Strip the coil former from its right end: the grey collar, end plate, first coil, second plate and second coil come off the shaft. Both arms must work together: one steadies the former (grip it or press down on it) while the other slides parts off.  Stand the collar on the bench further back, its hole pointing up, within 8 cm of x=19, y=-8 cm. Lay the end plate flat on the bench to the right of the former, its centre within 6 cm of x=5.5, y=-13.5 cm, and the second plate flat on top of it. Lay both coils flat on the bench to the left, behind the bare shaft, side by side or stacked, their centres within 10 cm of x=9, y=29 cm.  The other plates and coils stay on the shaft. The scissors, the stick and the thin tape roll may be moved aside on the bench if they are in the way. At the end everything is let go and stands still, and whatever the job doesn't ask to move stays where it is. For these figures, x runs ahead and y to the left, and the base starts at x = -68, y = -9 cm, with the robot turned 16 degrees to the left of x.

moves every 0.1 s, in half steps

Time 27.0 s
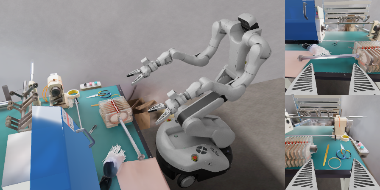C534 R470772700414545473469498595119e622750739 L513771584415543468465501594118e664750629 E500530

R479522509502498494460 L497504497490506498460 B500500502
R459540519503494491460 L493506495478512496460
R453536523501494492460 L495508490475512497460
R451532522501496492460 L497508486477512498475
R447538521502494490460 L496510488475514497484
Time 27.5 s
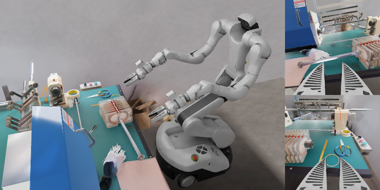C534 R461783703420552471465499594033e612746742 L511772583413539470475517595052e667749624 E500530

R452532520502496490485 L496508488476514495500
R450530526503496491500 L496508488476514495500
R447534523502494490500 L494506487474514497500
R450530520503494493500 L493504489477512498500
R471508508 L492506488474514497500
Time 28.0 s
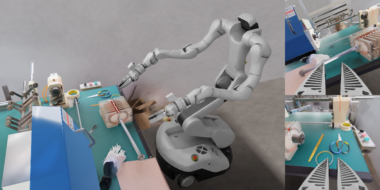C534 R450793709426559469461500592025e598736743 L510774582411536473487537592050e670746616 E500530

R489494502 L490506488467518496500
R497496497 L491506484465520496500
R499498497 L491506484465520496500
R500498496 L489504483465520497500
R500498496 L489504483463520497500
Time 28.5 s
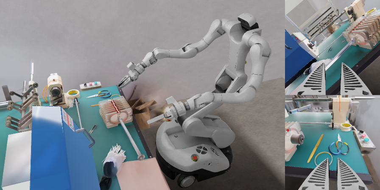C534 R449792709426559469461499592025e597734743 L507777580408532479504563578050e671740608 E500530

L490506486463520495500
L490506486465520496500
L489504485465520496500
L489504485465520496500
L489502485465520497500
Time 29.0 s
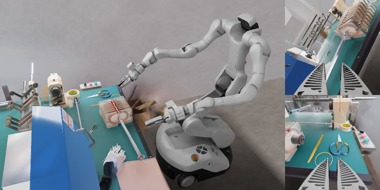C534 R449792708426559468461499592025e597734743 L505780579406531486519583553050e668733602 E500530

L489502483465520497500
L487500484465520497500
L487498484465520497500
L489498485469518497500
L489498485471516498500
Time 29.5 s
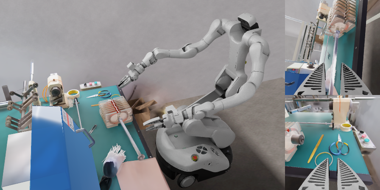C534 R449792708426559468461499592025e597734743 L503783577405531494529593523050e662725598 E500530

L490496488477512498500
L491496490479512499500
L490498492475514497500
L491498490477514498500
L493492491487508500500
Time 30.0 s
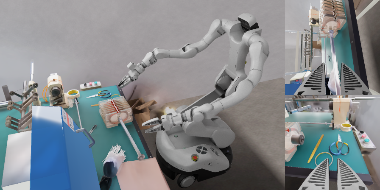C534 R449792708426559468461499592025e597734743 L501784575405533498533595502050e656719597 E500530

L495492496
L497496503
hold
hold
R508500507 L507502509 B505501501
R517500513 L517502513 B510503501
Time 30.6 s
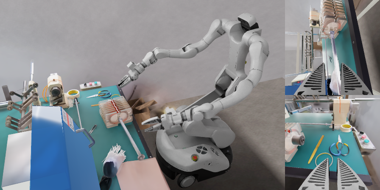C534 R450791708425558468460499592025e597735744 L501783576405532499532595500050e657719596 E500530

R523506517 L524506509 B514504500
R522508521 L525506507 B518505500
R522506521 L525506507 B520506500
R522506521 L525506507 B521507500
R524508522 L525506507 B522507500
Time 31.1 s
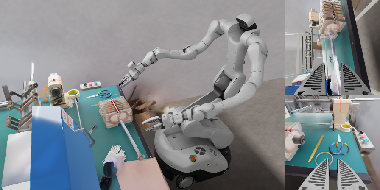C534 R451791709425559468460499592025e598740745 L502783577405532499532595500050e661722592 E500530

R524508522 L525504507 B522508500
R524508522 L524504509 B522508500
R522506521 L524506509 B522508500
R522506521 L524506509 B522507500
R524506522 L523506507 B522507500
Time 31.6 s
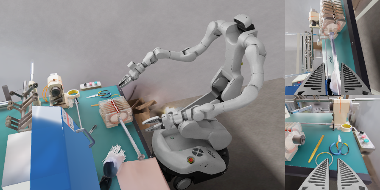C534 R450791709426559468460499592025e597744744 L502783577405532499532595500050e662724587 E500530

R523506524 L522506508 B522507500
R523508524 L524504509 B522507500
R522506521 L524504509 B521507500
R522506521 L525506507 B521507500
R522506521 L524506509 B521508500
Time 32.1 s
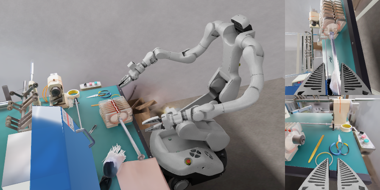C534 R450791709426559468460499592025e596748744 L502783577405532499532595500050e663725583 E500530

R523506524 L524506509 B521508500
R523506524 L524504509 B522508500
R523506524 L524504509 B522507500
R524506522 L524506509 B522507500
R522506521 L524506509 B522507500
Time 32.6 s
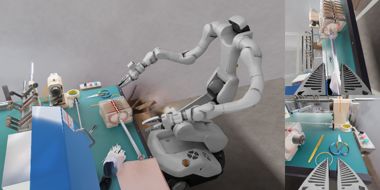C534 R450791709426559468460499592025e596751743 L502783577405532499532595500050e663725579 E500530

R522506521 L522504508 B522507500
R521504523 L522504508 B522508500
R523504524 L524506509 B522508500
R524506522 L524506509 B522508500
R524506522 L524506509 B521507500
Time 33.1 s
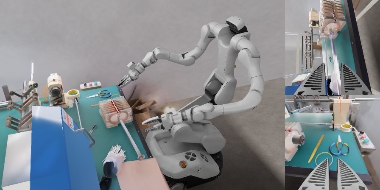C534 R450791708426559468460499592025e595753742 L501783577405532499532595500050e663725575 E500530

R522506521 L524504509 B521507500
R521504523 L524504511 B521507500
R523504524 L522502510 B521507500
R523504524 L522502508 B522507500
R524506522 L522502508 B522508500
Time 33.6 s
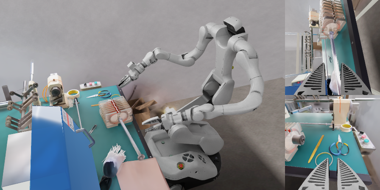C534 R450791709426559468460499592025e594755742 L501783577405532499532595500050e662725571 E500530

R522506521 L524502511 B522508500
R522506521 L524502511 B522508500
R523504524 L522504508 B522507500
R523504524 L522504508 B522507500
R523504524 L522502510 B521507500
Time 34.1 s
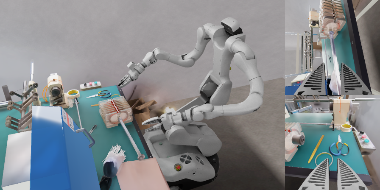C534 R450791708426559468460499592025e594756741 L501783576405532499532595500050e661724567 E500530

R524504522 L524502511 B521507500
R524504522 L524502509 B521507500
R522506521 L524502509 B521507500
R521506523 L522502510 B522508500
R523504524 L522502510 B522508500
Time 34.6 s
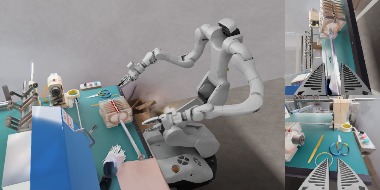C534 R449791708426559468460499592025e593757740 L501783577405532499532595500050e660723564 E500530

R523504524 L522502510 B522508500
R524504522 L522502510 B522508500
R524504522 L522502510 B522507500
R522504521 L522500508 B522507500
R521504523 L522500508 B522507500
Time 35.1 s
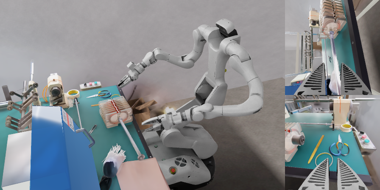C534 R449791708426559468460499592025e593758739 L501783576405533499533595501050e659722560 E500530

R523504524 L522502510 B521507500
R524504522 L524502511 B521507500
R524504522 L522500510 B521507500
R524504522 L522502510 B521508500
R524504522 L522500508 B522508500
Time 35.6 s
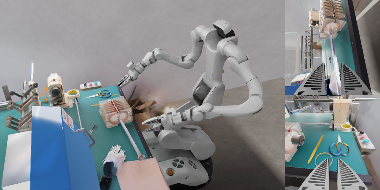C534 R449791709426559468460499592025e592759738 L501784576405533499533595501050e657721557 E500530

R522504521 L522500508 B522508500
R522504521 L522502510 B522507500
R522504521 L522502510 B522507500
R522502521 L522500510 B522507500
R522502521 L524500511 B521507500
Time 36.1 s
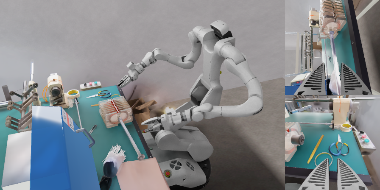C534 R449792709426559468460499592025e592759736 L501784576405533499533595501050e655720553 E500530

R523502519 L522500510 B521507500
R523502519 L522502510 B521508500
R522502521 L522500510 B522508500
R522502521 L522500510 B522508500
R522502521 L522500510 B522507500
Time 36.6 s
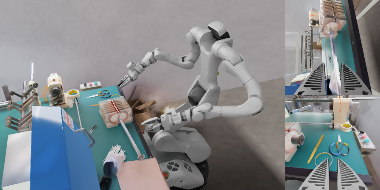C534 R449792708426559468460499592025e592758735 L501784576405533499533595501050e653719550 E500530

R522502521 L522500510 B522507500
R522502521 L522500510 B522507500
R523500519 L522500510 B521507500
R523500519 L522500510 B521508500
R522502521 L522500510 B521508500
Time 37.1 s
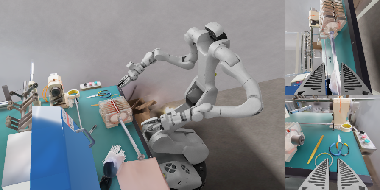C534 R449792708426559468460499592025e592758733 L500784576405533499533595501050e650717547 E500530

R522502521 L524500511 B522508500
R522502521 L522500510 B522507500
R522500521 L522502510 B522507500
R524502522 L522500510 B522507500
R522502521 L522500510 B522507500
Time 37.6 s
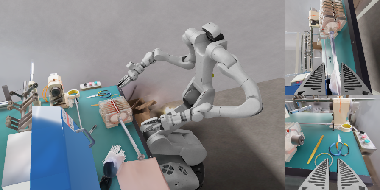C534 R448792708426559468460499592025e592757731 L500784576405533499533595501050e648716544 E500530

R522502521 L522500510 B522507500
R522500521 L522500510 B521508500
R523500519 L522500510 B521508500
R516502515 L513500505 B517506500
R507502509 L504498500 B512505500
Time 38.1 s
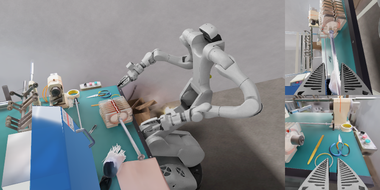C534 R448792707426559468460500592025e592756729 L499784575406533499533594501050e645715541 E500530

R502500507 L501498496 B508503500
R499498508 L501498496 B504503500
R501498509 L500498496
R500500504 L500498496
hold
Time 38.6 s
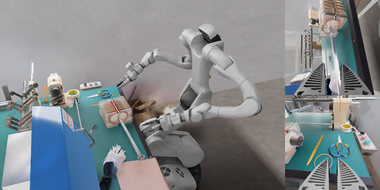C534 R447792708426559468460499592025e591756728 L499784574406533499533594501050e644716540 E500530

hold
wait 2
R484516492 L476516495500498513500
R466530483 L452532493499496525500
R460532481 L441530491500494528500
R464534489 L436526489500494528500
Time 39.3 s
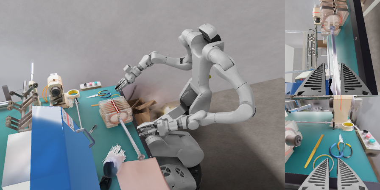C534 R442798704426559468460500592025e588757726 L492790573402518496518598500050e640729547 E500530

R468544488 L433532490501494530500
R474542490 L439530492501496526500
R484528496 L441514497501498513500
R493516502 L445502499
R497514501 L452496501
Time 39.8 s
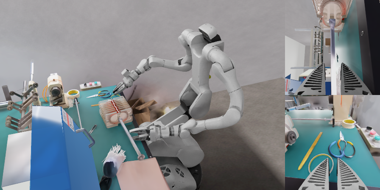C534 R438805703426559468460500592025e585758724 L478795571400504493504600500050e630742555 E500530

R498512499 L463500503
R498510499 L471502504
R497510501 L477502504
R497508501 L485502507
R498504499500500500475 L491502507500502500460
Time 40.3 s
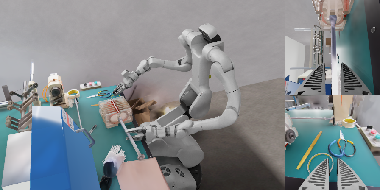C534 R438806703426559468460500592015e586758724 L473794570400504493504600500041e625744555 E500530

R500504500500500500475 L495504507500502500460
R501502498500500500494 L498504506502502501469
L498500506502502501483
L498500506502500501483
L498500506503500499483
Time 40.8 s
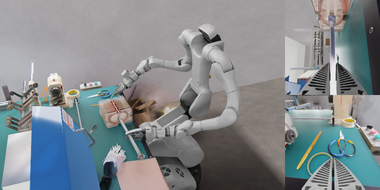C534 R438807703426559468461500592003e586758724 L473795570400504493504600500018e625744555 E500530

R500496500 L498500506
R500492500 L499500504
R500488500
R499486502
R497484501
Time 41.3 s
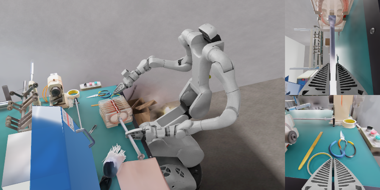C534 R439805702426559468460500592003e586758724 L473795570400504493504600500018e625744555 E500530

R497486503
R497490503
R497494501
R497496501
R497496501
R497496501
hold
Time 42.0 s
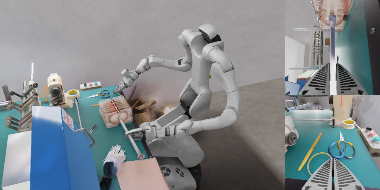C534 R438804703426559468460500592003e584758724 L473795570400504493504600501018e625744555 E500530

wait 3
R486502475
R469506452
R460508440
R459508444
R463506469
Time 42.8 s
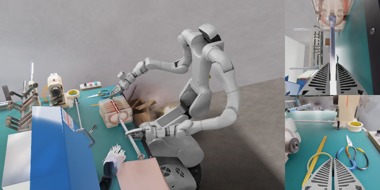C534 R431805691426559467460501592003e578759719 L473795570400504493504600501018e625744556 E500530

R468506494
R472506524
R474504540
R476502553
R478506554
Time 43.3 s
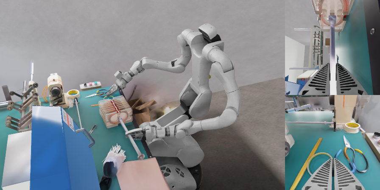C534 R424805697426558467460501591003e572759721 L473795570400504493504600501018e625744556 E500530

R477508555
R478508558
R500500500500500500498 B500500500
R500500500500500500498
R514506475
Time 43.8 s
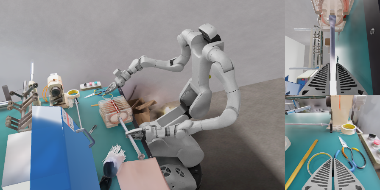C534 R422803700426557465459502591002e569758723 L473795571400504493504600501018e625744556 E500530

R512508481
R507508494
R504508500
R504508500
R502506501
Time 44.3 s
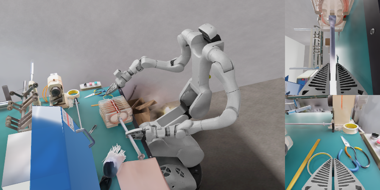C534 R423804698426558465459502591002e570758722 L473795571400504493504600501018e625744556 E500530

hold
hold
hold
R512480524
R524456545
R521466563502500501498
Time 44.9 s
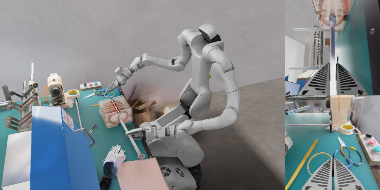C534 R426800705426558466459501591002e572758726 L473795571400504493504600501018e625744556 E500530

R516490566
R513498567
R512498569501500498498
R511498568
R509496561
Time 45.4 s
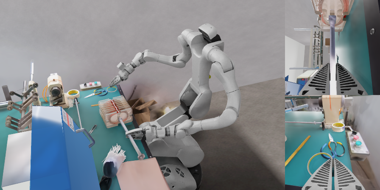C534 R429799722426559467460500591002e574755733 L473795571400504493504600501018e625744556 E500530

R507498539
R505510526500500500498
R502518522
R502518522
R501514520
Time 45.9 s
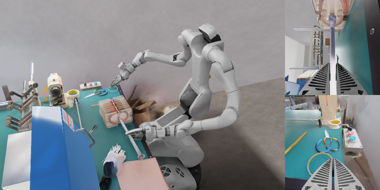C534 R430803728426559467460500591002e575754735 L473795571400504493504600501018e625744556 E500530

R502510518
R501506515
R498506510
R498506506
R499508504
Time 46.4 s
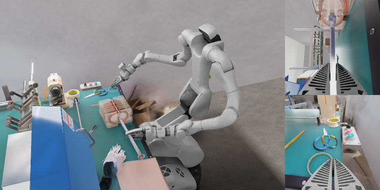C534 R430806731426559468460500592002e575754736 L473795570400504493504600501018e625744556 E500530

R497510501
R499510497
R499506497500500500518
R501504498501500498518
R501504498501500498514
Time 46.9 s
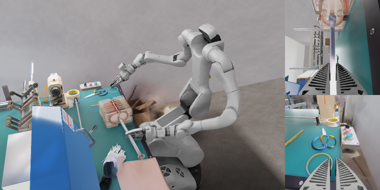C534 R430806732426559469460499592017e575754736 L473795570400504493504600501018e625744556 E500530

R505506493
R505506493
R503506493
R503506493
R505506493
R505506493
R503506493
R503506493
R505506493
R505506493
R505506493
R505506493
R503506493
R503506493
R505506493
R505506493
R503506493
R505466487
R505428481
R503436458499502502509
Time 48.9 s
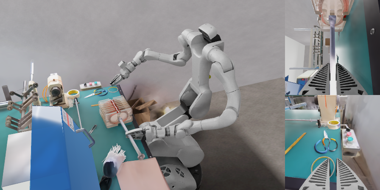C534 R430799729426560469461499592021e575754736 L473795571400504493504600501018e625744556 E500530

R508472434499506502509
R511494431498506499505
R509498437498506499500
R505500431
R505500425497506501500
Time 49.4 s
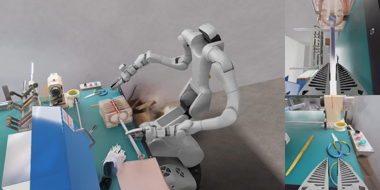C534 R433799712425560472465499594027e579757727 L473795571400504493504600501018e625744556 E500530

R501496458
R502496456499504502500
R505500442499506502500
R507500424497506501500
R504498456
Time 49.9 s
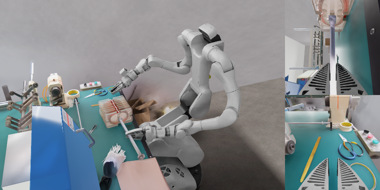C534 R435800698424560476469500595027e582759716 L473795571400504493504600501018e625744556 E500530

R502498456500504500500
R503502441500506500500
R505500431
R501498458497504501500
R500496466
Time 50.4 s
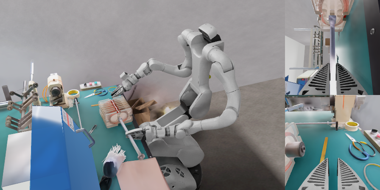C534 R436801686423560478472500596027e584760708 L473795571400504493504600501018e625744556 E500530

R501498464499504502500
R501498464
R500496472
R498496478500502500500
R498496482
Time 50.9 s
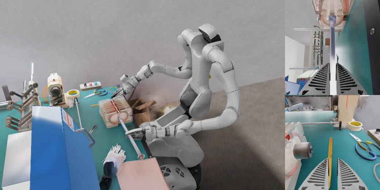C534 R437802679423560480474500597027e585759702 L473795571400504493504600501018e625744556 E500530

R497496484
R498496489
R499496487499502502500
R499498487
R498498489
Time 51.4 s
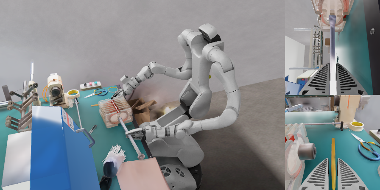C534 R438801676422560480475500597027e586759700 L473795571400504493504600501018e625744556 E500530

R498500495
R497498497
R496498499
R498496499
R498496499
R496496499
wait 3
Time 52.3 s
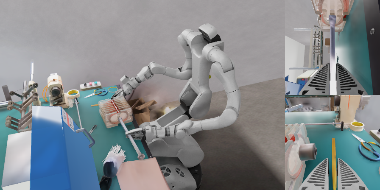C534 R438801675422559480475500597027e586759700 L473795571400504493504600501018e625744556 E500530

hold
R490512503
R482524504
R486520503
R494518504
R499520504
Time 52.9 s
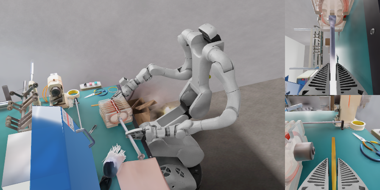C534 R435805675422559480475499597027e584759699 L473795571400504493504600501018e625744556 E500530

R500518504
R502510505501502498480
R502506505501502498480
R503504503501500498495
R502504501
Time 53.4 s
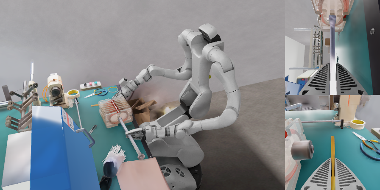C534 R435806675422559481476499597009e585759699 L473795571400504493504600501018e625744556 E500530

R502504501
R502504501
R500486506
R498468512
R494470511
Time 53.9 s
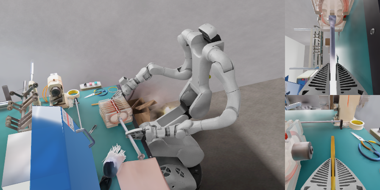C534 R435804677422560481476499597009e584759700 L473795571400504493504600501018e625744556 E500530

R495484502
R498494499
R498496499
R498496499
R499496497
R498498499
hold
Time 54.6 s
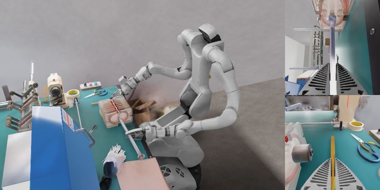C534 R435803677422560481476499597009e583760701 L473795571400504493504600501018e625744556 E500530

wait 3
R490500526500494500500
R481498555500490500500
R482498553502492501500
R484498549502490501500
R485500552500488500500
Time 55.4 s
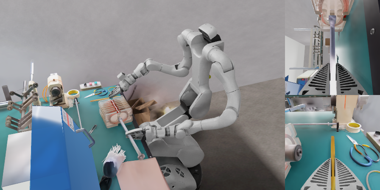C534 R430801688424559474468500595009e578760710 L473795571400504493504600501018e625744556 E500530

R484500554502490501500
R493504529
R496510522501496498500
R496514522
R495514526502496501500
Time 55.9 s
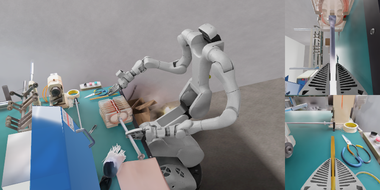C534 R428803696425559471464500593009e575759718 L473795571400504493504600501018e625744556 E500530

R495512519
R497512518501496498500
R500510513
R499510508
R499512502
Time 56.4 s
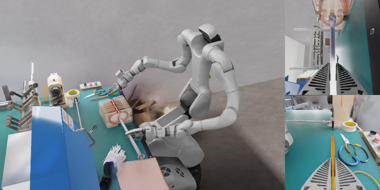C534 R427805699426560469462500592009e574759721 L473795571400504493504600501018e625744556 E500530

R502514501
R503514499
R503510499500500500515
R504508500500500500515
R505508498500500500509
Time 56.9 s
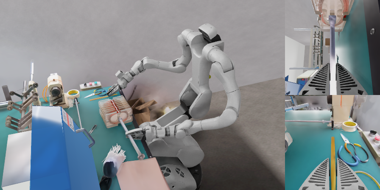C534 R427806699425559469462500592022e574759721 L473795571400504493504600501018e625744556 E500530

R504508500
R504506500
R504506500
R503506499
R502504501
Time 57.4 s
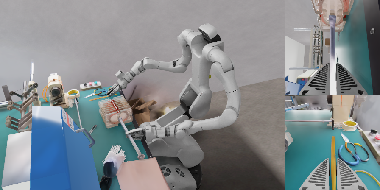C534 R427806699425559469462500592023e574759721 L473795571400504493504600501018e625744556 E500530

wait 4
R501460498501500498500
R501420496499500497500
R498426489486506491540
R503460475477508483540
R504478467469510480528
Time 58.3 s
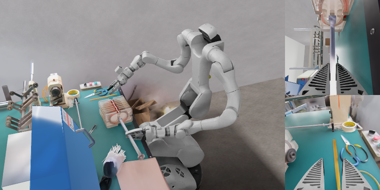C534 R429797697430563467467512593062e567759719 L473795571400504493504600501018e625744556 E500530

R505482465469510480510
R505488463468510477505
R505486463468510477500
R506486462468512477500
R508492478469514473500e466480566
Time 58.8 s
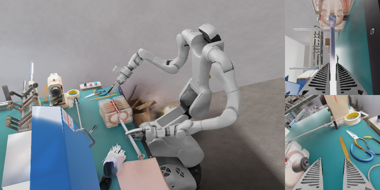C534 R431796688438565456478539589069e557757716 L473795571400504493504600501018e625744556 E500530

R512492479464516470500e463480552
R511488476461516466500e459482534
R509486476461518466500e460484515
R507486477461518468500
R505488476464516471500
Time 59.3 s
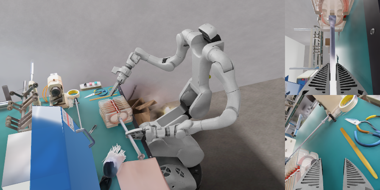C534 R435796682449566445501565576069e550755720 L473795570400504493504600501018e625744556 E500530

R506490468468512477500e485494501
R505488470470512478500e499496519
R508498479472512477500
R508500479472512477500
R508496473471510476500e506496524
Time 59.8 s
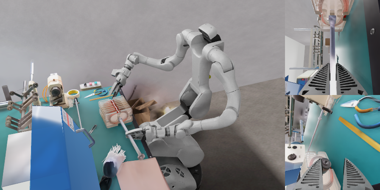C534 R437795673456559432523580555069e549754721 L473795570400504493504600501018e625744556 E500530

R507492471471512476500e512496530
R506496485472514477500
R507498481474510477500
R508498479477508481500e511498521
R503494482482508487500e515496529
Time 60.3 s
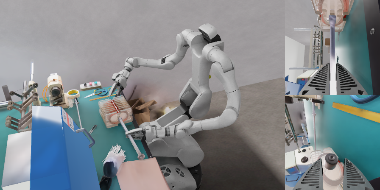C534 R440794667460551424543584533069e551754725 L473795570400504493504600501018e625744556 E500530

R500498500490506492500
R501496496489504494500
R502492490488504493500e510494525
R503492486486506491500e511492532
R499496497489506489500
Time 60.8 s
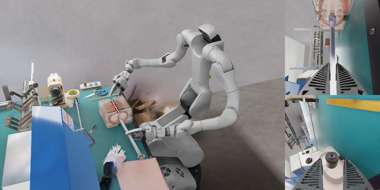C534 R441794665460546421550583524069e554753730 L473795571400504493504600501018e625744556 E500530

R500494494488504491500
R500494496493502495500
R497492497e501496513
R497490497e501496513
R495490502
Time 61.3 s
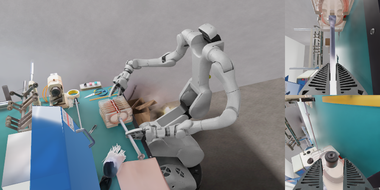C534 R441794664461545420554582521069e554752732 L473795571400504493504600501018e625744556 E500530

R496490499
R496490499
R496492499
R496494500
R497496501
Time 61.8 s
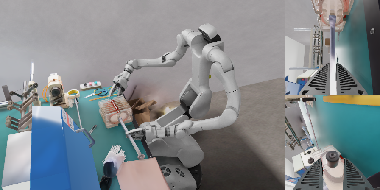C534 R441794664461545419553582520069e554752732 L473795571400504493504600501018e625744556 E500530

hold
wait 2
R492506486
R487512472
R490514475
R490512481e495498502
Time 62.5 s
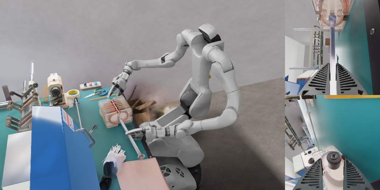C534 R439794660461544419553583519069e553753730 L473795571400504493504600501018e625744556 E500530

R490516481e494496504
R490516488
R492514488
R494512487
R496512488
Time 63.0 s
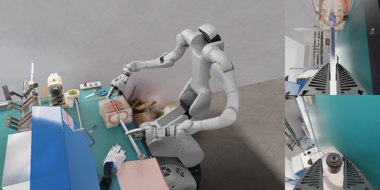C534 R437796656461544419553583519069e551752729 L473795571400504493504600501018e625744556 E500530

R496512488
R496512488
R496510488
R498508493502500501460
R501508496502500501460
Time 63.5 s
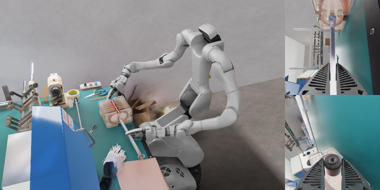C534 R436798655460544420553582519056e550752728 L473795571400504493504600501018e625744556 E500530

R501502496500500500460
R501502496500500500460
R503502497500500500460
R503502497
R503502497
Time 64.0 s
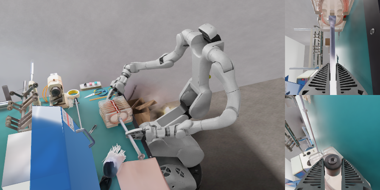C534 R436798654460544420553583519056e550752728 L473795571400504493504600501018e625744556 E500530

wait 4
R496502509
R492502521
R486500531
R481500540
R477500543
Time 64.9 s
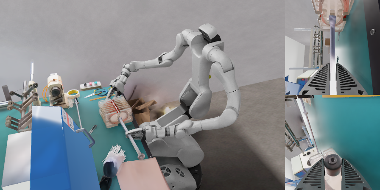C534 R435798659461544419553583519056e547751729 L473795571400504493504600501018e625744556 E500530

R479498539
R482496532
R484480526
R484464526
R485466516
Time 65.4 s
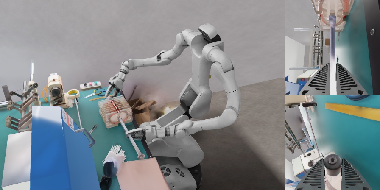C534 R432796665461545420553582520056e544749731 L473795571400504493504600501018e625744556 E500530

R490482509
R492490503
R492490503
R492490503
R492490503
R494492504
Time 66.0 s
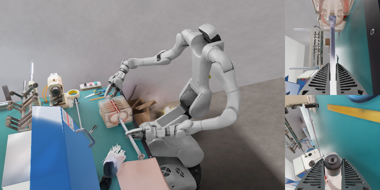C534 R431795665461545420553582520056e544748731 L473795571400504493504600501018e625744556 E500530

R497496503
hold
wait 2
R484500496511494511490
R469500491521488523490
R466498483525484529490
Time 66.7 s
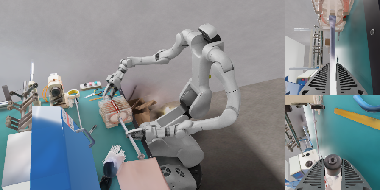C534 R427795665460548422544585530056e540747731 L473795571400504493504600501018e625744556 E500530

R466496483525486529490
R464496482528486528490
R465496480528484528490
R463494484525484529490
R463494484525484529490
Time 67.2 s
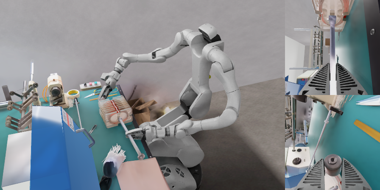C534 R417795662456556430518582554056e534743730 L473795571400504493504600501018e625744556 E500530

R464496482525486529490
R463494484527486530490
R463494486528486528490
R461494485525486529490
R461494485525486529490
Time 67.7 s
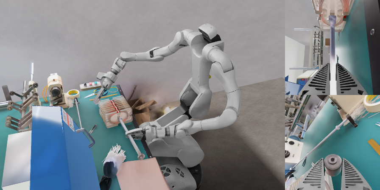C534 R408794659450560438491568573056e530741729 L473795571400504493504600501018e625744556 E500530

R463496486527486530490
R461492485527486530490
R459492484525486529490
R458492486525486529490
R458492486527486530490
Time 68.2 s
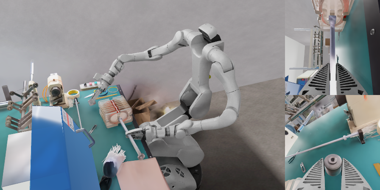C534 R399794656442561446468544584056e526739728 L473795571400504493504600501018e625744556 E500530

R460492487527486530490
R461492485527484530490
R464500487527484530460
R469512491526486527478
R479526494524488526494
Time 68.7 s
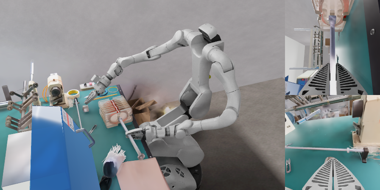C534 R390794653433557452450513585000e524738727 L473795571400504493504600501018e625744556 E500530

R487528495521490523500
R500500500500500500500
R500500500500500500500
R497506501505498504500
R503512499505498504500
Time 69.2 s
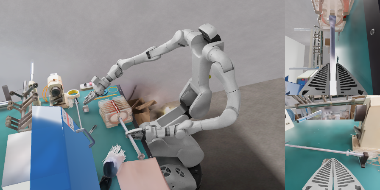C534 R388794653431555453447507585000e525738726 L473795571400504493504600501018e625744556 E500530

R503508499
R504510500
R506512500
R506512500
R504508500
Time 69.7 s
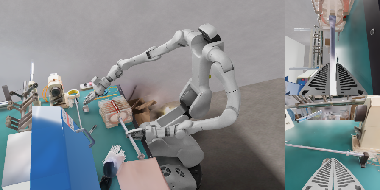C534 R388795652431555453447506585000e525738726 L473795571400504493504600501018e625744556 E500530

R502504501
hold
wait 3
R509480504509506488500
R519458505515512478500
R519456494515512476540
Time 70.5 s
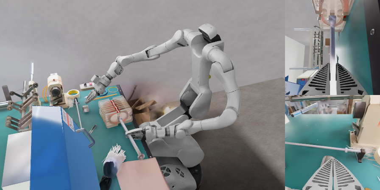C534 R392793654434565462453504588006e522736724 L473795571400504493504600501018e625744556 E500530

R520478486515512478540
R520488482512512479540
R515490482509510482537
R512492481506508483527
R506492485504504491511
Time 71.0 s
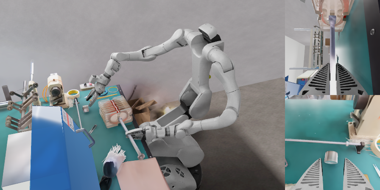C534 R396793653443579476461500592071e513731710 L473795571400504493504600501018e625744556 E500530

R505490487503504493500
R510496491504506489500
R511494487504506489500
R509492486504506489500e476468472
R508494486502504490500e480472486
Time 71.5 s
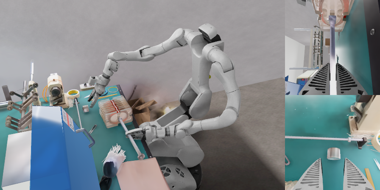C534 R399794651450585483465498594071e510726703 L473795571400504493504600501018e625744556 E500530

R495488496
R494488498
R500496496
R501496496
R501496496
R500496496
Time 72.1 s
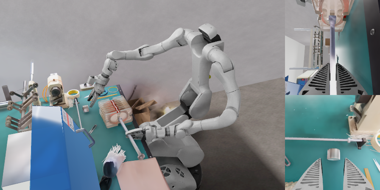C534 R399793651450585484466498594071e508724702 L473795571400504493504600501018e625744556 E500530

hold
hold
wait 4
R479520494500502500500
R457540490500504500500
R456528492
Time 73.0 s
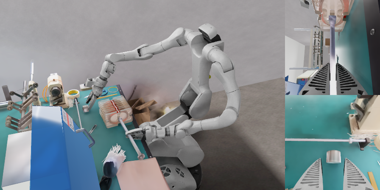C534 R394798650451586484467499594071e507721698 L473795571400504493504600501018e625744556 E500530

R461526490
R464538488
R467538490
R478516492
R489500494501502503460
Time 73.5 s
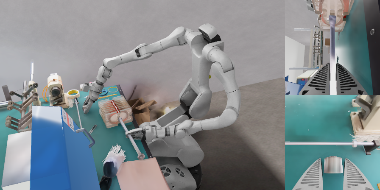C534 R388806648450585484468499595063e505715687 L473795571400504493504600501018e625744556 E500530

R494496498501500503460
R498498499499500502460
R498500499500500500460
R499502502500500500460
R506468513
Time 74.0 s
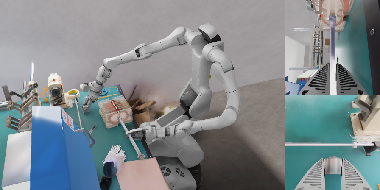C534 R388804647450585484468499595055e505715688 L473795571400504493504600501018e625744556 E500530

R513440528
R508462529
R504494517
R503502503
hold
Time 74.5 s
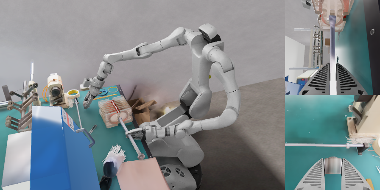C534 R389798651450585484468499595055e506719698 L473795571400504493504600501018e625744556 E500530

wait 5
R499498502495496513490
R496494505488492527490
R503506516486490531490
R506512519486490531490
R503506516486490531490
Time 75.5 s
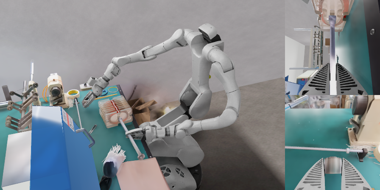C534 R388795651433568470461502592055e517733717 L473795571400504493504600501018e625744556 E500530

R502504518486490531490
R501502515485490533490
R501502513485490533490
R504502512485490533490
R502500511485490533490
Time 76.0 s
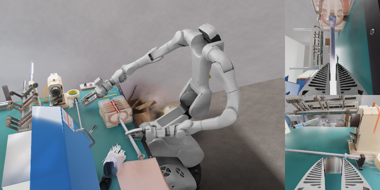C534 R387792653420541456453502588055e531742728 L473795571400504493504600501018e625744556 E500530

R503504510486490531490
R507506505486488531490
R506518500487490529490
R506526496489492524490
R506524489490492520490
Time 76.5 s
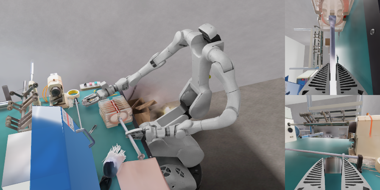C534 R388796657417515447446499584055e535748719 L473795571400504493504600501018e625744556 E500530

R501506485493494512490
R503504482498496506490
R502504484
R502510488
R503508486
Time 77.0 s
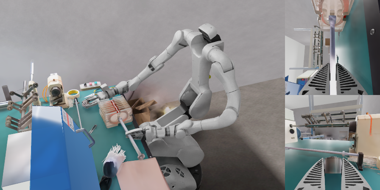C534 R388799656417512446445499584055e531747705 L473795571400504493504600501018e625744556 E500530

R503506486
R500502487
R500498487499498502530
R502498490499498502530
R502500490499498502526
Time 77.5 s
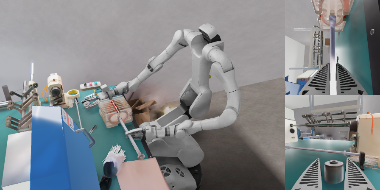C534 R388800655417511446445499584081e529745699 L473795571400504493504600501018e625744556 E500530

R502500494
R502500494
R501502496
R501502496
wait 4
R491490518498504499500
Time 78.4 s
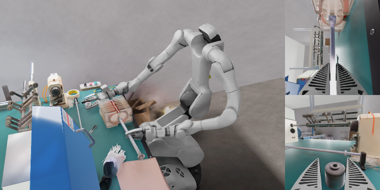C534 R388799655417511446445499584083e530745701 L473795571400504493504600501018e625744556 E500530

R497480525499506497500
R524474511505504493500e574536673
R539490504507500492500e566526647
R556478515511500489500e565504655
R548480520508502490500
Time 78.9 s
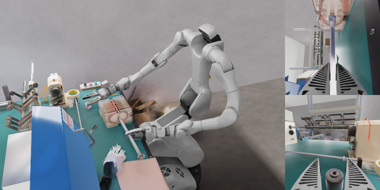C534 R391791657416515448448499585083e540748726 L473795571400504493504600501018e625744556 E500530

R554486527505504491460
R565490527505504491460
R564494524505502491460
R568504524505502493482
R573508523502504494491
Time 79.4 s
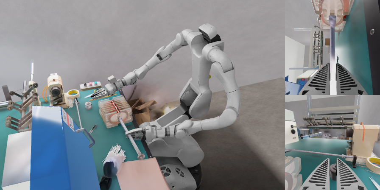C534 R405786662415520451450498587019e549744745 L473795571400504493504600501018e625744556 E500530

R577512523503502493500
R577512523503502493500
R579512523503502493500
R580512521502502494500
R578508521502502494500e546472543
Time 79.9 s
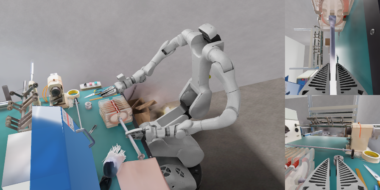C534 R422785667415523453452498587019e559737758 L473795571400504493504600501018e625744556 E500530

R580508521503502493500e545470540
R582516520503502493500
R582520520505502493500
R580512520503502493500
R578508519503502493500
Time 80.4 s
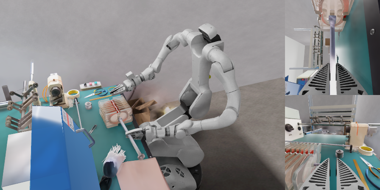C534 R439784672415527455453498588019e568728767 L473795571400504493504600501018e625744556 E500530

R580510520503502493500
R582512520503502493500e543464527
R580512520503502493500e550472521
R586522505501504492500
R581520488500506494500
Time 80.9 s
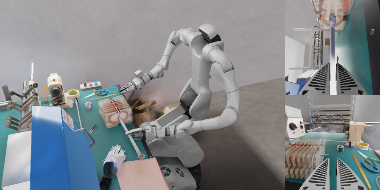C534 R457783674414529458455498590019e576721772 L473795571400504493504600501018e625744556 E500530

R561510485500506496500
R540506479497504497500
R528508472e530532482
R517504472498504499500e527536478
R516504476496504499500
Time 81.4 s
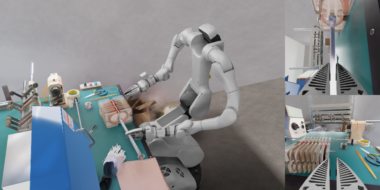C534 R465784668413530460458501591019e583726769 L473795571400504493504600501018e625744556 E500530

R512500481
R509500486497502501500
R509504488
R508506490
R508504490501504498500
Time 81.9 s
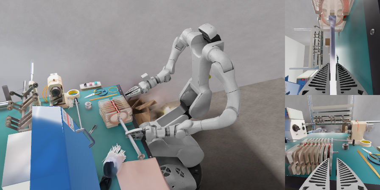C534 R467784665413528461459502591019e585730767 L473795571400504493504600501018e625744556 E500530

R511504489
R508502490
R506504496
R505504498e510504495
R504504500e510504495
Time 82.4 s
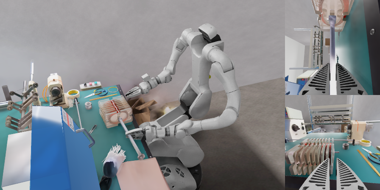C534 R467784664412529462460502592019e586731765 L473795571400504493504600501018e625744556 E500530

R504504500
R503504499
hold
hold
hold
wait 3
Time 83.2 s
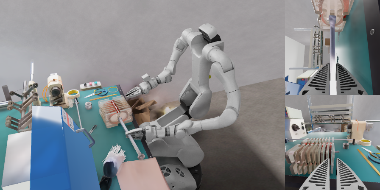C534 R468784663412529462460502592019e586732765 L473795571400504493504600501018e625744556 E500530

R487506501491500496511
R472510500483500494511
R463510501487502495506
R465504497492502499500
R477500498
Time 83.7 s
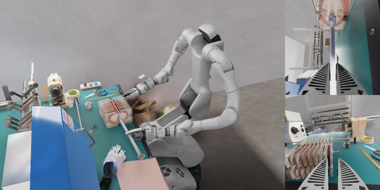C534 R462786663413528459460510591029e585734763 L473795571400504493504600501018e625744556 E500530

R484504496
R485506494
R484506496
R490504498
R490506498
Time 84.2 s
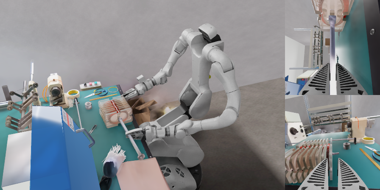C534 R459787662413528459460511591029e584736761 L473795571400504493504600501018e625744556 E500530

R489506496
R488506498
R491506496
R494506498499500497471
R496504499499500497471
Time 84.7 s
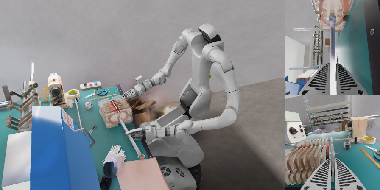C534 R457788661413528459460511591009e583737760 L473795571400504493504600501018e625744556 E500530

R497502501500500500491
R497502503500500500492
R497502503500502500492
R497502503500502500492
R497502503
R497502503
R497502503
R497502503
R497502503
R497502503
R497502503
R499502504
R499502504
R497502503
R497502503
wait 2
R494500517495500496492
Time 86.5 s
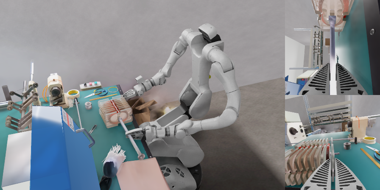C534 R457788661413528458460512591009e583737760 L473795571400504493504600501018e625744556 E500530

R487500529491500495492
R483500539484500492492
R484498541478500490492
R486498542476502489492
R487498540475502488492
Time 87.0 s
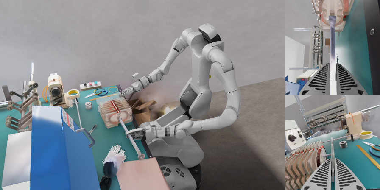C534 R453788671416528454462530588009e583733764 L473795571400504493504600501018e625744556 E500530

R491496535471502485492
R494494532471504481492
R498496527469504480492
R500494523469504480492e519490505
R499496525470506478492
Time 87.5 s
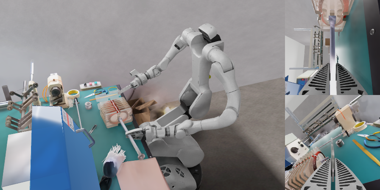C534 R451787678419529450473558577009e586729767 L473795571400504493504600501018e625744556 E500530

R502500524470506478492
R501500520469504480492
R495500524469504480492
R493502523470506478492
R493502523470506478492
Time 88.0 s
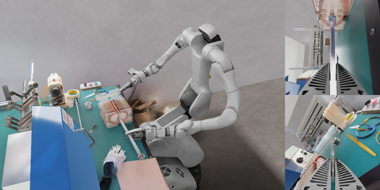C534 R450788684422531445490580559009e587728768 L473795571400504493504600501018e625744556 E500530

R492502521467504479492
R492502522469504480492
R490502522469506480492
R486498520469506480492e498516489
R487496518470504482492e494518487
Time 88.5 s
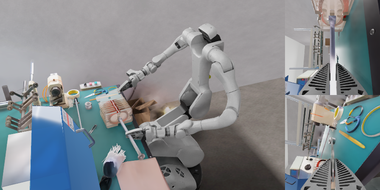C534 R449791689426531440510593535009e587729767 L473795571400504493504600501018e625744556 E500530

R485492516473504486492
R486494514481504488492
R488490508489502496492
R491490507489502496492
R490490509484504492492
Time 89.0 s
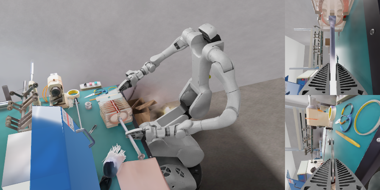C534 R448792692427529438520596522009e585731765 L473795571400504493504600501018e625744556 E500530

R489492511482504491492
R488490510484504492492
R490490505491502496492
R496492500
R496494499
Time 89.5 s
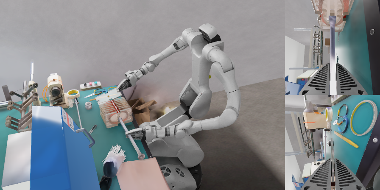C534 R446792694427528437525596514009e584732765 L473795571400504493504600501018e625744556 E500530

R497492497
R497492497
R499494497
R499494497
R499496497
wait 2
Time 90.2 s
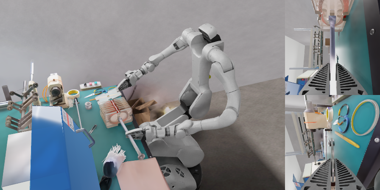C534 R446792694427527437524596513009e584732765 L473795571400504493504600501018e625744556 E500530

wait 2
R502508501
R505516504
R504520506
R505518504
R503512503
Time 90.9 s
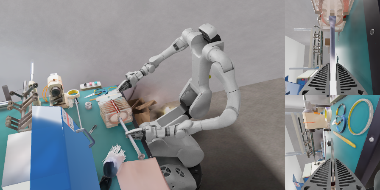C534 R447794694427527437524596512009e583733764 L473795571400504493504600501018e625744556 E500530

R503512503
R502516501
R502516501
R499512502
R502508501500500500540
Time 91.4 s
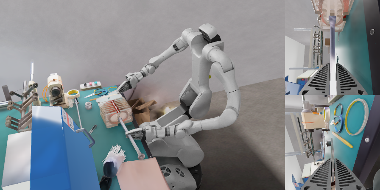C534 R447797694427527437524596512014e583734763 L473795571400504493504600501018e625744556 E500530

R502506501500500500540
R502506501502500501540
R502506501503500499539
R502504501503500499530
R501506503503500499513
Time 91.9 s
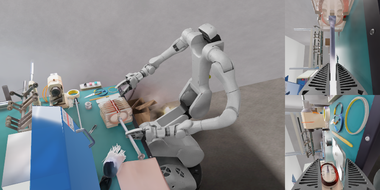C534 R447797693427527437524596512081e583734763 L473795571400504493504600501018e625744556 E500530

R500504504
R500502504
R500502504
hold
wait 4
R522498510
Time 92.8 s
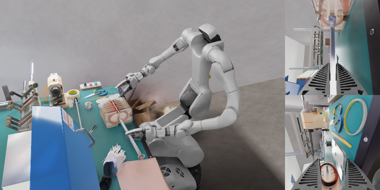C534 R448797694427527437525596513081e584733764 L473795571400504493504600501018e625744556 E500530

R545498521
R549472517499496502460
R542444507501492503460
R516452474504478506460
R495478447508468507485e436498506
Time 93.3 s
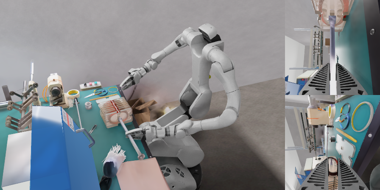C534 R454788694432526431519596518024e585726768 L473795571400504493504600501018e625744556 E500530

R471474440510464514494e407508497
R464466437509464516500
R461464440509462516500
R458460441508462518500
R452454441510464519500
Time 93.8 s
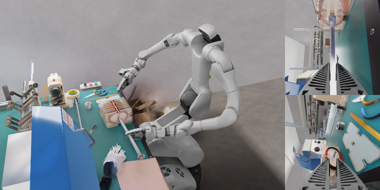C534 R449785679455527415501595530021e561728765 L473795571400504493504600501018e625744556 E500530

R447448442510466519500
R449456436504474517500
R448464433501482513500e424528440
R464478444499488508500
R474488450497496503500
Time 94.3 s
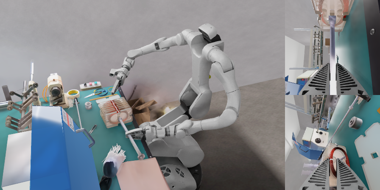C534 R440780665469528409486593534021e542732754 L473795571400504493504600501018e625744556 E500530

R484500458
R490508464
R490506470
R491508478
R494506483
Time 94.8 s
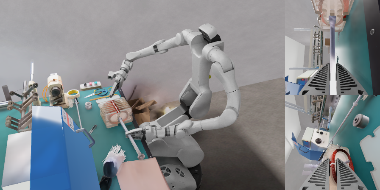C534 R437781658469527409485593533021e540735749 L473795571400504493504600501018e625744556 E500530

R495506485
R496508488
R496508488
R496506488
R498506489
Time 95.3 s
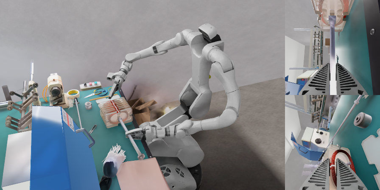C534 R436782655469527409485593532021e539736747 L473795571400504493504600501018e625744556 E500530

R498506493
R501506498
R500504500
R503504499
R503504499
R503504499
hold
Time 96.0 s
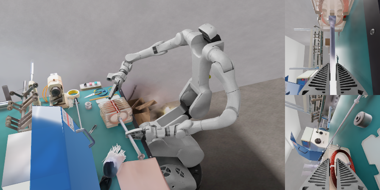C534 R436783654469527409486593533021e538736747 L473795571400504493504600501018e625744556 E500530

hold
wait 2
R504502491
R509506482
R508502484
R507502488
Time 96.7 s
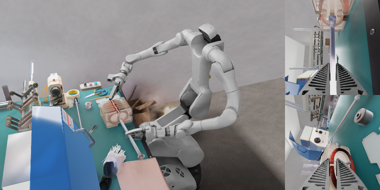C534 R437784652469528409485593533021e539737746 L473795571400504493504600501018e625744556 E500530

R505500487
R508500486
R505500487
R504500489
R504500489
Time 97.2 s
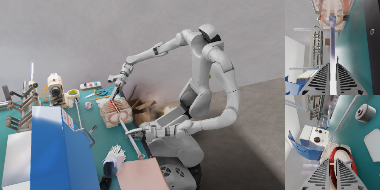C534 R439786649469528409485593533021e540738746 L473795571400504493504600501018e625744556 E500530

R504498489
R502496494498500499479
R501496498498500499479
R500500500500500500494
R500500500500500500495
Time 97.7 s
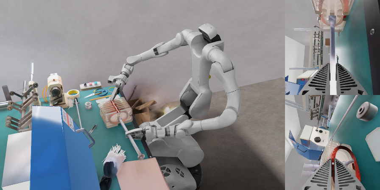C534 R439785648469527409485593533006e540738746 L473795571400504493504600501018e625744556 E500530

R500500500500500500495
R500500500500500500495
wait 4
R495498513
R488496526
R481486540
R480474542
R477472549
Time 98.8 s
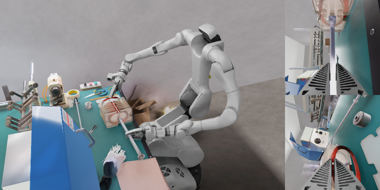C534 R436783656469527409486593533006e538735747 L473795571400504493504600501018e625744556 E500530

R474476557
R479454544509496510495
R483426528517492517495
R491400514524488522495
R496392509528488523495
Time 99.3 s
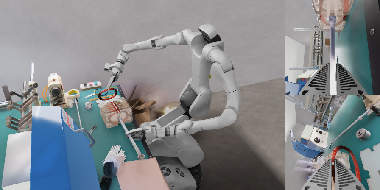C534 R431768664470537412473586544006e534727753 L473795571400504493504600501018e625744556 E500530

R501428503515492516495
R506478500505496504495e499496502
R504500500e498510493
R501500496
hold
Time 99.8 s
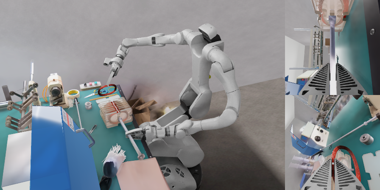C534 R432762664471540413469582548006e533723755 L473795571400504493504600501018e625744556 E500530

R499496497
R501496498
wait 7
R487488478508496512495
R476476455519492524495
R472470443524490528495
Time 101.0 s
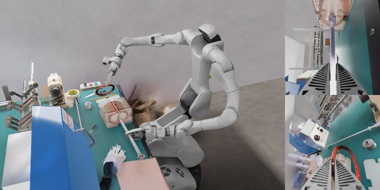C534 R429759659470544415459574553006e531723753 L473795571400504493504600501018e625744556 E500530

R472468443525490529495
R477470436523490530495
R482472429523488530495
R496488426521490525495
R505492423516492521495
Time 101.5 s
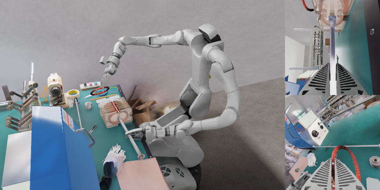C534 R426754643465552422440551562006e524723747 L473795571400504493504600501018e625744556 E500530

R512504434513494516495
R512506434511494515495e489526462
R513510430513494516495e488528457
R520510424513494516495
R513504454507496509495
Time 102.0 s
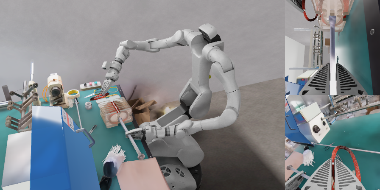C534 R429756627462556426432537563006e522728738 L473795571400504493504600501018e625744556 E500530

R511504453507496509495
R511514442512496513495
R519510426513492516495
R509502454508494512495
R509500454508496512495
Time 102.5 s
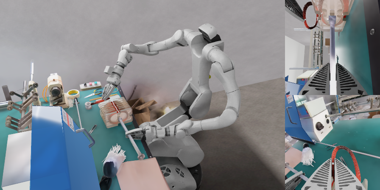C534 R432759614459558430427525564006e519731730 L473795571400504493504600501018e625744556 E500530

R511510442512496513495
R519508426513494516495
R509500454508496512495
R509500452507496509495
R508510443512496513495
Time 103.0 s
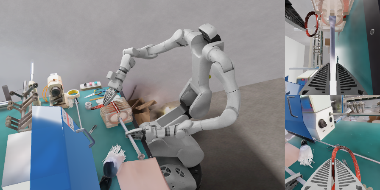C534 R435761601455560434423512563005e517733720 L473795571400504493504600501018e625744556 E500530

R517510427513494516495
R508500456508496512495
R509500454508496512495
R507510443511496515495
R517510427513494516495
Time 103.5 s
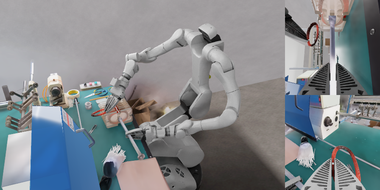C534 R439764586451561437420498560005e516733708 L473795571400504493504600501018e625744556 E500530

R505500457509496510495
R508506456509496510495
R508520445512496513495
R514520441513496511495
R504530455512498509495
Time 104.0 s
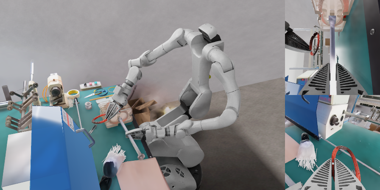C534 R442768574448563442419486557005e516732696 L473795571400504493504600501018e625744556 E500530

R503550463513498505495
R504542474511498504495
R502544484508500501495
R498560495510502497495
R499572497510502495495
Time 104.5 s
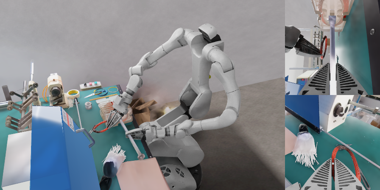C534 R443783570449568448419482555005e517732688 L473795571400504493504600501018e625744556 E500530

R497570497510502495495
R496568499510502495495
R496560499510500497495
R498542499507500498495
R496532499
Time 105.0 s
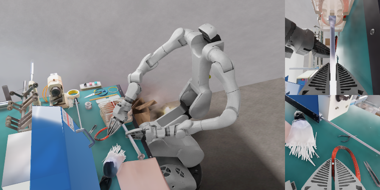C534 R443797570451574453419482555005e519732683 L473795571400504493504600501018e625744556 E500530

R496530499
R497528501
R499526502
R499522502
R499518502
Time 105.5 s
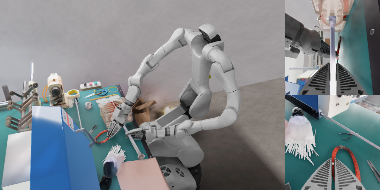C534 R443802569451573453419482556005e520733682 L473795571400504493504600501018e625744556 E500530

R499516502
R501520503
R501520503
R501518503
R501512503502498501514
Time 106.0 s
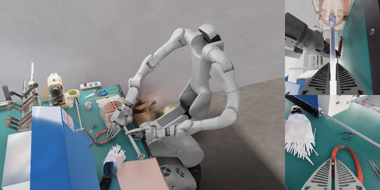C534 R443805569451573453419482556006e521734682 L473795571400504493504600501018e625744556 E500530

R501510503502498501514
R500508504502500501512
R498506506
R499504504
R499504504
R499502504
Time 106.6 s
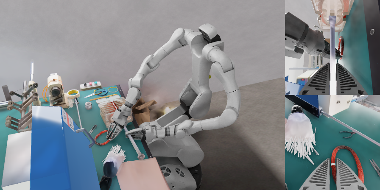C534 R443806569451573453419482555018e521734682 L473795571400504493504600501018e625744556 E500530

R499502504
hold
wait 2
R508458507
R514416514497500501500
R528404523485504505500
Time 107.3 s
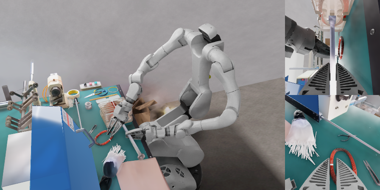C534 R444795571449571452420481556018e521735686 L473795571400504493504600501018e625744556 E500530

R539420538476508506500
R554440550472510507500
R555442553467512507500
R556450555467512507500
R554452561469514508500e588552591
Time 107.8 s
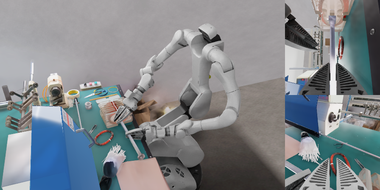C534 R455776583438552441427490568018e532747709 L473795571400504493504600501018e625744556 E500530

R544462566476514506500e589542576
R545480562482512504500
R530488550486508503500
R524490556490510503500
R520490567492512505500e568510553
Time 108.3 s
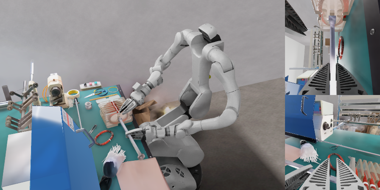C534 R463769597430541442435496576018e548753725 L473795571400504493504600501018e625744556 E500530

R519492563492510504500e570510548
R526506561494508500500
R521506568495510502500
R519506574497512503500
R519506575499512504500e572490548
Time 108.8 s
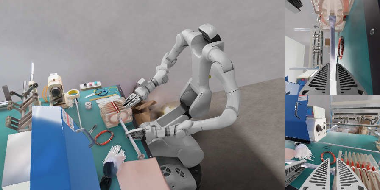C534 R467769614423536447442497582018e563752738 L473795571400504493504600501018e625744556 E500530

R517504575499510504500e577488546
R527514570496510499500
R524512571496510500500
R521508576497510503500
R519506575499510504500e570470541
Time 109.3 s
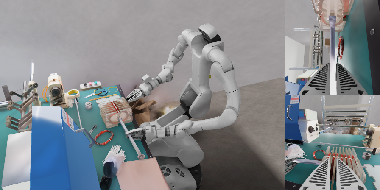C534 R471770633417532454450497587018e578746750 L473795571400504493504600501018e625744556 E500530

R519506574499512502500e577472533
R529514571496510499500
R523508570497510501500
R513522569497508501500e558464528
R502530563497508501500e554472516
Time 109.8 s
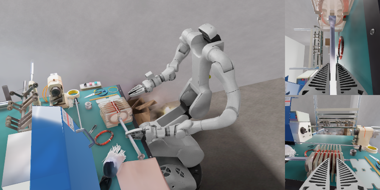C534 R474772651413529460458498591018e592738758 L473795571400504493504600501018e625744556 E500530

R504536551496506499500
R492530531
R485530518
R482524513
R481516510
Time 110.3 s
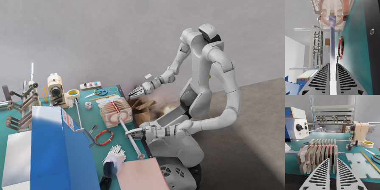C534 R473781657412529462460499592018e596736759 L473795571400504493504600501018e625744556 E500530

R482510508497500501500
R485506507
R487506506
R488506504
R488506504
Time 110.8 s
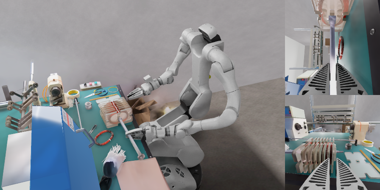C534 R471784659412529461460499591018e595737759 L473795571400504493504600501018e625744556 E500530

R490506505496500499500
R490504503
R493498502e507504494
R496496500e507504494
R497498501
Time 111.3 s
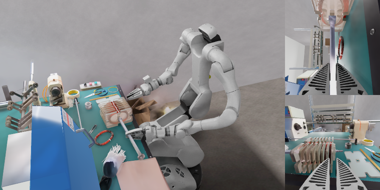C534 R470785659413529461460501592018e596737758 L473795571400504493504600501018e625744556 E500530

R496496499
R496494500
R496496500
hold
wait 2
R485504494500502500500
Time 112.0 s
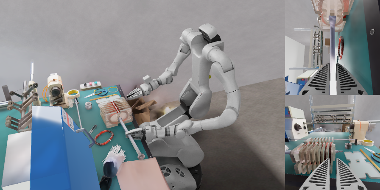C534 R469784659412529461460501592018e596738758 L473795571400504493504600501018e625744556 E500530

R473506488
R481506489
R485506490
R485512488
R486510491498502499500
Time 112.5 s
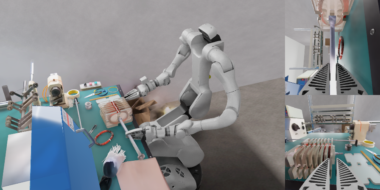C534 R464785657412528462461500592018e593741754 L473795571400504493504600501018e625744556 E500530

R488510493
R487506495
R487504495
R495506496
R497508497
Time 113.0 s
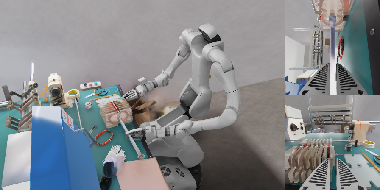C534 R460786657411527463461501592018e591743752 L473795571400504493504600501018e625744556 E500530

R495510496
R491510496
R495508496
R499506497501500498482
R503506497501500498482
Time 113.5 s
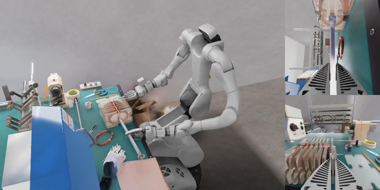C534 R459786656412528462461500592009e590744752 L473795571400504493504600501018e625744556 E500530

R501506503501500498492
R502506501501500498492
R502506501499500497492
R502506501
R502504501
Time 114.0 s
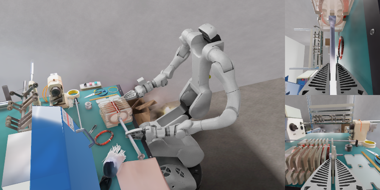C534 R459787656412528462461501592008e590744751 L473795571400504493504600501018e625744556 E500530

R503504499
R503504499
R502504501
R502504501
R503504499
R503504499
R502504501
R502504501
R503504499
R503504499
R502504501
R500504506504508501492
R496504511506516502492
R488504525501510498492
R483504539493500495492
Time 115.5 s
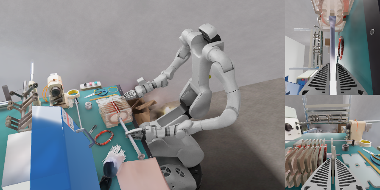C534 R457787659410528467466501594008e591745750 L473795571400504493504600501018e625744556 E500530

R482502547488494493492
R488504544481490493492
R488504544474492490492
R488504544467496485492
R489500541466498483492
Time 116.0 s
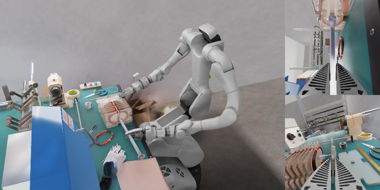C534 R453787670415528456463527589008e592739758 L473795571400504493504600501018e625744556 E500530

R490498537466500483492
R494492532468502482492e516494502
R494488532469504480492e516494502
R498490527468506477492
R499490525467506479492
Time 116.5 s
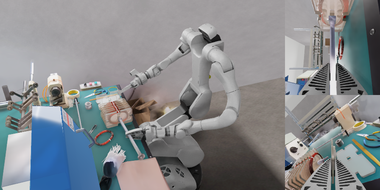C534 R451786678419530450474558577008e594736759 L473795571400504493504600501018e625744556 E500530

R497490525467504479492
R494494528468504477492
R493498525470504478492
R493498525469504480492
R490500526467504479492
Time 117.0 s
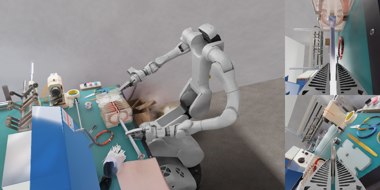C534 R450787684423531444492582556008e593735760 L473795571400504493504600501018e625744556 E500530

R488502525468506477492
R486500525469506480492
R485498522469504480492
R485498522471504481492
R485496518476504485492e483514489
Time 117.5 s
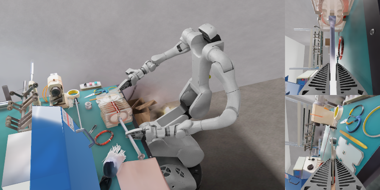C534 R448789690427530438512594532008e590736760 L473795571400504493504600501018e625744556 E500530

R485496516481504489492e487514489
R489496511489502496492
R491496512491502496492
R489494511486502492492
R489494511485502490492
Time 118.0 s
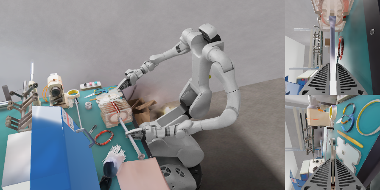C534 R447790692429528436521596519008e587738759 L473795571400504493504600501018e625744556 E500530

R489494513485502490492
R490496509491502495492
R492496505
R496496500
R497496501
R497496501
R497496501
R497496501
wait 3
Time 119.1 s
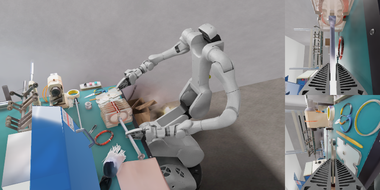C534 R446789694429527435524596514008e585739759 L473795571400504493504600501018e625744556 E500530

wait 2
R499510504
R499518504
R502522501
R504520500
R504514500
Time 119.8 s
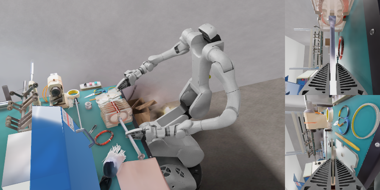C534 R445792695428527436524596513008e584739758 L473795571400504493504600501018e625744556 E500530

R505514498
R505516493
R505518493
R504516495
R506510496500496500540
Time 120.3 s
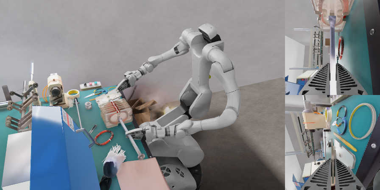C534 R445794695428527436524596513013e584740757 L473795571400504493504600501018e625744556 E500530

R506506496500496500540
R506508496500498500540
R506508496501498498539
R506510496503498499530
R505508498503500499513
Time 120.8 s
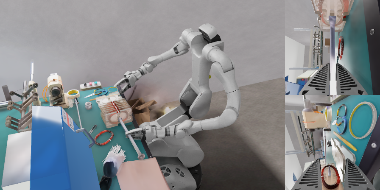C534 R445794695429527435524596513080e583740757 L473795571400504493504600501018e625744556 E500530

R503506499
R503504499
hold
hold
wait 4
R523500513
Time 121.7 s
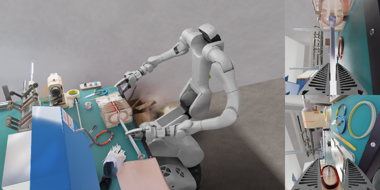C534 R446795695429527435524596514081e584739758 L473795571400504493504600501018e625744556 E500530

R545498523
R545466521499496502460
R539438510501492503460
R514446475503482508460
R494470442507470511485e440500507
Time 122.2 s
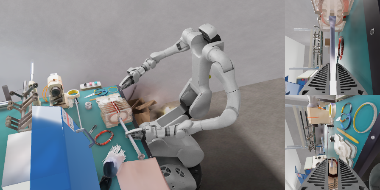C534 R454787694434527429520596518023e587734762 L473795571400504493504600501018e625744555 E500530

R483480459505480510494
R474472460504480512500
R479476443508472514500
R477472459507480511500
R473468458506478513500
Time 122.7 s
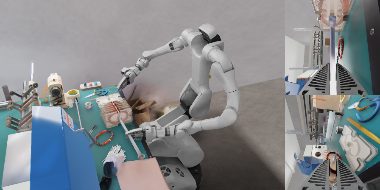C534 R450784682447526419507596526020e571735762 L473795571400504493504600501018e625744556 E500530

R477476442508470514500
R471468463504480512500
R467462462504480512500
R474474443508472514500
R468464460504482512500
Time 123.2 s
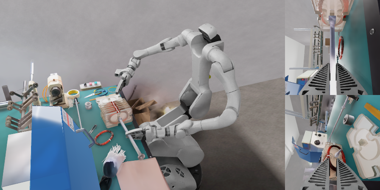C534 R447781670464528411492594532020e553734758 L473795571400504493504600501018e625744556 E500530

R462466458500490511500
R474492443502488507500
R472486444502490507500
R468482454498496506500
R478498462e479520464
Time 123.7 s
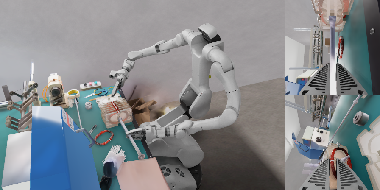C534 R441781658470528409486593533020e543736750 L473795571400504493504600501018e625744556 E500530

R485504466
R487498472
R488500481
R489502485
R490500488
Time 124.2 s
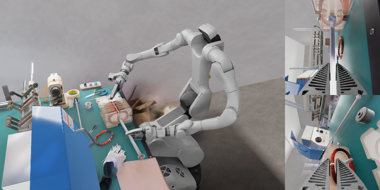C534 R439782652470527409486593533020e541739745 L473795571400504493504600501018e625744556 E500530

R492500488
R492502488
R491502490
R490500492
R493498495
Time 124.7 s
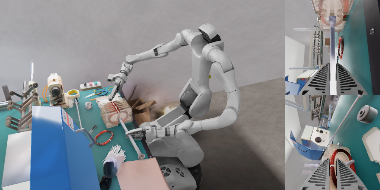C534 R438783650470527409486593533020e540740743 L473795571400504493504600501018e625744556 E500530

R496498499
R497498501
R497496501
R497496501
R497496501
R497496501
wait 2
R502502488
R508504479
R508502479
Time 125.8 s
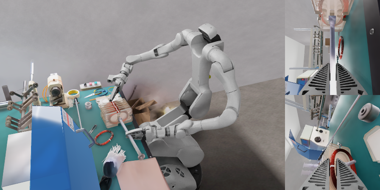C534 R439784647470528409485593533020e541741743 L473795571400504493504600501018e625744556 E500530

R508504484
R505502487
R505502487
R505502487
R507504488
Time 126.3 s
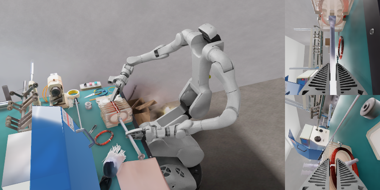C534 R440784644469527409485593533020e542742742 L473795571400504493504600501018e625744556 E500530

R507504488
R506504489
R505502493500500500479
R504502495500500500479
R503502497498500499494
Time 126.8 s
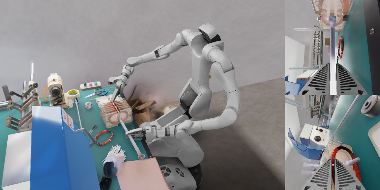C534 R440785643469527409485593533005e542743741 L473795571400504493504600501018e625744556 E500530

R503502499498500499495
R503502499500500500495
R503502499500500500495
hold
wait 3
R496500511
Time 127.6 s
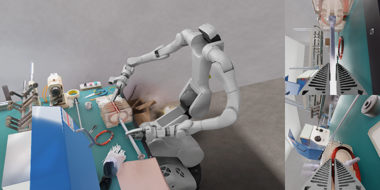C534 R441785643469527409485593533005e542742742 L473795571400504493504600501018e625744556 E500530

R491498524
R484488537
R479478543
R474462546
R470450551
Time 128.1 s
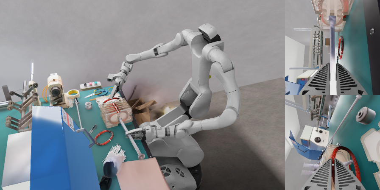C534 R438782652470528409486593533005e539739744 L473795571400504493504600501018e625744556 E500530

R469456554
R467468558
R475458544510496508495
R481436527520492516495
R487414517523490524495
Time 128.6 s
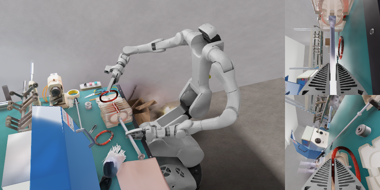C534 R432771662470533410478589540005e534731748 L473795571400504493504600501018e625744556 E500530

R492406510527488525495
R499444504518492515495
R497474501504496506495
R497490501
R497494501
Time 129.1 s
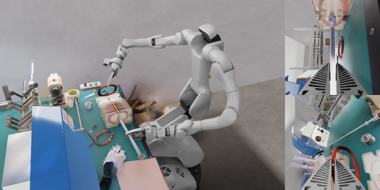C534 R432762663472539412469583547005e533726752 L473795571400504493504600501018e625744556 E500530

R497496501
R497496501
hold
hold
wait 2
R489488479510498512495
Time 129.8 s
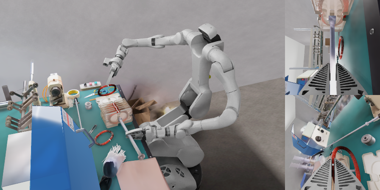C534 R431762663471540413467581548005e532725752 L473795571400504493504600501018e625744556 E500530

R478478457521494523495
R471464446524492528495
R468460443524492528495
R475464437524492528495
R479466430523492530495
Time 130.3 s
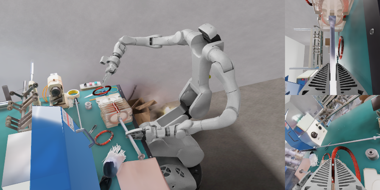C534 R426757650467552421448560561005e526724748 L473795571400504493504600501018e625744556 E500530

R492480424518494526495
R504490422514494520495
R509498431511496515495
R508496433511496515495
R512500430511496515495
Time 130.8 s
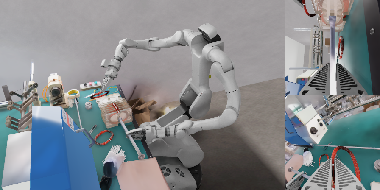C534 R427757633462557427437542566005e522727740 L473795571400504493504600501018e625744556 E500530

R514500424511496515495
R514500424511496515495
R515498422511496517495
R515498422509494516495
R516498423510494514495
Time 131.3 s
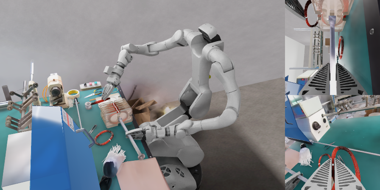C534 R431760616457560432430526567005e519731729 L473795571400504493504600501018e625744556 E500530

R514498424511496515495
R515498422511496517495
R514498424511496517495
R516498423511496515495
R516498423511496515495
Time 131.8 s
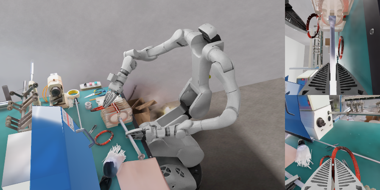C534 R435762598452561438425509566005e517734715 L473795571400504493504600501018e625744556 E500530

R514500424511496515495
R513500426511496515495
R513498426510496514495
R515502427510496512495
R515508427512496513495
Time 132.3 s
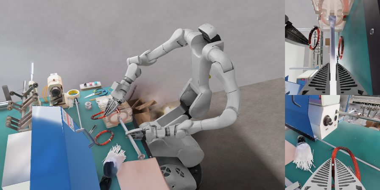C534 R439766580447562443423492563005e516734699 L473795571400504493504600501018e625744556 E500530

R513506432512496513495
R510522444512498509495
R508540452513500505495
R506532466509500504495
R501534479506502500495
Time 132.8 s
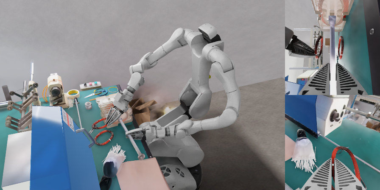C534 R442775569444565449422481560005e517732686 L473795571400504493504600501018e625744556 E500530

R497554490508502497495
R501564492508502495495
R500562494507502494495
R500560494507502492495
R499554497507502494495
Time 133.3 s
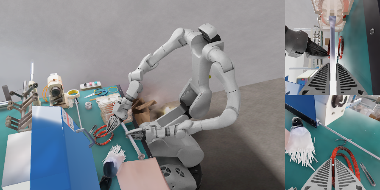C534 R442791568448572455422481560005e519732680 L473795571400504493504600501018e625744556 E500530

R498538495505502498495
R500532496
R500526494
R500524496
R503522497
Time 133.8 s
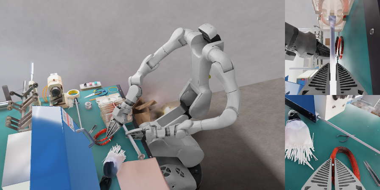C534 R442799568448573457423480560005e521732678 L473795571400504493504600501018e625744556 E500530

R503518497
R503516497
R503516499
R504518500
R504518500
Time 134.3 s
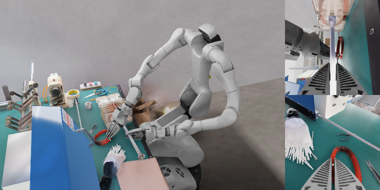C534 R441802568447573457423480560005e522733678 L473795571400504493504600501018e625744556 E500530

R504516500
R504510500499500497514
R504506500501500498514
R503504499500500500512
hold
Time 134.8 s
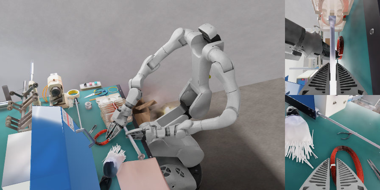C534 R442804568448574457422481560018e522733678 L473795571400504493504600501018e625744556 E500530

hold
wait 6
R505470504 L500500500500500500533
R510440508 L500502500500500500533
R514436509 L500502500500500500528
R521442519491504501500 L500502500500500500506
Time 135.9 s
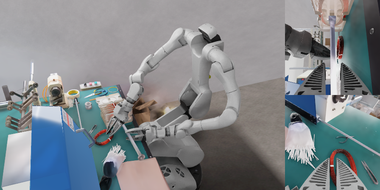C534 R443793569446572456423480561018e521733681 L473795570400504493504600501048e626744556 E500530

R531444527483506504500 L499502502
R531468525486506503500
R536474529481506504500 L528500504
R541460533476508506500 L555498506
R535474531481508504500e554550548 L555502502
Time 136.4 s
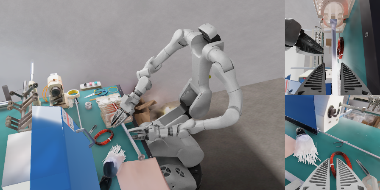C534 R451780576439560449428486568018e529744695 L478794572400504493504600501048e630742555 E500530

R539472534479510505500e568552547 L551488500
R552460539473510509500 L554468499
R556456545469512509500 L553454501
R550454549469512509500e595542570 L549446501
R530476533483508504500e568528536 L532468501
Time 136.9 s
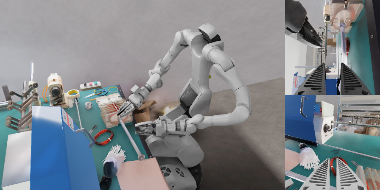C534 R461768585429541443436497577018e546754709 L489782572400503493503600501048e640735551 E500530

R522506510 L515500501
L505510498
L501506496
L501506496
L501506496
L503504497
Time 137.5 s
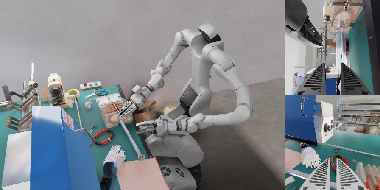C534 R462769586429541443436498577018e549756710 L490783572400504493504600501048e641734551 E500530

L503504499
hold
hold
hold
hold
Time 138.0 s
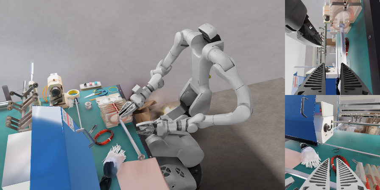C534 R462769586429542443436498577018e549756710 L490783572400504493504600501048e641734551 E500530

hold
hold
hold
hold
hold
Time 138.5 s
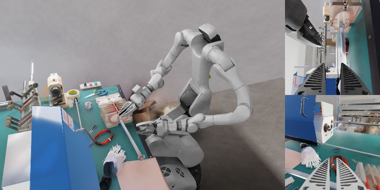C534 R462769586429542443436498577018e549756710 L490783572400504493504600501048e641734551 E500530

hold
hold
hold
hold
hold
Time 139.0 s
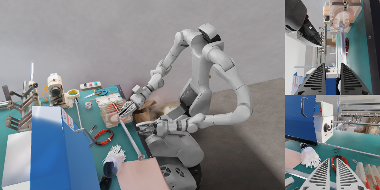C534 R462769586429542443436498577018e549756710 L490783572400504493504600501048e641734551 E500530

done
